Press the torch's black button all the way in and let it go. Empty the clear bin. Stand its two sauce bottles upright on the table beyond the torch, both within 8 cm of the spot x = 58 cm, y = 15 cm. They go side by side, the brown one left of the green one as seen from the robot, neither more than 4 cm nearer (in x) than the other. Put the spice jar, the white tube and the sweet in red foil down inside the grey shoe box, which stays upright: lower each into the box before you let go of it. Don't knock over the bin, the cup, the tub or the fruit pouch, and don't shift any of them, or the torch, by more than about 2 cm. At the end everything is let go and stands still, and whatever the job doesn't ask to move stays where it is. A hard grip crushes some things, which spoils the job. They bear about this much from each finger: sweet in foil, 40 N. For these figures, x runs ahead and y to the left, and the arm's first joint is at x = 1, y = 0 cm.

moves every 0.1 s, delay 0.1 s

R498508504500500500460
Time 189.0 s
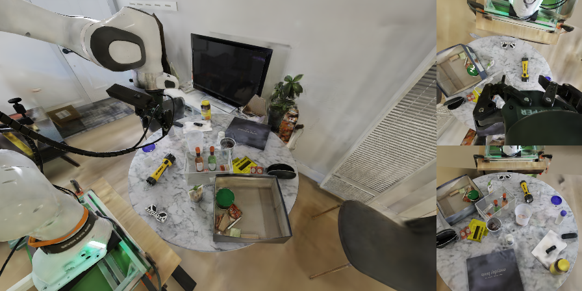C544 R442594361488599488411495545088e378497278

R496517508501500499460
R492533517502500498460
R489546525503500497460
R485559532504500496460
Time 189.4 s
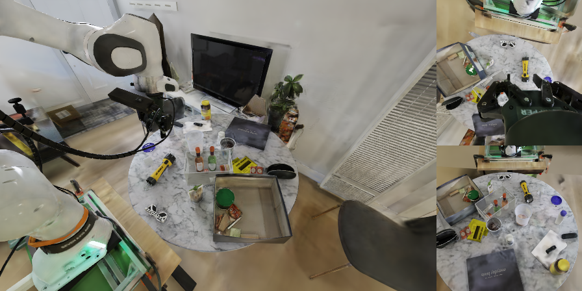C544 R441599363489599489411495545060e379496280

R482568536504501496460
R481573538505501496460
R481574539505501497466
R482574539505501497476
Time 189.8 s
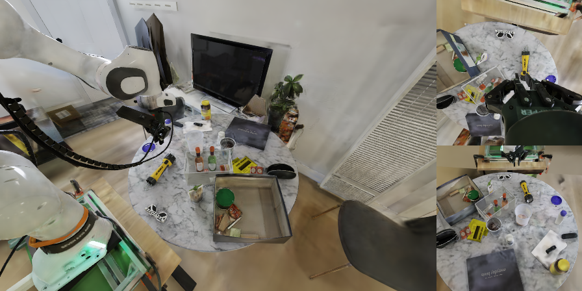C544 R436618373494600492410498543019e384495289

R483574540504501497486
R484569538504501497500
R485564536504501497500
R488554530503501497500
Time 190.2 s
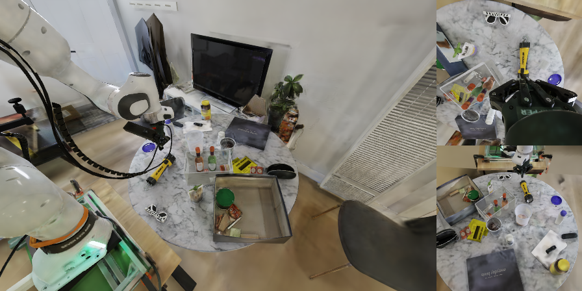C544 R431639382497600497410499543000e392496305

R492544526503501497500
R496531522502501498500
R499521520
R502511516
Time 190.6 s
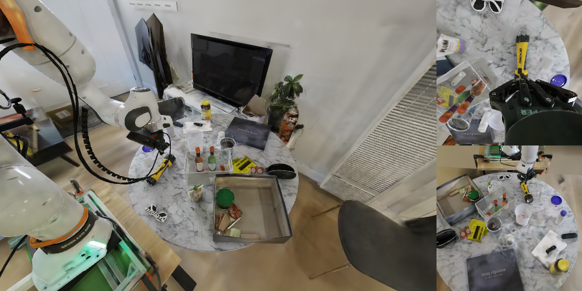C544 R427652387499600498410499543000e398500317

R503505513
R503501510
R503499509
R502499508
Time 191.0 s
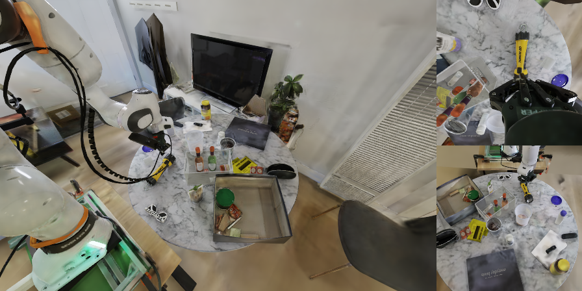C544 R427654389498600498410499543000e399501321

R502500507
R501501504
R500501502
hold
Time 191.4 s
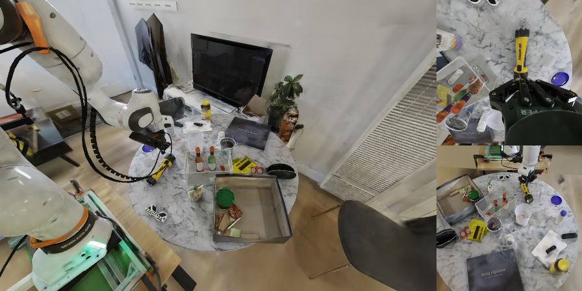C544 R427654391500600499410500544000e400501321

hold
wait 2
R500510500
R500522501501501499500
R499536501
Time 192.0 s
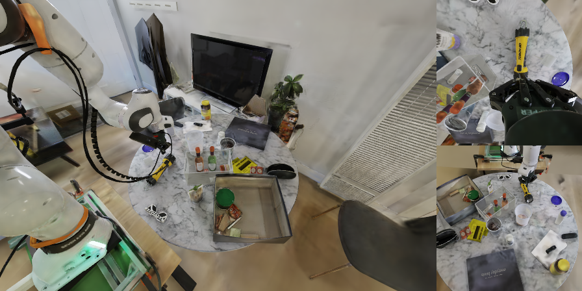C544 R427655391500600500410500544000e400502323

R499548500500502500500
R500546499
R502540500
R504529502
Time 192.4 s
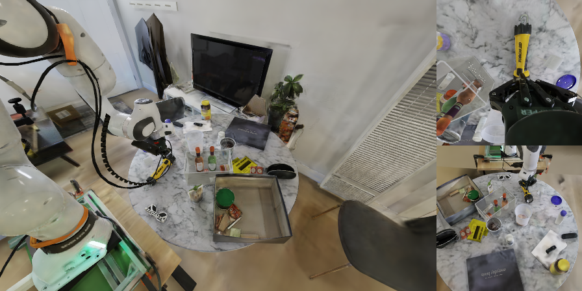C544 R426666391500600501411500545000e404507331

R505521502
R505517502
R505515501
R505515500
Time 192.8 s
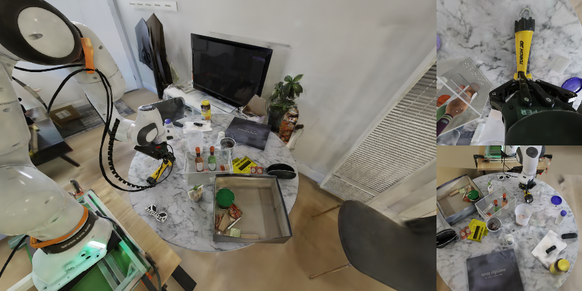C544 R426673392499600500411499545000e407511337

R505515499
R505517499
R505521499
R505521499
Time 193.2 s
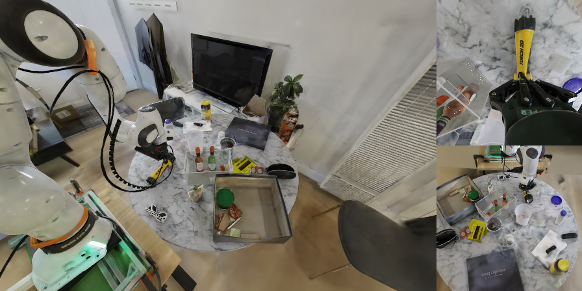C544 R426674392500600500411500545000e407512338

R505521499
R505521499
R505521499
R505521499
R505521499
R505521499
R505521499
R505510499
R506499499
R511477499500501500540
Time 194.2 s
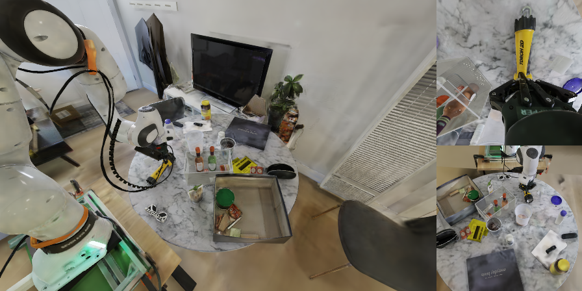C544 R426674392500600500411500545000e407512337

R517456499500501500540
R527432499500501500540
R533415497499500500540
R538407492499500501534
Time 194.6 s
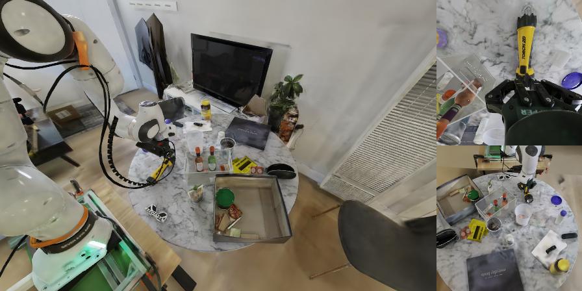C544 R431665394501600501411500546027e406508332

R540407489499500501525
R549418487499499502515
R557431487499499502505
R564452488499499503500
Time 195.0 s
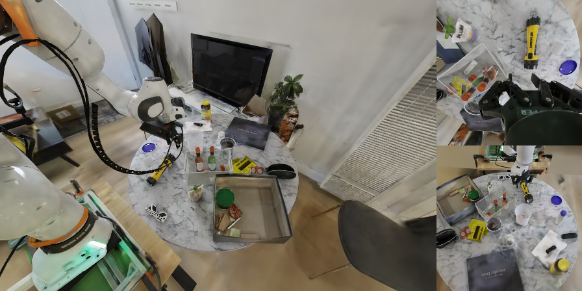C544 R445640394503600501412502547057e400500316

R567469490499499504500
R559483492499499504500
R551492495498498504500
R536497498498498505500
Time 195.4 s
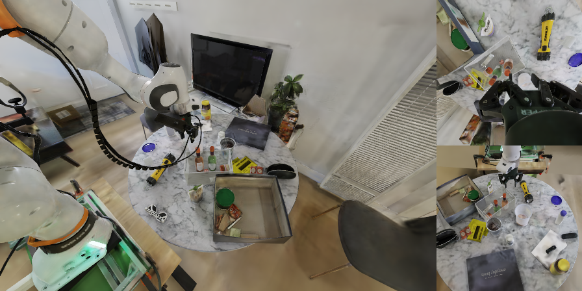C544 R466630391504600501412503547056e402499313

R525499501499498505500
R513500501499498505500
R505499500499499504500
R500498499500499504500
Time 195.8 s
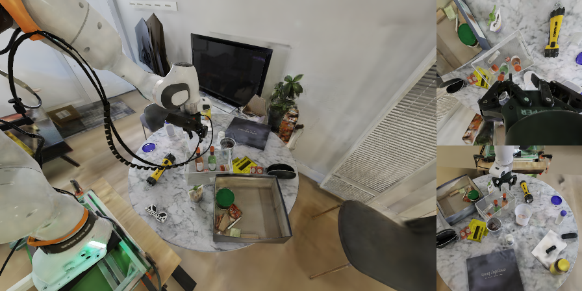C544 R475630391504600500412503547056e406501316

R497497498500499504500
R497497497500499504500
R497497497500499504500
R498497498500499504500
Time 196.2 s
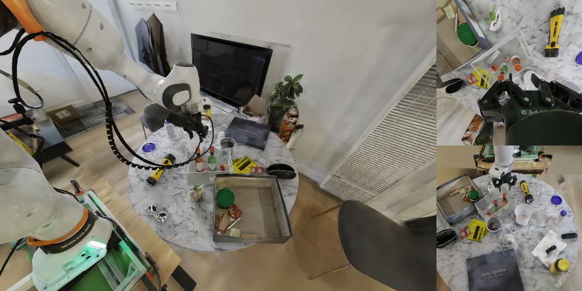C544 R475630391503600500412502547056e406501316

R499497498
R499498499
hold
hold
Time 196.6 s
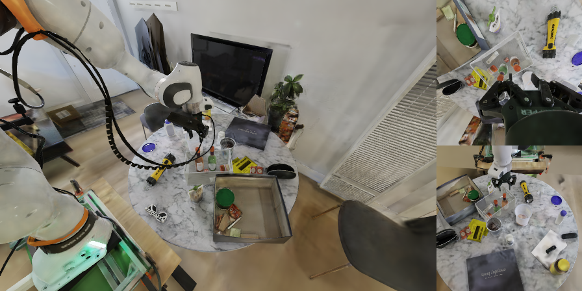C544 R475629391500600500411500546056e407501316

hold
R501510500
R502519500
R504533500
R507544501
R509548503
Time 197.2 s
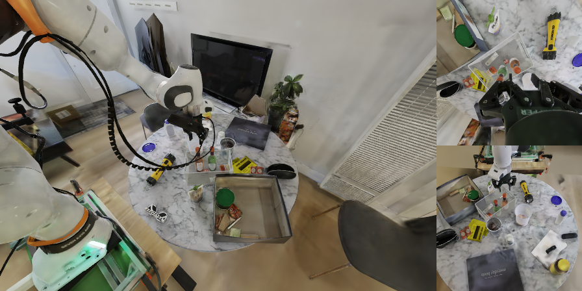C544 R474633390498600499411499546056e408502318

R508548503
R507539503
R506530504
R505517505502500497500
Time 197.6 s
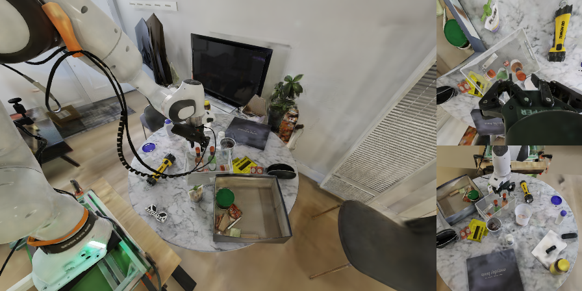C544 R475646390498600498411499546056e413506324

R505509505502500497500
R502503502502500497500
R499501499502500497500
R499501499502500497500
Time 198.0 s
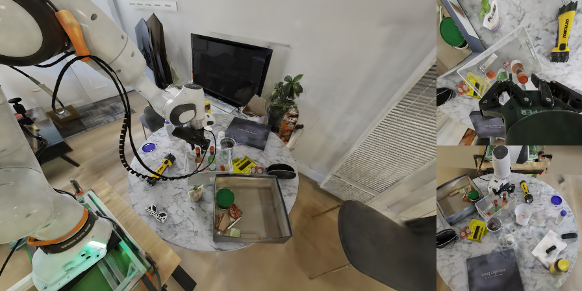C544 R475649390498600498411499546056e414507325

R499501499502500497500
R499501499502500497500
R499501499502500498500
R499501499
R498500499
R499498499
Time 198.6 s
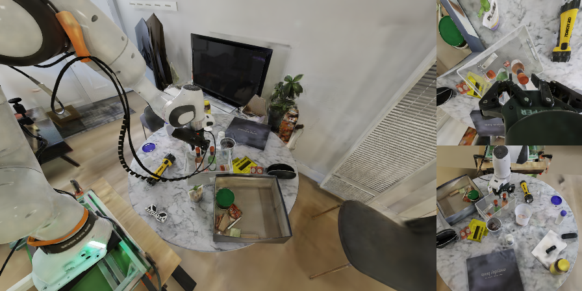C544 R475649389499600500411500546056e414507325

R499498500
R499497500
R499498500
hold
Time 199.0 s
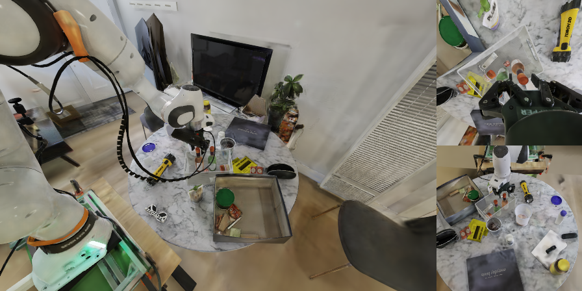C544 R475649389500600500411500546056e414507325

hold
hold
hold
R500501501500500500460
R500500500500500500460
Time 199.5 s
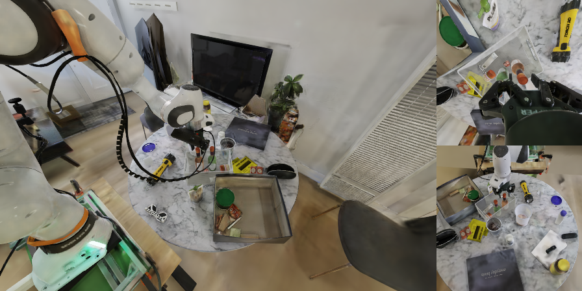C544 R475649389500600500411500546055e414507325

R500501500500500500460
R500501500500500500460
R500501500500500500467
R500501500500500500475
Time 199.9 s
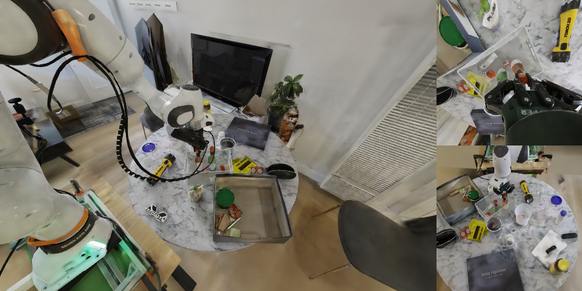C544 R475649389500600500411500546025e414507325

R500501500500500500475
R500501500500500500475
R499490499
R498479498
R497460497
R497441496
R496421495
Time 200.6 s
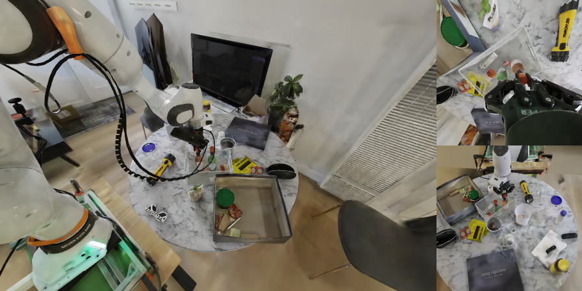C544 R475646389500600501411500546025e412505323

R497409495
R496411497
R495418499
R486438509
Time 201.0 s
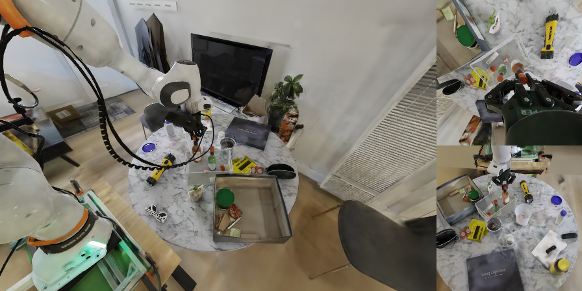C544 R473624389499600502411499545025e404499313

R476456519
R461474534497501499490
R450485546497501499490
R444490553497501499490
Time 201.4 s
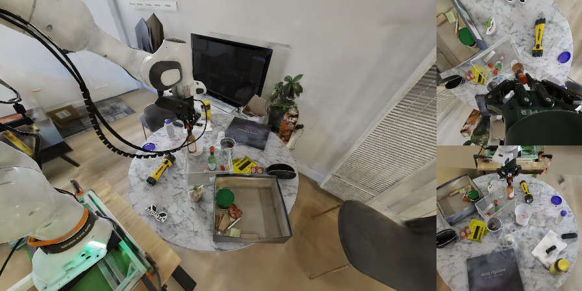C544 R465613395500600503411498545025e398497308

R442491557497501499490
R444492558497501499490
R446493559497502499490
R453495555497502500490
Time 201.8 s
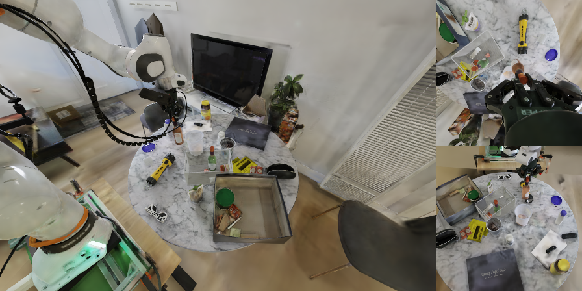C544 R444612411500600502411499545025e395498311

R459497551497502500490
R472509541497502499490
R483519533497502499490
R495539523497502499490
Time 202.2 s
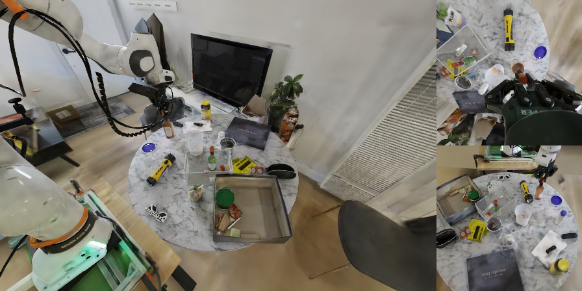C544 R429613423499600502411499545025e396500318

R503554518
R508563515
R508566513
R507558510
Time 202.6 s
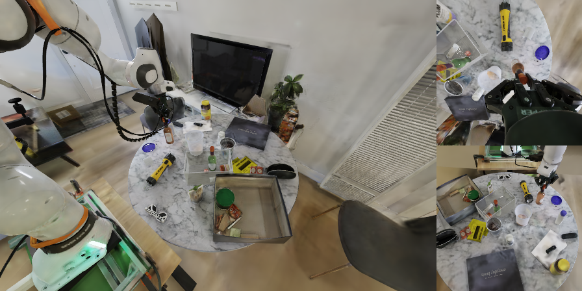C544 R427629426499600499411499545025e400504327

R507548509
R507535508
R507527508
R507519508
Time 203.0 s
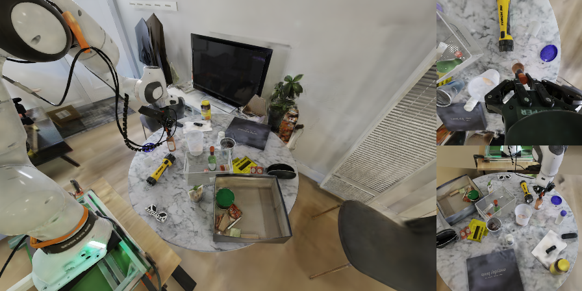C544 R427645427498600499411499545025e404509335

R507515508
R506508507
R506503507
R505499503
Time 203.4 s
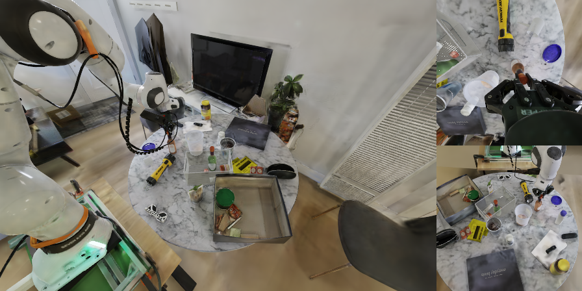C544 R427650427498600499411499546025e405511338

R504499498
R504499498
R504499498
R504499498
R504499498
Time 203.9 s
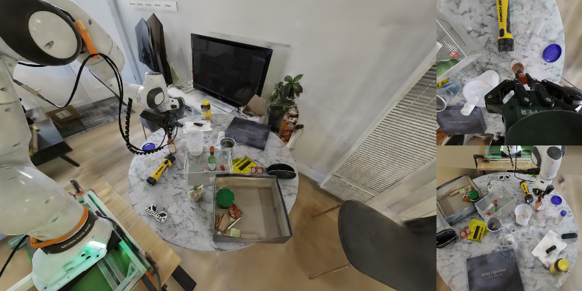C544 R427650427498600499411499546025e405511338

R504499498
R503499499
R502499499
hold
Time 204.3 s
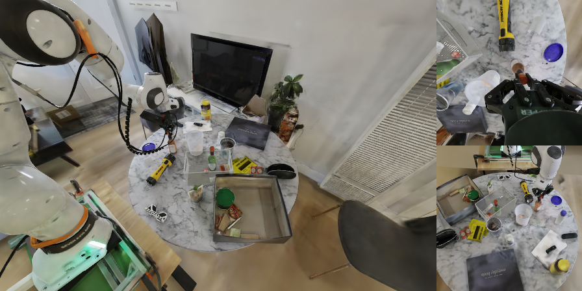C544 R428650427500600499411500546025e405511338

hold
hold
R500499500500499500532
R500499500500499500532
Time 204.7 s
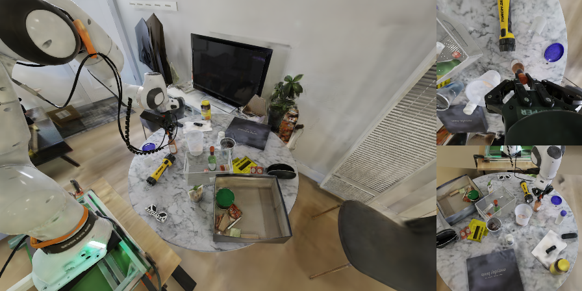C544 R428650426500600499411500546025e405511338

R500499500500499500532
R499500500500500500523
R499501500500500500513
R499502499
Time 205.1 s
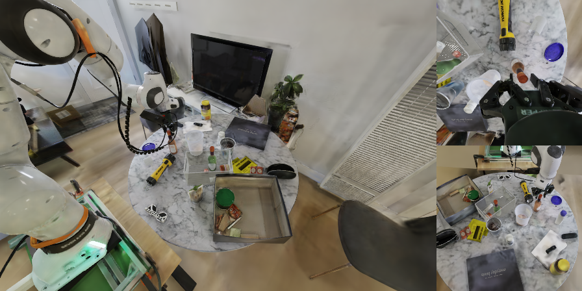C544 R428649427501600500411501546055e405511337

hold
hold
hold
hold
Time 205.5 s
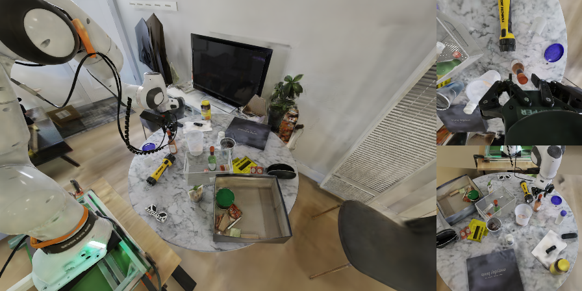C544 R428650426501600500411501546057e405511337

hold
R500490501
R500480501
R502466499
R504455496
R515459487
R525466480
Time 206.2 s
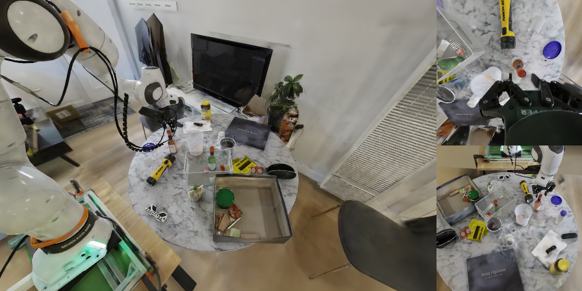C544 R430642428502600502411501546057e403508334

R542479469498499503500
R554490461498499504500
R563495456498499504500
R566497455498499504500
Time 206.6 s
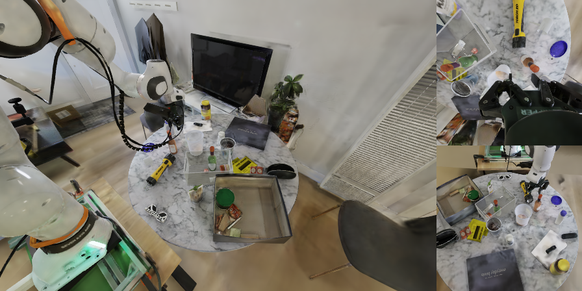C544 R443635420504600501412503547057e404505328

R565496457498499504500
R564495458499499504500
R563495460499499504500
R563494462499499504500
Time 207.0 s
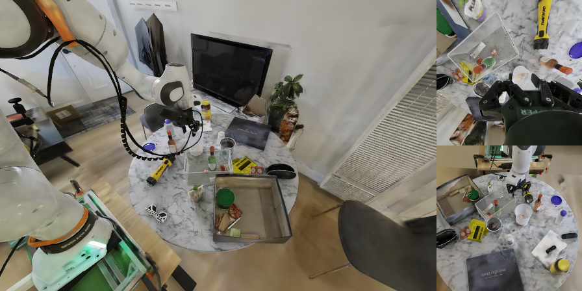C544 R466635407504600500412503547057e408505324

R559494467500499504500
R555494472500499505500
R546496480500498505500
R538499486500498505500
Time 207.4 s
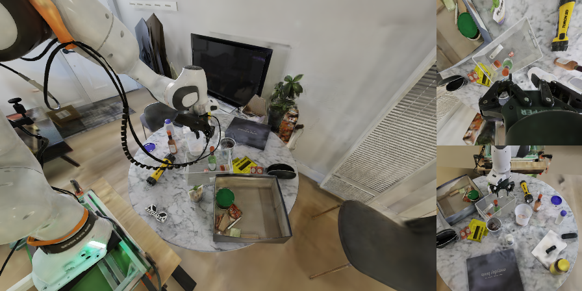C544 R484633394504600500412504547057e412505321

R527502494500498505500
R519503498500499505500
R510503503500499505500
R505503505500499505500
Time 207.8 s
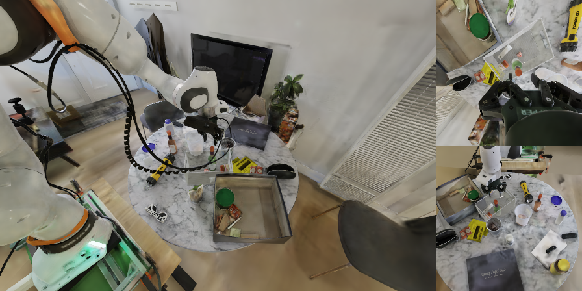C544 R493632389504600500412504547057e415505321

R502502506500499505500
R501502506500499505500
R502502506500499504500
R502502505
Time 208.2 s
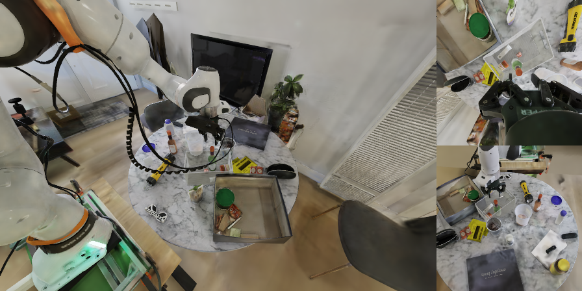C544 R493633390502600500411502546057e416506322

R501502503
R500501502
hold
R498499500
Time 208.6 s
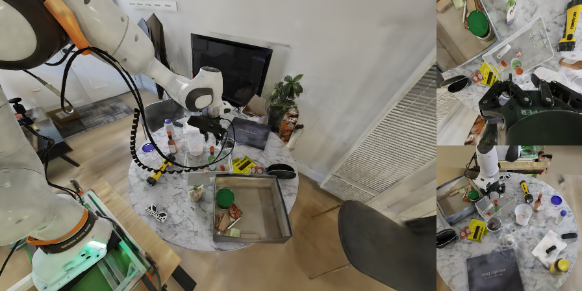C544 R494633391500600500411500546057e417507323

R498498499
R499498499
R499498498
R499498498
R499498498
R499498499
R499498499
R499498499
R499499499
R498499498
R498500498
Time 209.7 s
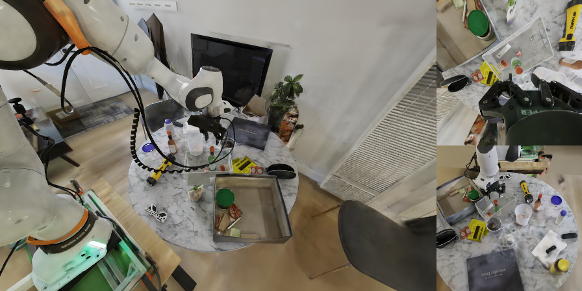C544 R494633391500600500411500546057e417507323

R498501498
R498501498
R498501498
hold
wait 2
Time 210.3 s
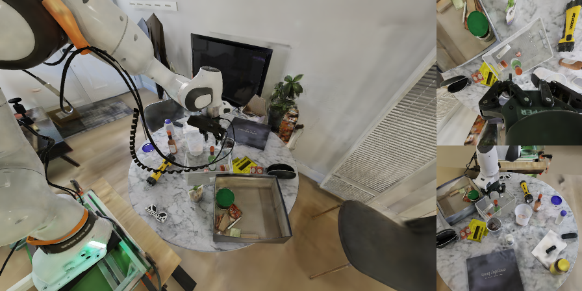C544 R494633391499600500411500546057e417507322

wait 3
R502508502
R503516504
R505527506
R508536508
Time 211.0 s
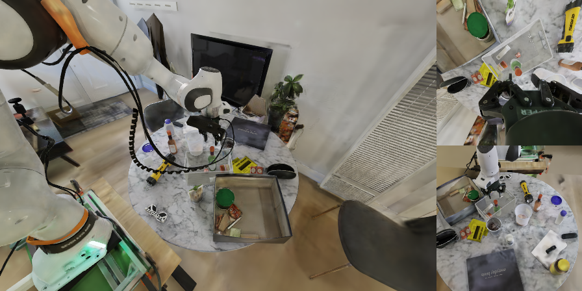C544 R493634390499600499411499546057e417507323

R508541509
R508542509
R507535509
R507528509
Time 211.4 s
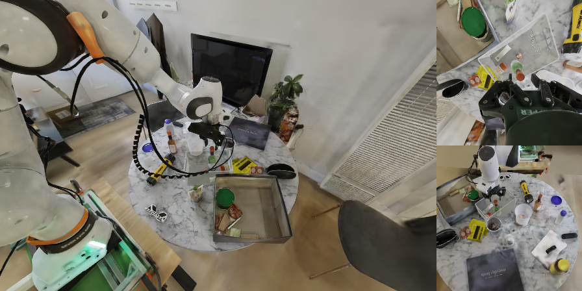C544 R493643390499600499411500546057e421510326

R507518509
R507511509
R504507507
R502505504
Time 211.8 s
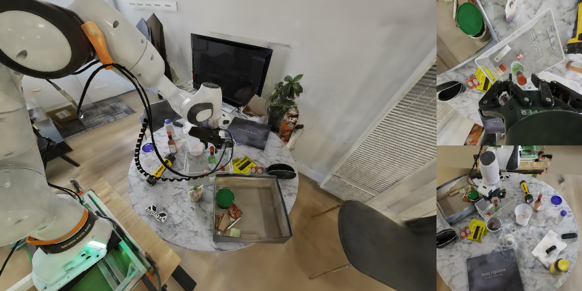C544 R493648390499600499411500546057e422512327

R501505503
R501505503
R500505502
R500505502
R500505502
R501505503
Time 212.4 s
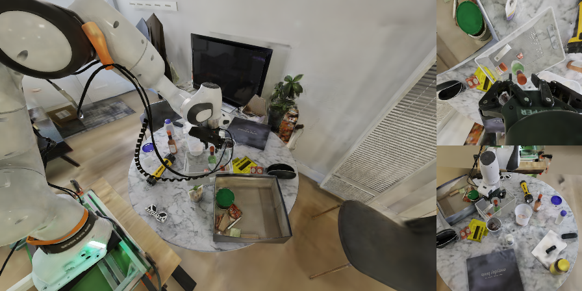C544 R494648391500600499411500546057e423512328

R500505502
R500504502
R500502501
hold
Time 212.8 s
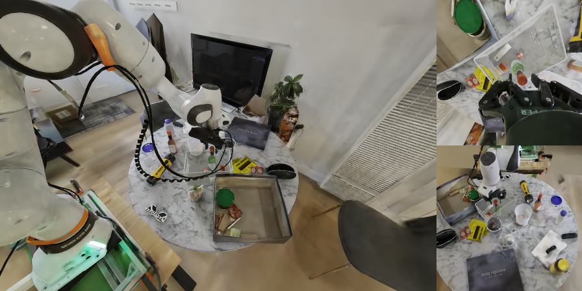C544 R494649391500600500411500546057e423513328

hold
hold
hold
R501499500500500500460
R501499500500500500460
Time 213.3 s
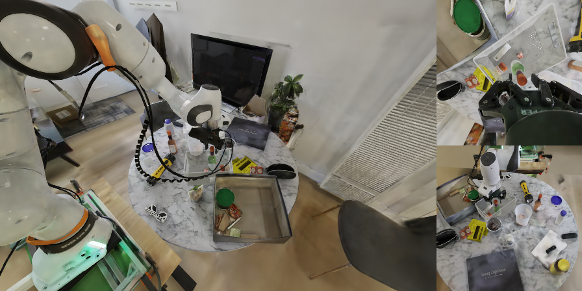C544 R493649391500600500411500546056e423513328

R501499500500500500460
R501499500500500500460
R501499500500500500467
R501500500500500500475
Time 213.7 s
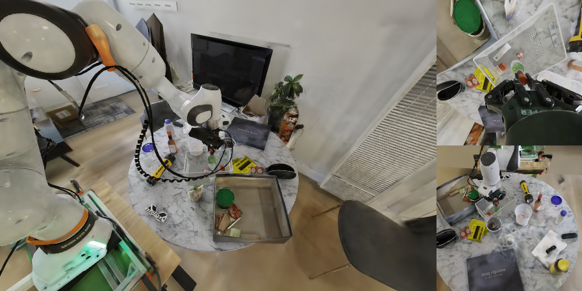C544 R493649391500600500411500546025e423513328

R501500500500500500475
R501500500500500500475
R499488499
R498476498
R497455497
R496435496
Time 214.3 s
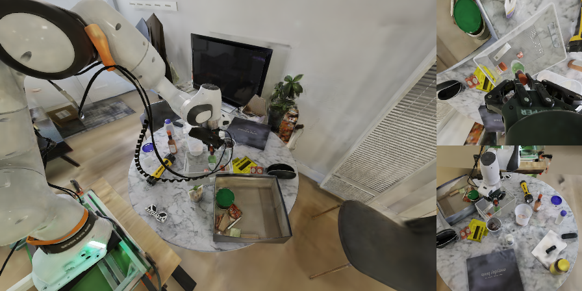C544 R494648391500600500411500546025e422512327

R494416494
R494405493
R490411495
R486421497
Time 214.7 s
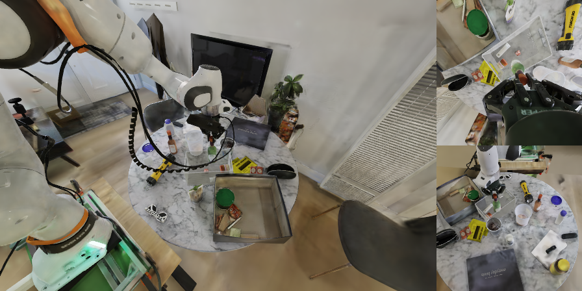C544 R494628392500600502411500546025e416506321

R470445506
R457465514
R440482525
R427491531497500500490
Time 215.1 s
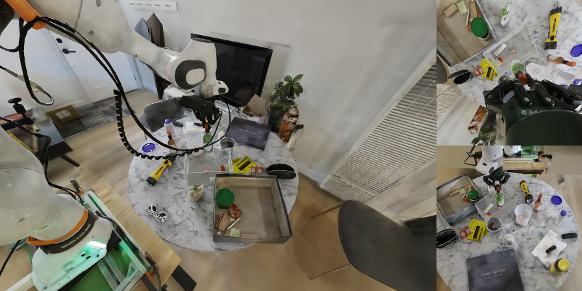C544 R486612396500600503411499546025e408501316

R419495533497500499490
R417494532497500499490
R424493528497500498490
R432492525497501497490
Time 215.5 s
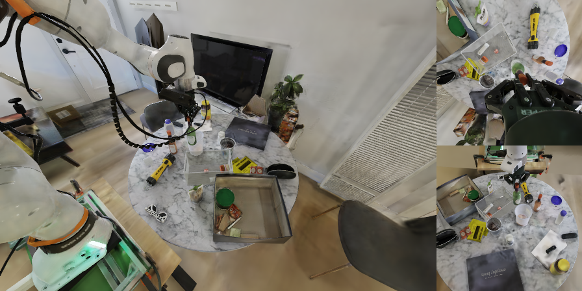C544 R462613410497600502411497545025e403500316

R449501517498501497490
R462510512498501497490
R481531504498501496490
R494549501499501496490
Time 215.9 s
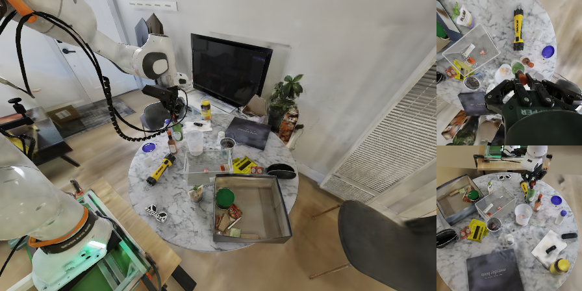C544 R444614418497600501411497546025e400500318

R503564499499500496490
R506572499499500497490
R506565500499500497490
R506556501
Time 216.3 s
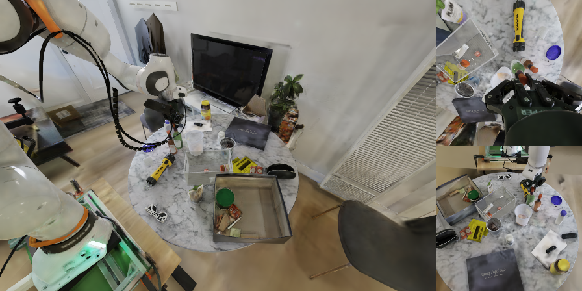C544 R442632418498600501411498546025e403503324

R506542501
R506532501
R506522501
R506516501
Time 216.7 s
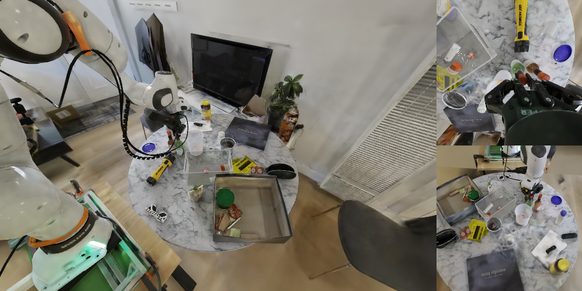C544 R442647418498600500411498546025e408508332

R505508501
R505503501
R503499497
R501497492
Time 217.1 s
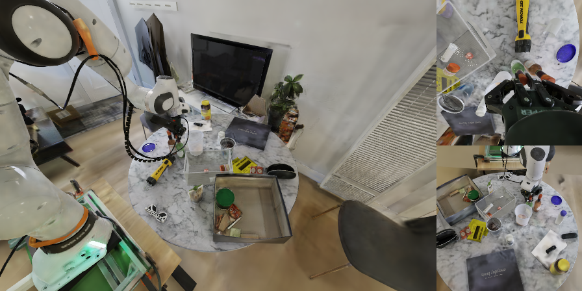C544 R442650418498600500411498547025e409510334

R501497492
R501497492
R501497492
R501497492
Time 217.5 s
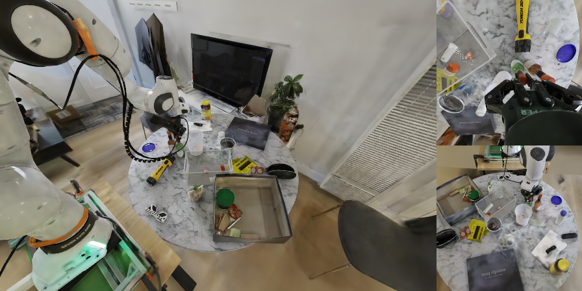C544 R442650418498600501411498546025e409510334

R501497493
R501497495
R501497498
R500497500
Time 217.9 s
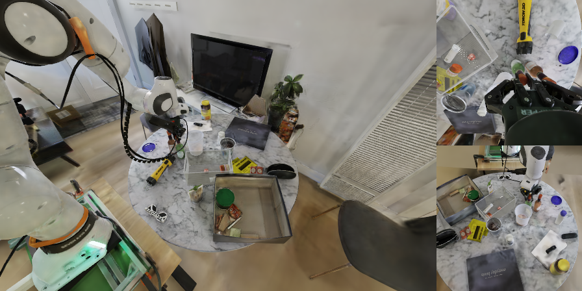C544 R442650415500600500411500546025e408509333

R500497502
R500498503
R500499502
hold
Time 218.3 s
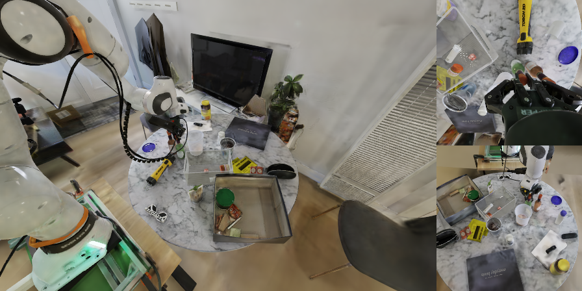C544 R442650415501600500411501546025e408509332

hold
hold
R501500501500500500531
R501501501500500500531
R501501501500500500531
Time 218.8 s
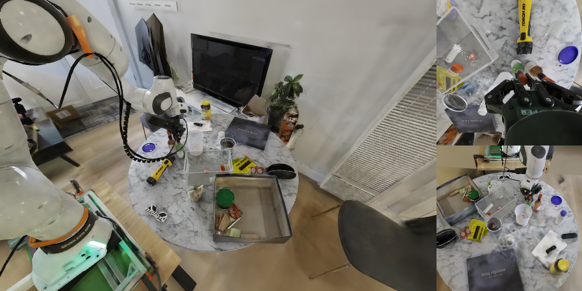C544 R443649416501600500411501546034e408509332

R500502500499500501522
R500503500499500501513
R499504499
R499504499
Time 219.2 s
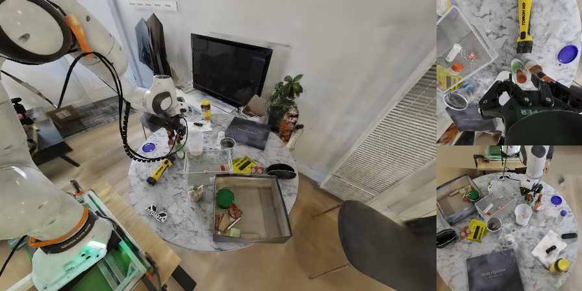C544 R443649416501600501411501546056e408508332

R499504499
R499504499
R500504499
R500503500
hold
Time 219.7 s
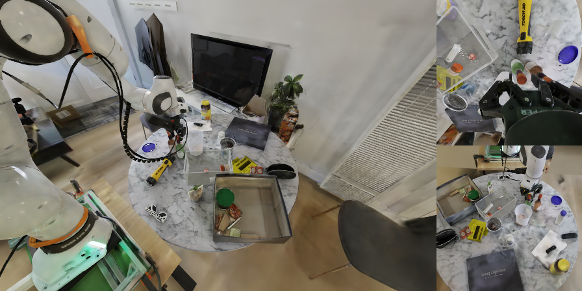C544 R442650416501600500411501546056e408509332

hold
R501499502
R501498502
hold
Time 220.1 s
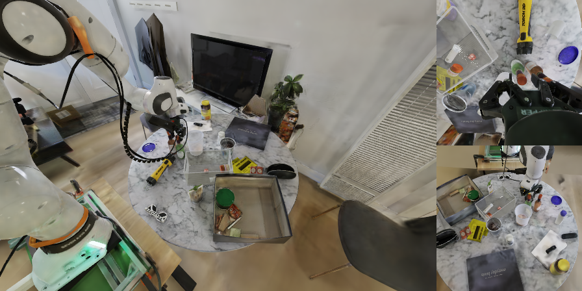C544 R442650416500600500411501546056e408509333

hold
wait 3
R499490500
R499479500
R501466498
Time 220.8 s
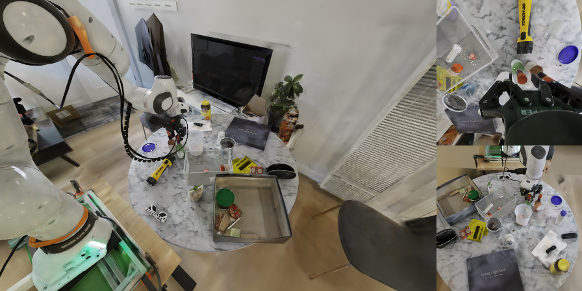C544 R443649416500600499411500546056e408509332

R503454495
R512458486501498500500
R521466477501497500500
R536481464501496500500
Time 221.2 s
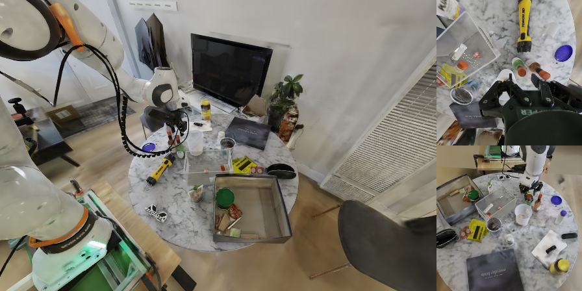C544 R446640416500600500411500546056e406506328

R547493453500495499500
R556500444500494499500
R559502441500493499500
R555505445501493499500
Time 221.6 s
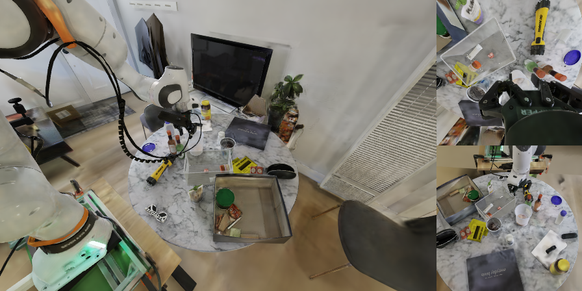C544 R461638404500600499409500542056e408504324

R551507450502494499500
R540519460502495499500
R534531469503497499500
R524540479503498498500
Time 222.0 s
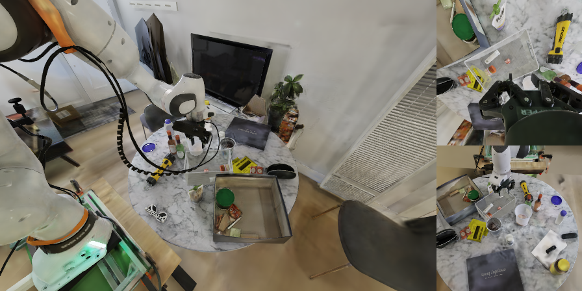C544 R477640389499600498407500537056e413505321

R518545486502499498500
R512539491502499498500
R509530495502499498500
R507517499502499498500
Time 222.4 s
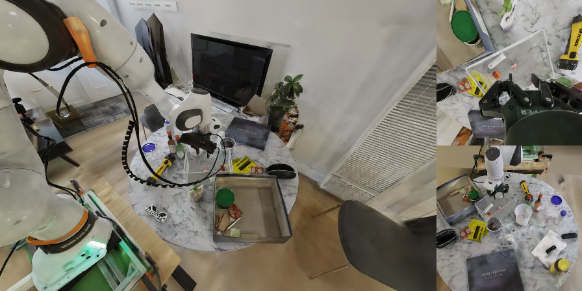C544 R483652384498600498407499536056e419509324

R506507501503499497500
R506500503503500497500
R505498504503500497500
R504498503502500498500
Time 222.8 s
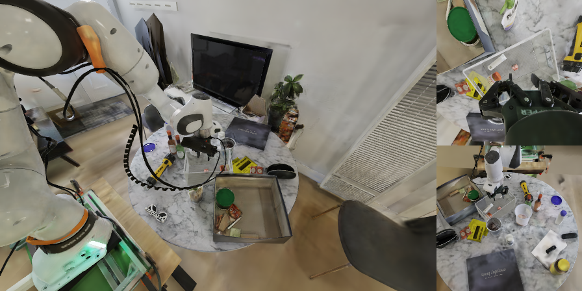C544 R483655383498600498407499536056e421510326

R504499502502500498500
R503499501
R502500500
hold
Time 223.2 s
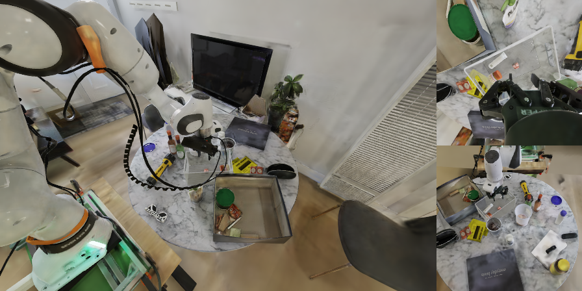C544 R485655384500600500407500536056e421510326

hold
R498501499
R498501499
R498501499
hold
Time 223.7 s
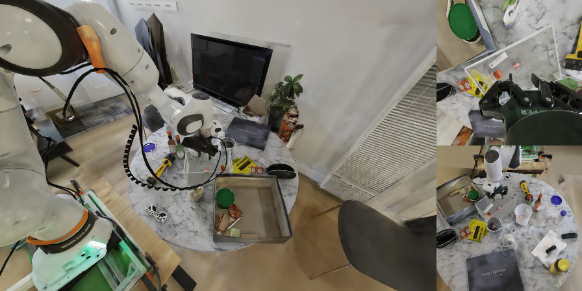C544 R485655384500600500407500536056e421510326

hold
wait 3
R500509501
R501518502
R503535504
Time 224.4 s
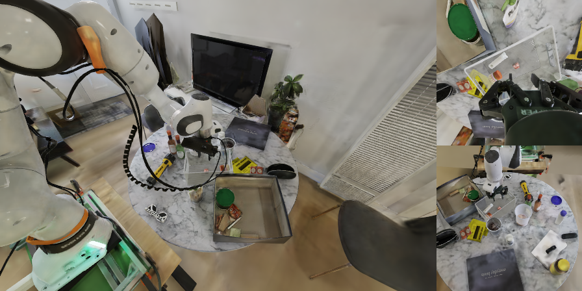C544 R484656384500600500407500536056e421511326

R505549505500499500500
R506557506
R507559507
R508553509
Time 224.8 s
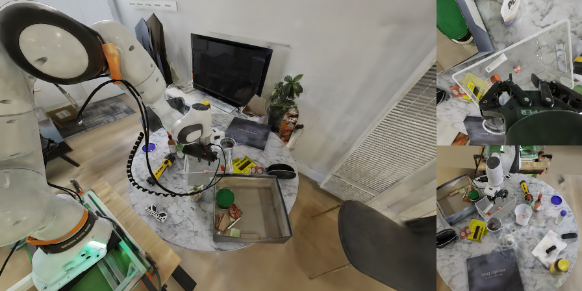C544 R484667383500600500406500535056e426516330

R508546509
R508538509
R507532509
R507525509
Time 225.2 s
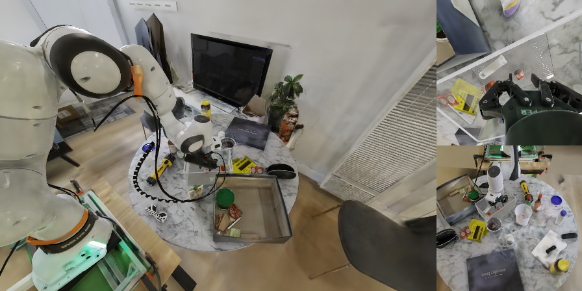C544 R484680383500600500406500535056e432525336

R506520508
R505513508
R505508508
R501504504
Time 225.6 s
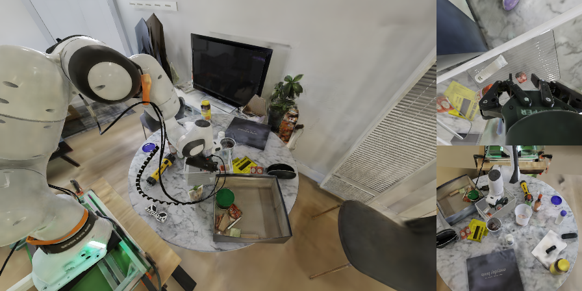C544 R485686383500600500406500535056e434529338

R497503500
R497502500
R497502500
R498502501
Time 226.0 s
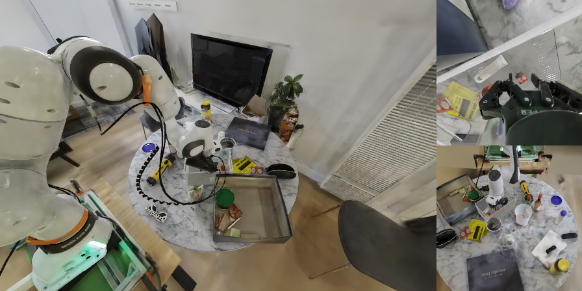C544 R485686383500600500406500535056e435529338

R498501501
R498501501
R498501501
R498501502
R499501502
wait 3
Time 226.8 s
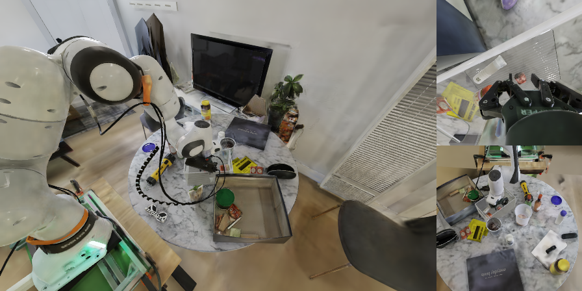C544 R484686383500600500406500535056e434529338

hold
hold
R501500500500500500460
R501500500500500500460
R501500500500500500460
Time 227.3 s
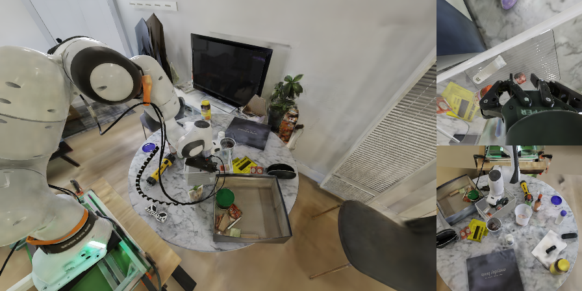C544 R484686383500600500406500535048e434529338

R501500500500500500460
R501500500500500500467
R501500500500500500476
R501500500500500500476
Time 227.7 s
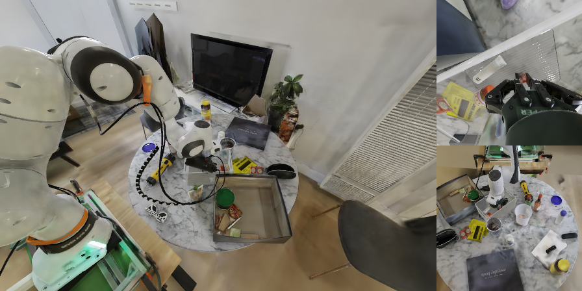C544 R484686383500600500406500535025e434529338

R501500500500500500476
R499489498
R497478497
R496459496
R494441494
R491421491
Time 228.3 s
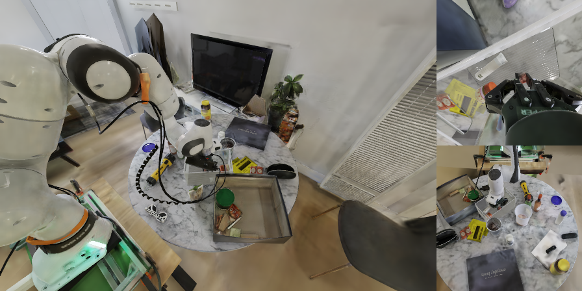C544 R485683385501600501406501535024e433526337

R489407489
R490407486
R490413483
R499435474498507502490
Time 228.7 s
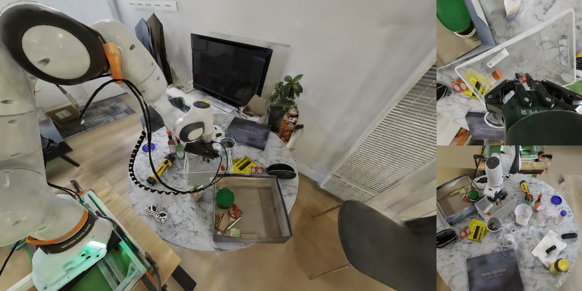C544 R487657386502600502406501535024e424514328

R508455467498514502490
R527476454498526502490
R542490444498535503490
R553497438498542503490
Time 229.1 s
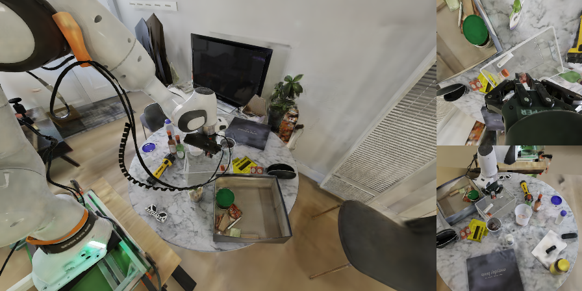C544 R494647376502600502414501552024e420508321

R560499439498545503490
R565501443498546503490
R566503446499546503490
R567504448499546503490
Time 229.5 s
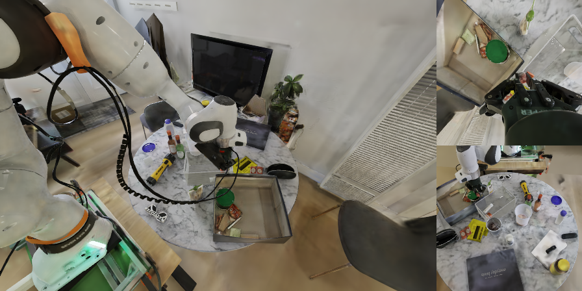C544 R513646357503600502445500584024e425510318

R568505448499546503490
R561509455499543503490
R554514462499541503490
R541528474499530503490
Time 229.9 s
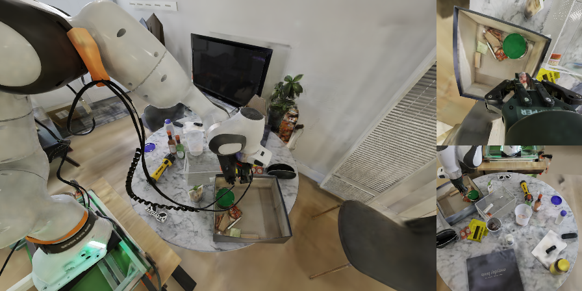C544 R530647342503600502481499598024e433515318

R532540482499520504490
R520557491498512504490
R513569496498507503490
R509571501499504502490
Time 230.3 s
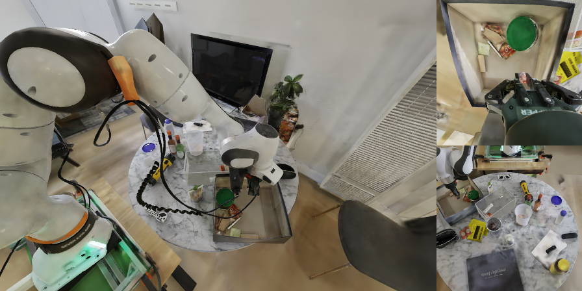C544 R538661335501600500501500600024e443526321

R508568504
R508555504
R509542503
R509529503
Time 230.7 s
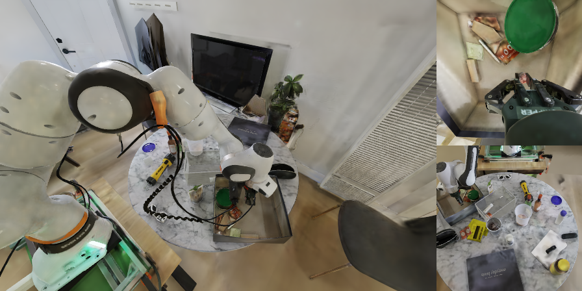C544 R538678335500600499502501600024e450536323

R509522503
R508516504
R507513503
R506507503501500499522
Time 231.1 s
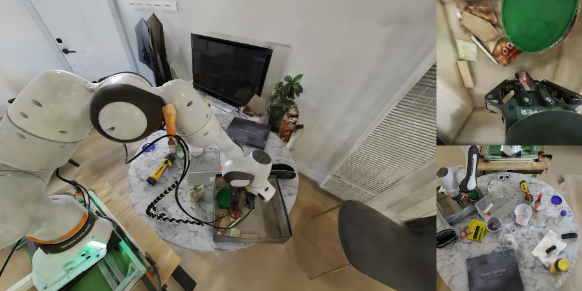C544 R539686335500600499503501600024e453542324

R505503503501500499522
R504501503501500499522
R503501503500500500514
R503501502
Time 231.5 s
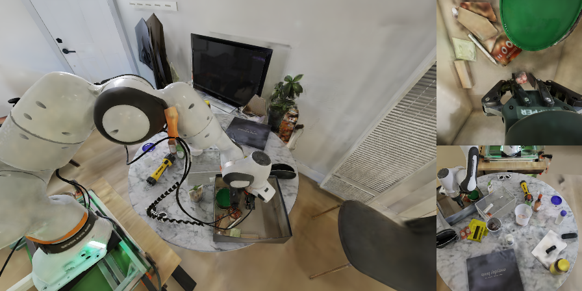C544 R539687335500600500503500600044e454543324

R503500502
hold
hold
hold
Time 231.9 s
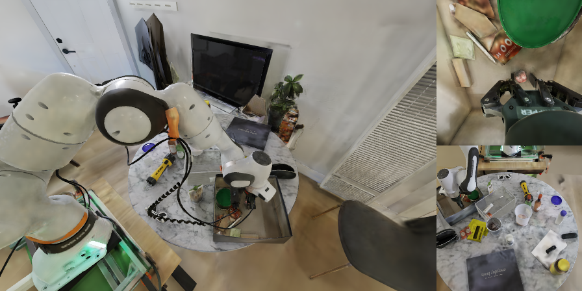C544 R540687336501600500503500600047e454543324

hold
R498500500
R498500499
R498500499
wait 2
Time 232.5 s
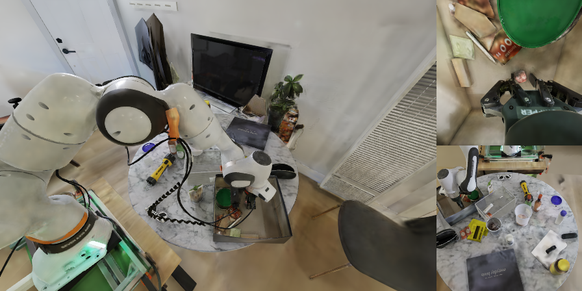C544 R540687336501600500503500600047e454544324

hold
hold
R499489500
R499478500
R498458500
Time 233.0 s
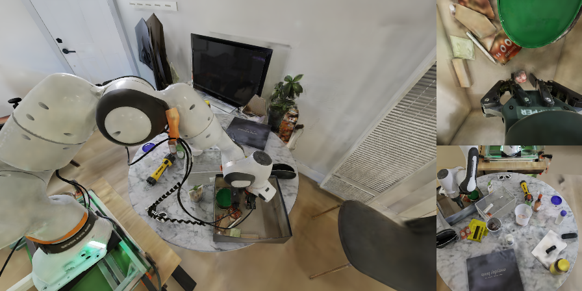C544 R540687336500600500503500600047e454543324

R497439498
R494421497
R489410495
R481412497
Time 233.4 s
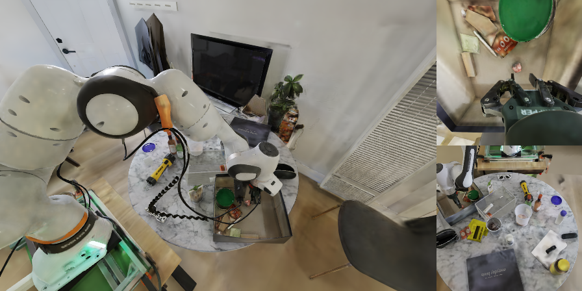C544 R544673337500600501503499600047e450536322

R475418500
R464439510493497500493
R455456519489494499493
R443477535483490498495
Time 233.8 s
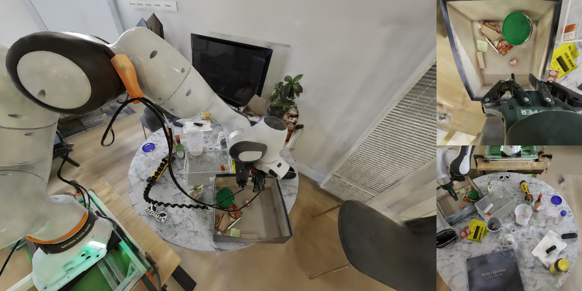C544 R541650339500600499501501600042e441523321

R434491546481488497500
R430498553479487496500
R430500553479487496500
R435499547480487496500
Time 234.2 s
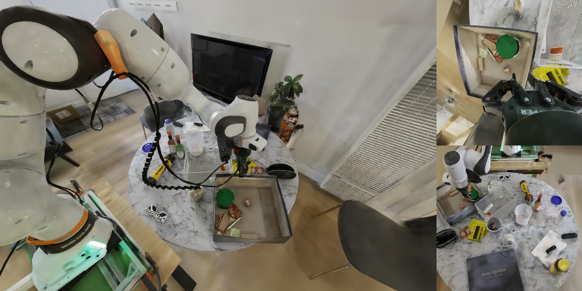C544 R525647355504598481489519598039e430518329

R442497541481488496500
R454498531483490496500
R463500523485491496500
R476508514489494497500
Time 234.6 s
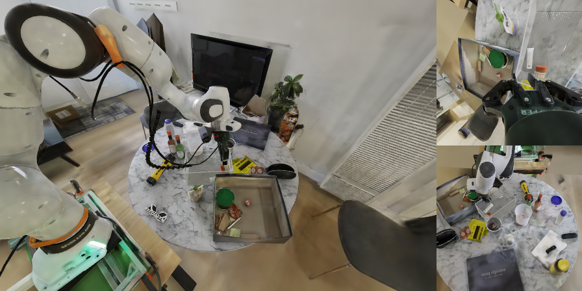C544 R507648371509593464478537590039e422518337

R486516508493496497500
R496520502495498498500
R501521499497498498500
R504515500498498498500
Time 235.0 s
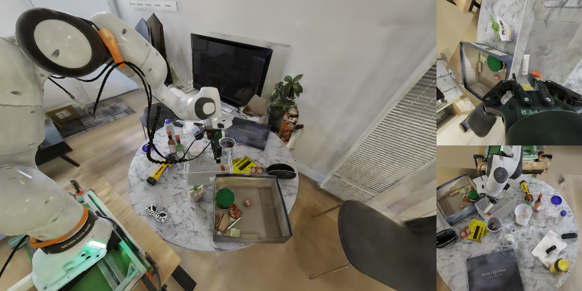C544 R501651374511590458476543587039e419520341

R505509501499498497500
R505504503500498497500
R505501503500498497500
R505501503501498497500
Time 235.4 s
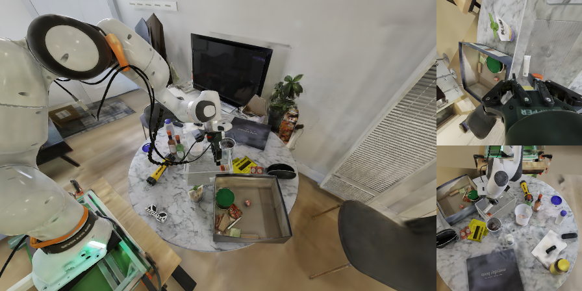C544 R501654374511590457475544586039e420522343

R504501503500498497500
R503501502
R501501501
hold
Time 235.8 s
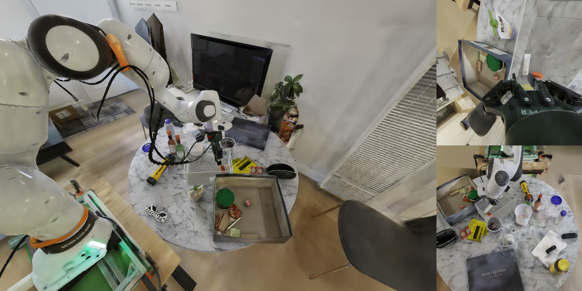C544 R502654374513589457475545586039e420522343

hold
hold
hold
hold
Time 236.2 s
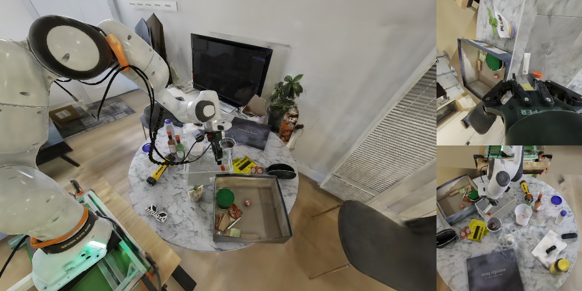C544 R503654374514589457475545586039e419522344

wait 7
R501510500
R502521500501501501500
R504540499
R506557499500502502500
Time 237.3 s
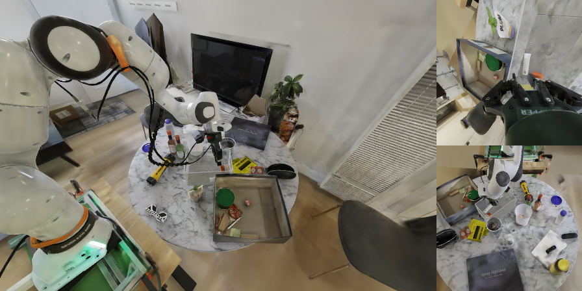C544 R502656374514589457475545586039e420523344

R505565499500502502500
R504566501501503502500
R505557505501502502500
R506548506501502502500
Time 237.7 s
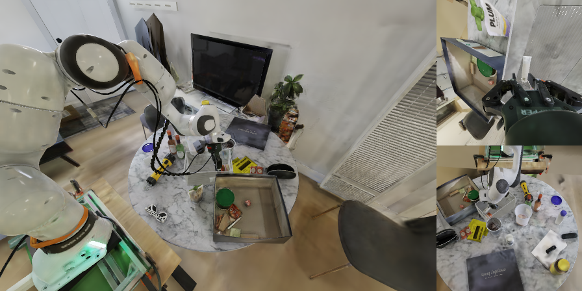C544 R502672371514589456475546585039e423531349

R506535508502502502500
R506527508502503502500
R505521507502503502500
R504518507502503502500
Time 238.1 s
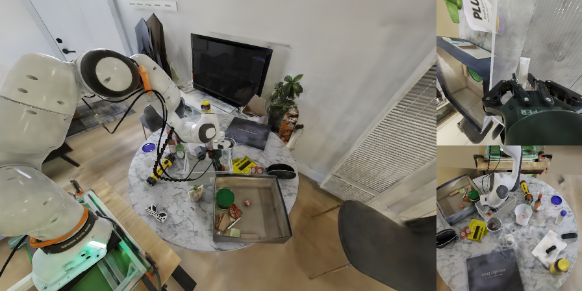C544 R503681371514589456474546585039e426537352

R503515507502502502500
R503513507502502502500
R498511504502502502500
R495509501502502502500
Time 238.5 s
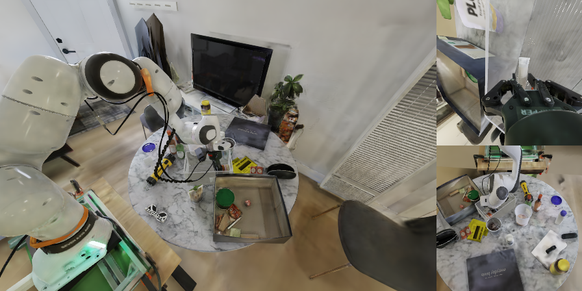C544 R503683371514589456474546585039e427539353

R495508501502503502500
R495508501502503502500
R495507501502503502500
R495507501502502502500
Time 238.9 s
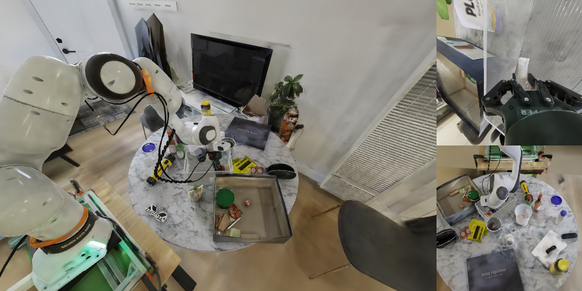C544 R503684371514589456475546585039e427539353

R495507501501502502500
R495506501501502502500
R497506501501502502500
R498504501
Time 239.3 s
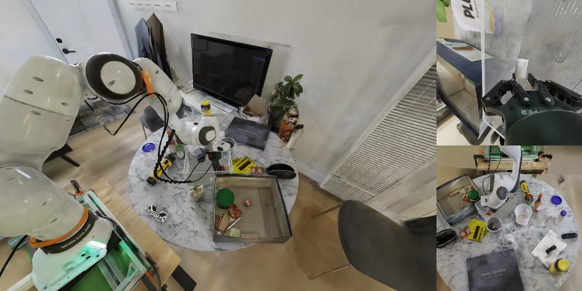C544 R502684371513589457475545586039e427539353

R499504501
R499504501
R499504501500500501461
R499503501500500501461
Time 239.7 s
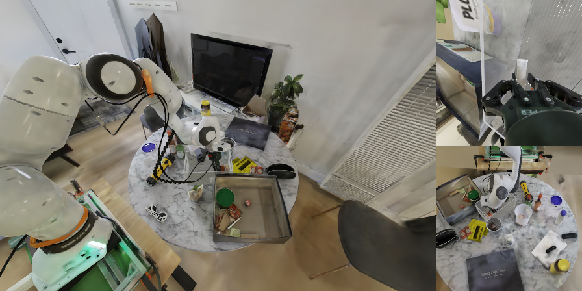C544 R502684371513589457476545586038e427539353

R499503501500500501463
R501501500500500501474
R501501500500500501475
R501501500500499501475
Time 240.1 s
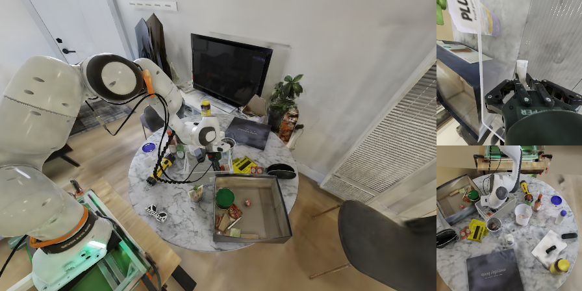C544 R502685371512590458476544587025e427539352

R501501500500499501475
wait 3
R499490501
R496479501
R495460502
R494441502
R493419500
R492404497
R494403493
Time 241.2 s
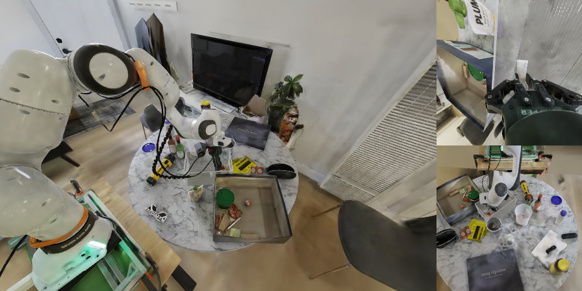C544 R502673374511591459477542588025e425532349

R495410488497498500490
R505431476500500500490
R514451465502501501490
R530471448506504501490
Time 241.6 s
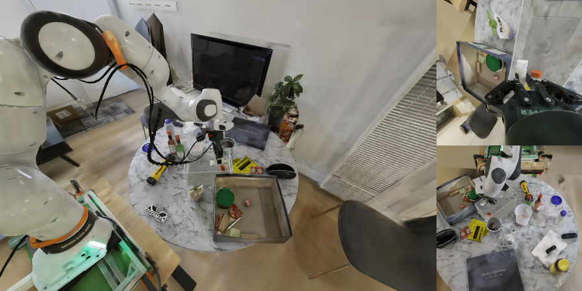C544 R504651373511591461478540589025e420520340

R542485437509506502490
R551493432513508502490
R556496431515508502490
R557496433515508502490
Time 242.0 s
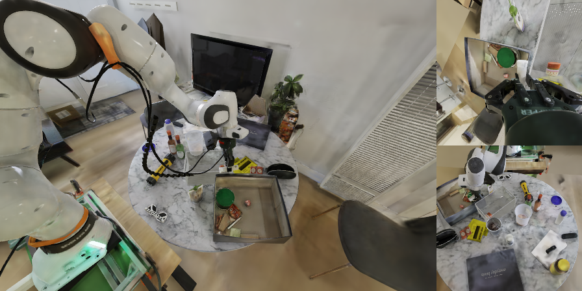C544 R517647356506595469485532594025e425517332

R557496437515508501490
R559497441515508501490
R562499445515507501490
R561505451515507501490
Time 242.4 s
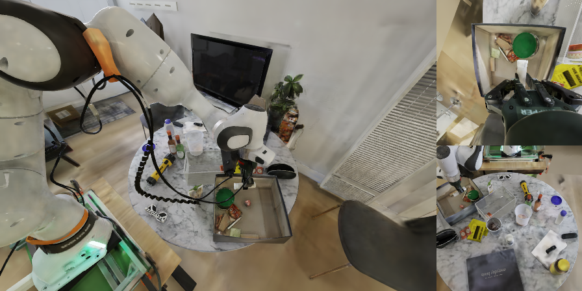C544 R533646334501599484495516599025e434518323

R559511455514507501490
R548526467510504501490
R538539478507502502490
R525556493503499502490
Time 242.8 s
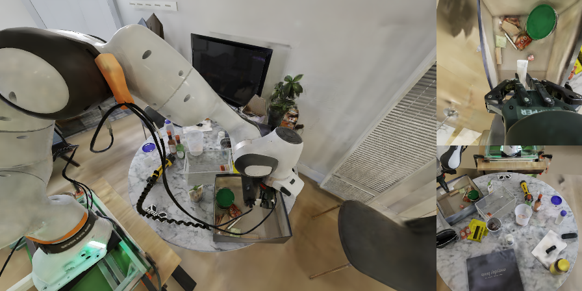C544 R547650318501600498504502600025e444524315

R517568502
R514569507
R513565507
R513551505
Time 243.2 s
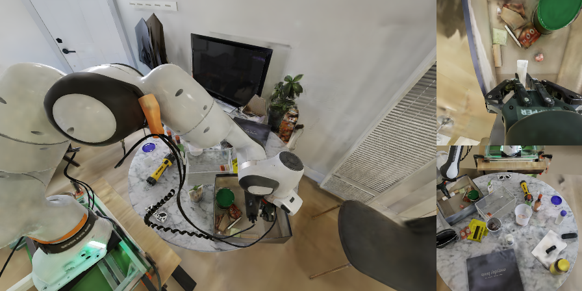C544 R549669316498600500505500600025e453535315

R514538503
R514526502501498498490
R514519502501498498490
R512514503501498498490
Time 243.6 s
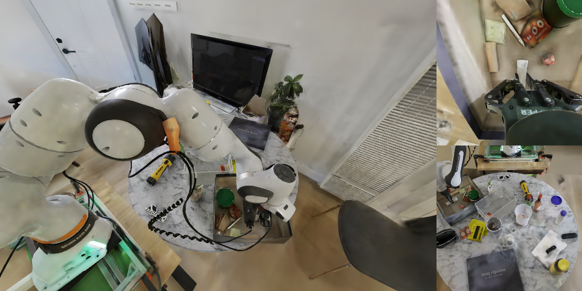C544 R550683316498600500505500600025e458544315

R511511503500497498490
R510506503500497498522
R510503503500497498522
R509503503500497498522
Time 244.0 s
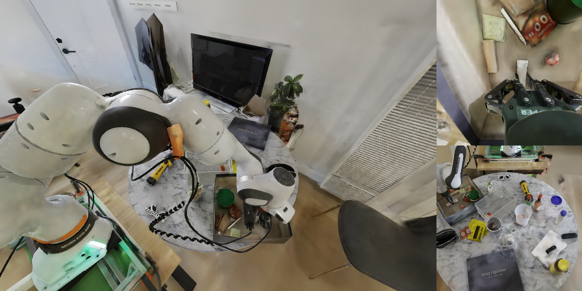C544 R550686316498600500505500600029e459547315

R509502503500498498514
R508500503
R508499503
R507499502
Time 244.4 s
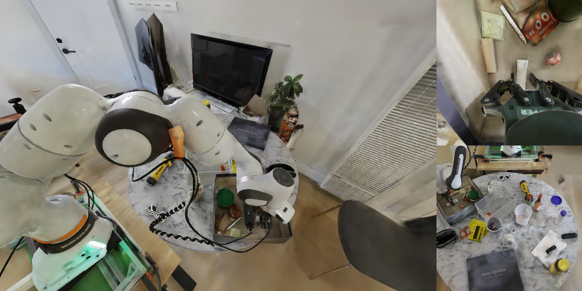C544 R551686317499600500505500600047e459548315

R505499502
R502500501
hold
hold
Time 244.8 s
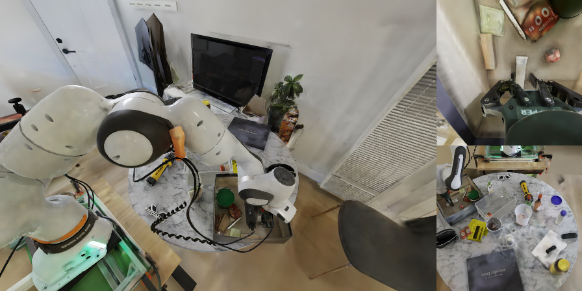C544 R553686317500600500504500600047e459548315

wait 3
R499489500
R499478499
R498458499
R496439499
R491421498
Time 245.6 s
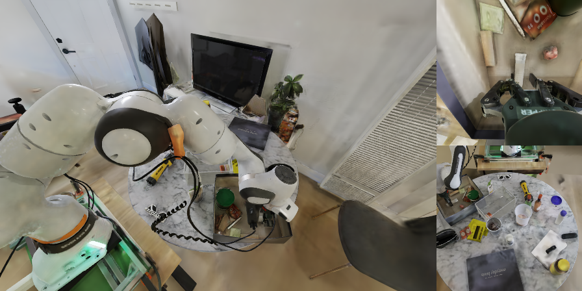C544 R555682317502600501504499600047e458546315

R483410497499500504500
R475412499499500504500
R470419502498500505500
R459440515499499504510
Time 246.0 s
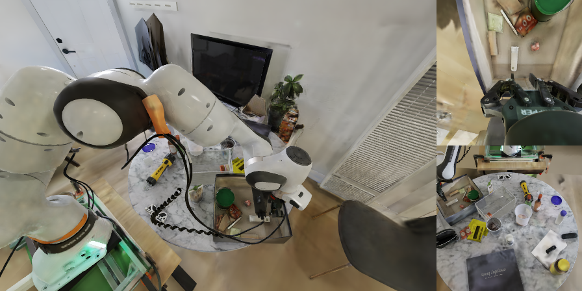C544 R558659319504600502503497600047e453535315

R452458527499497504510
R442478543500496503509
R436490554500495503500
R434496561501495502500
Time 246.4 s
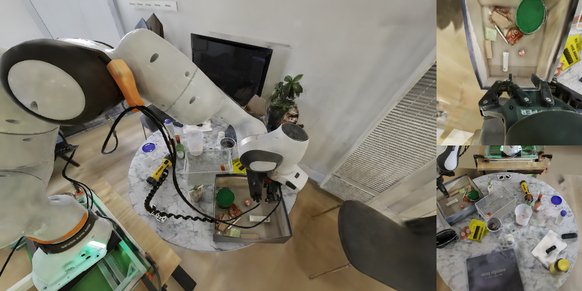C544 R550647330502600505498495600057e444524316

R435497564502495501500
R436496563502495500500
R438495562503495499500
R439494561503495499500
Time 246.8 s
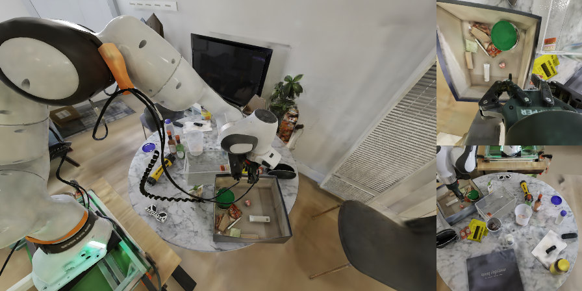C544 R535648352501600508491492599057e437520321

R440494560503496499500
R444494555503496499500
R448494550503497499500
R456497539503498500500
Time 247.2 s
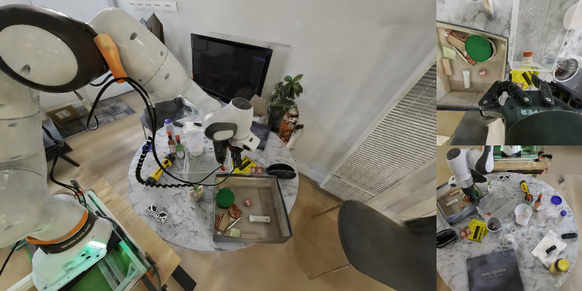C544 R520648373502599512484488598057e431517325

R463500530502498500500
R473507517
R479513509
R485517502
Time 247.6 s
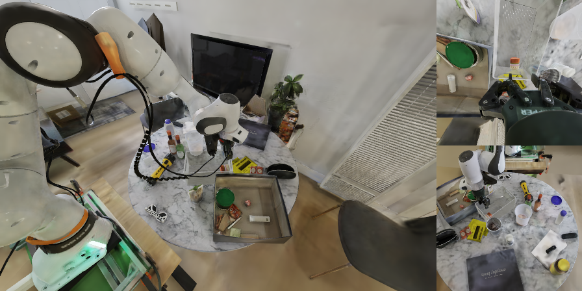C544 R512649385502599515480486597057e428516328

R489520499
R492516498
R493510497
R494504498
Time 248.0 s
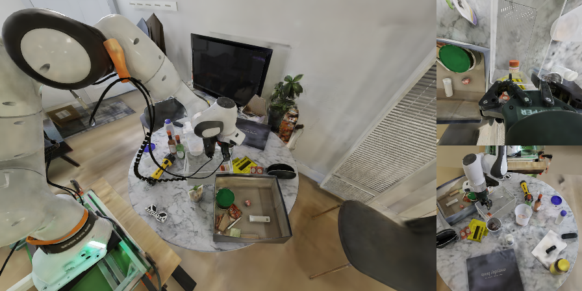C544 R510654385502599515480486597057e429517329

R495501498
R495499498
R494499498
R494499498
R495499498
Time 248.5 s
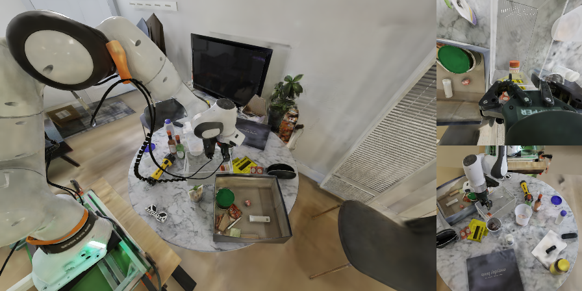C544 R510655385502599515480486597057e429518329

R496499498
R497498498
R498497498
R498497499
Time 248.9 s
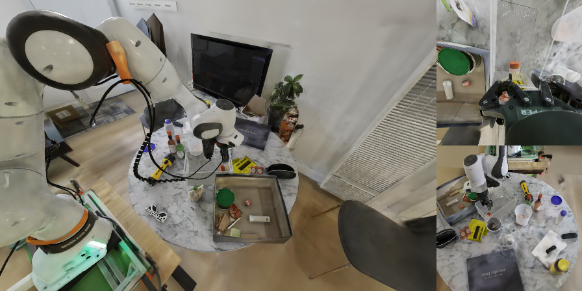C544 R509656385502599514481486597057e429518329

R499497499
hold
hold
hold
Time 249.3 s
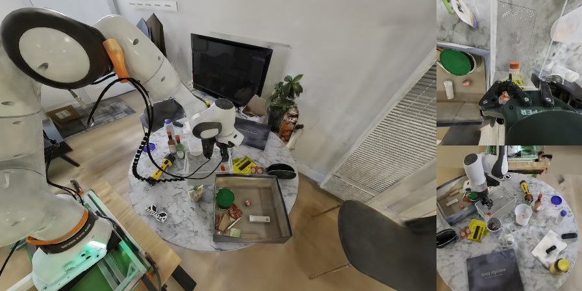C544 R509655385502599515482486597057e429517329

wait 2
R502510501
R504519503501500499500
R507536505
R510551507
R511560508
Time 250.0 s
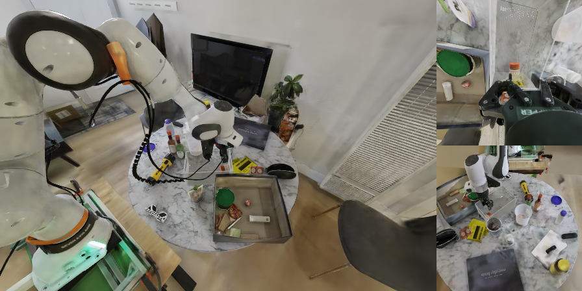C544 R508658385503599515482486597057e430519330

R514562510
R515556512
R515549512
R514541511
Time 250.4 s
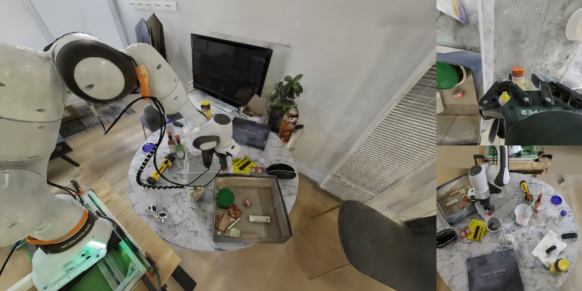C544 R508673386503599514483487598057e436527334

R513535510502499499500
R513528508502499499500
R512524507
R511518507
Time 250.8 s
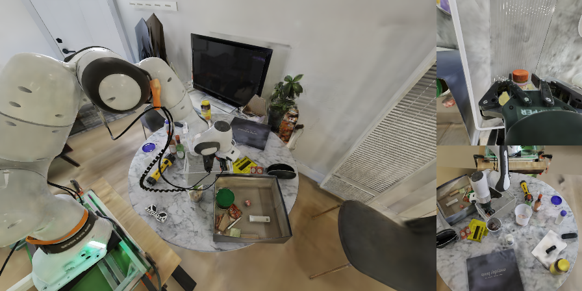C544 R509682387503599514483487598057e440534337

R510513506
R506509503
R501508500
R501507499
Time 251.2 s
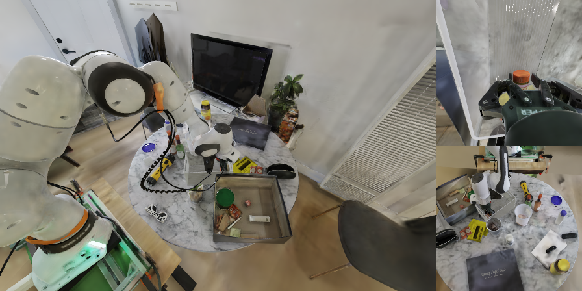C544 R509684387504599514483487598057e441535337

R501507499
R502507499
R502506499
R502506499
R502506500
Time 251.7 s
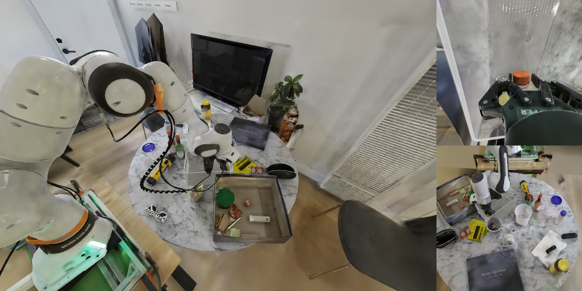C544 R509684387504599515483486598057e441535337

R502506500
R502505500
R502503501
R503501502
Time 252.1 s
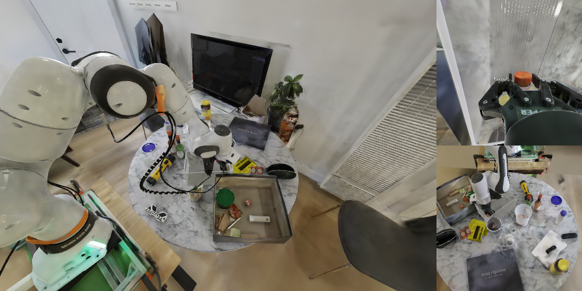C544 R509685386503599515482486597057e441536337

R503500503
R503499503
R502500502
hold
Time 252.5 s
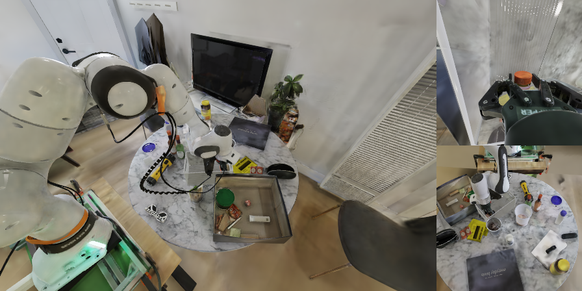C544 R509685387504599516481485597057e442536337

hold
hold
hold
R500499500500500500460
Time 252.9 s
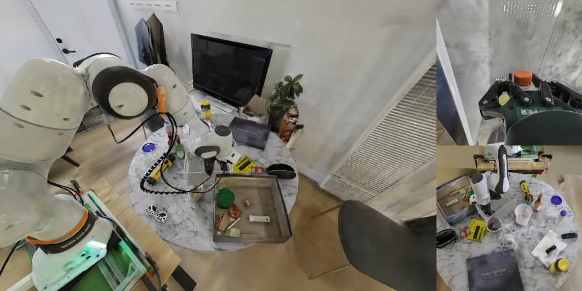C544 R510686387504599516482485597057e442537337

R500499500500500500460
R499499500500500500460
R499499500500500500460
R499499500500500500460
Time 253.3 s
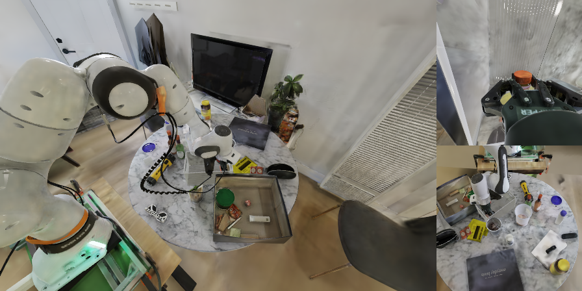C544 R510686387504599516482485597043e442537337

R499499500500500500460
R497489498500500500460
R495478496
R490460495
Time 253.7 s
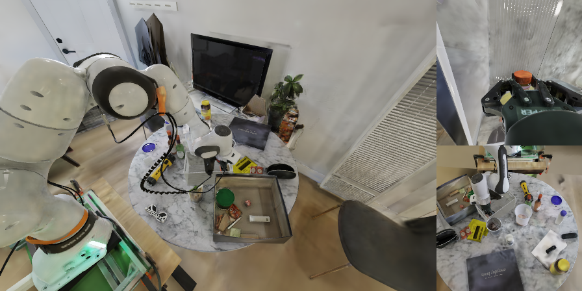C544 R510685387504599516482485597043e441536337

R484444494
R482425492
R480412490
R482411486
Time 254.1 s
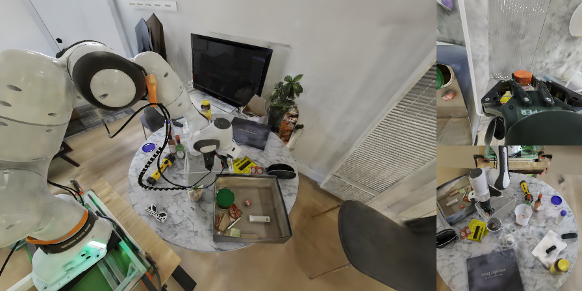C544 R510670389505598518481483597043e436527333

R483415483497500502490
R493434473496502502490
R502452465495503502490
R518474451494506501490
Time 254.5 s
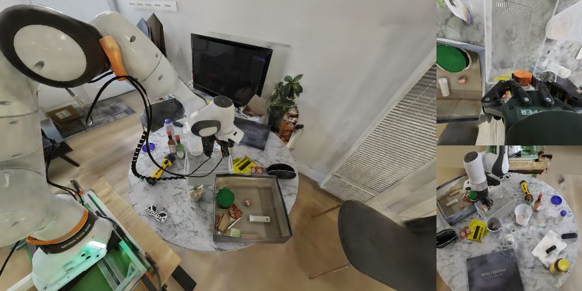C544 R510650387505598519480482596043e428516328

R531490441492507501490
R543499433492508501490
R551502430491508501490
R558502432492508501490
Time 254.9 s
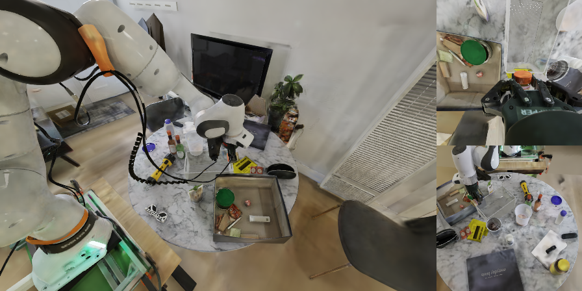C544 R520645372506599514487487598043e428514324

R562504434491508501490
R563505436491507501490
R564506437491507501490
R558512443492506501490
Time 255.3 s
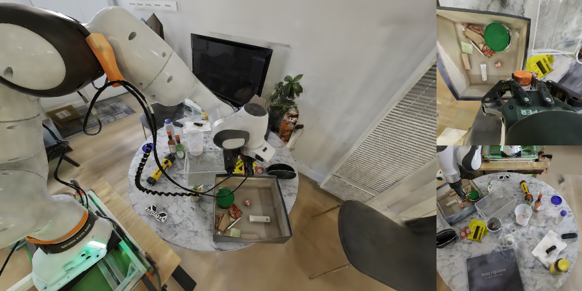C544 R537645352507599508497492600043e435518321

R553518449492506501490
R541534461493504501490
R532548471494502502490
R520562483495500502490
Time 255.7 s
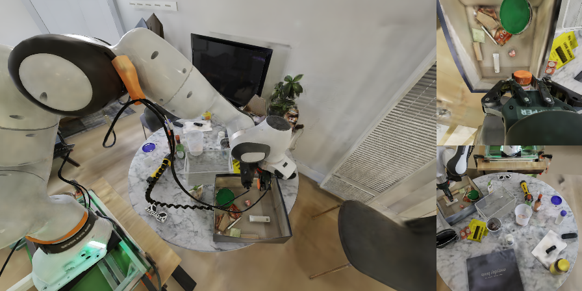C544 R550650337508600503503496600043e444526320

R514571492496500501490
R511569499
R511564502
R511550502
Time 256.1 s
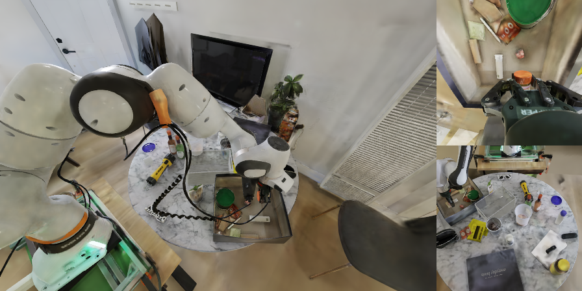C544 R552673334505600499504500600043e452539322

R511537501
R511526501
R510520501
R509515501
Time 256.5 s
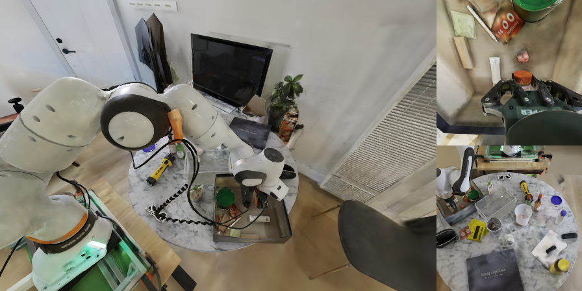C544 R552683334505600499504501600043e456547323

R508513501
R508508500501499498520
R507504500501499498520
R507502500501500498520
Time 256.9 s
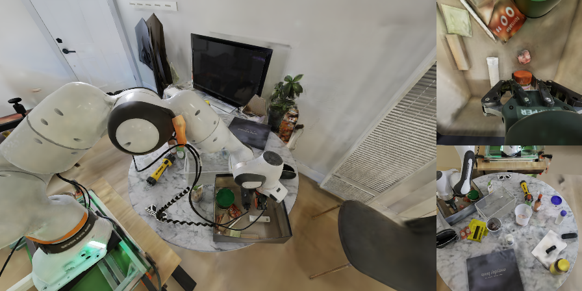C544 R553686334505600500503500600050e457550323

R506501500500500499513
R506501500
R505501500
R504501500
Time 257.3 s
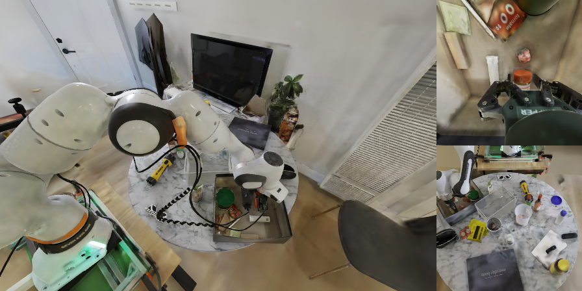C544 R554686334506600500503500600063e457550323

R502501499
hold
hold
hold
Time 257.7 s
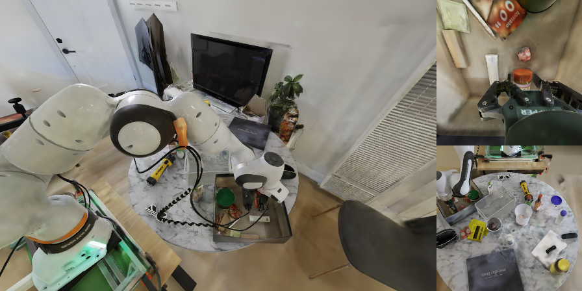C544 R555687334506600500503500600063e457550323

hold
R500489499
R500478499
R499457499500500500526
R497438498500500500526
R493420497499500501523
R485409495498500503513
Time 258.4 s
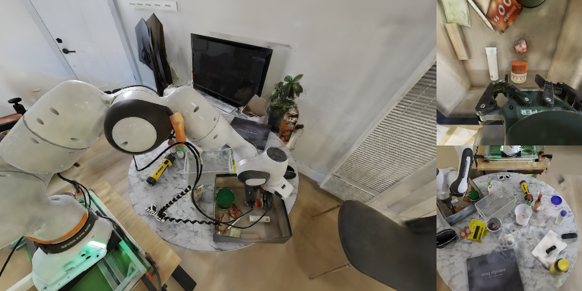C544 R559678336509600501503498600080e456546322

R480408494498500504500
R476413494498501504500
R475427493498501504500
R475441493498501504500
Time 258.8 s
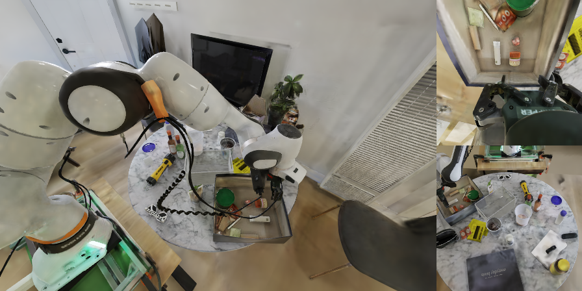C544 R561652336510599502502498600088e450533320

R476458493497502504500
R477471493497502504500
R479484493497502504500
R480492494497502504500
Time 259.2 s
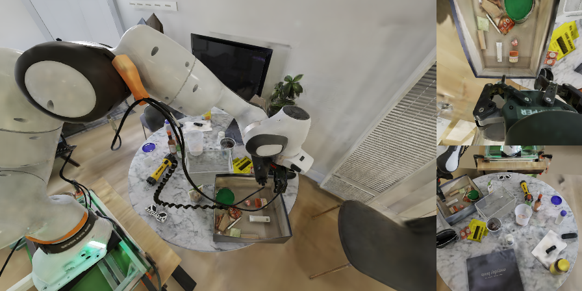C544 R560639336510600502502498600088e445526319

R481496494497502504500
R482497494497502504500
R483496494497502503500
R483496494498502503500
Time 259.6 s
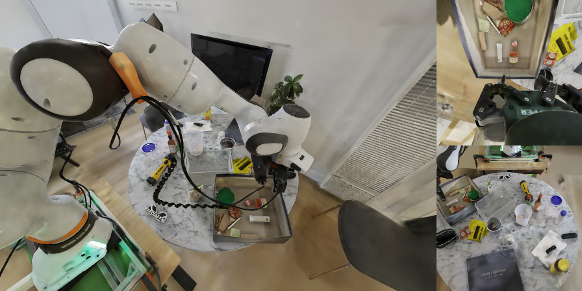C544 R559639336509600502502498600088e444526319

R485495495498501502500
R489495497
R493496498
R497498499
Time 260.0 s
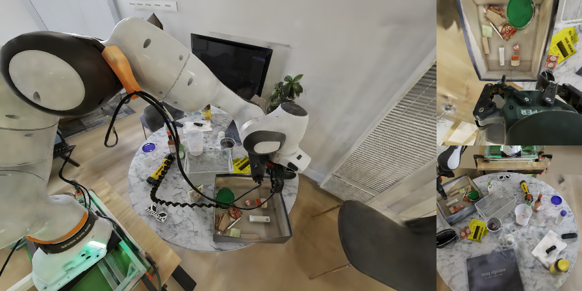C544 R555638334507600500503500600088e443524319

hold
R502502500
R503502501
R503502501
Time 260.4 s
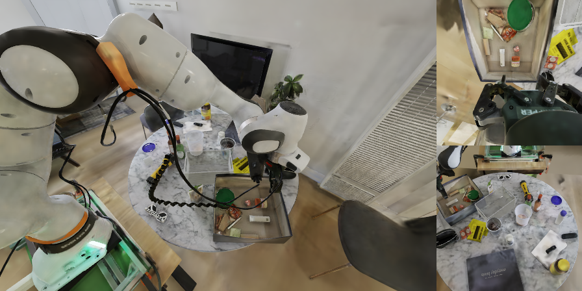C544 R554637334506600500503500600088e442523318

R503501501
R503501501
R503501501
R503501501
R503501501
R503501501
R503501501
R503501501
R503501501
R503501501
R503501501
R503501501
R502501500
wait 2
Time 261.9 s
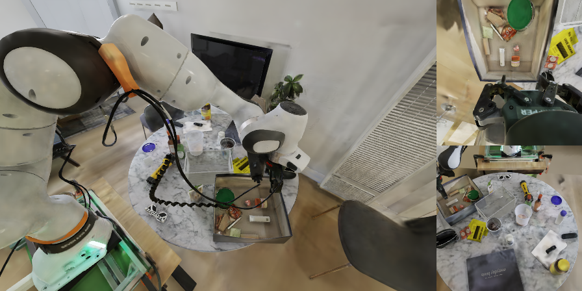C544 R555638334507600499503500600088e442523319

hold
hold
hold
hold
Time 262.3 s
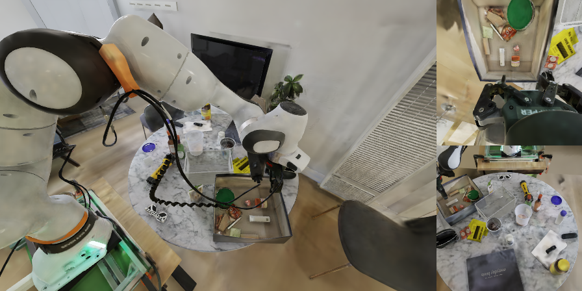C544 R555638334507600499503500600088e442523319

hold
hold
hold
hold
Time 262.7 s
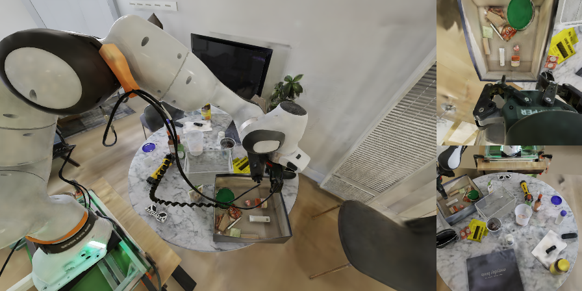C544 R555638334507600499503500600088e442523319

done
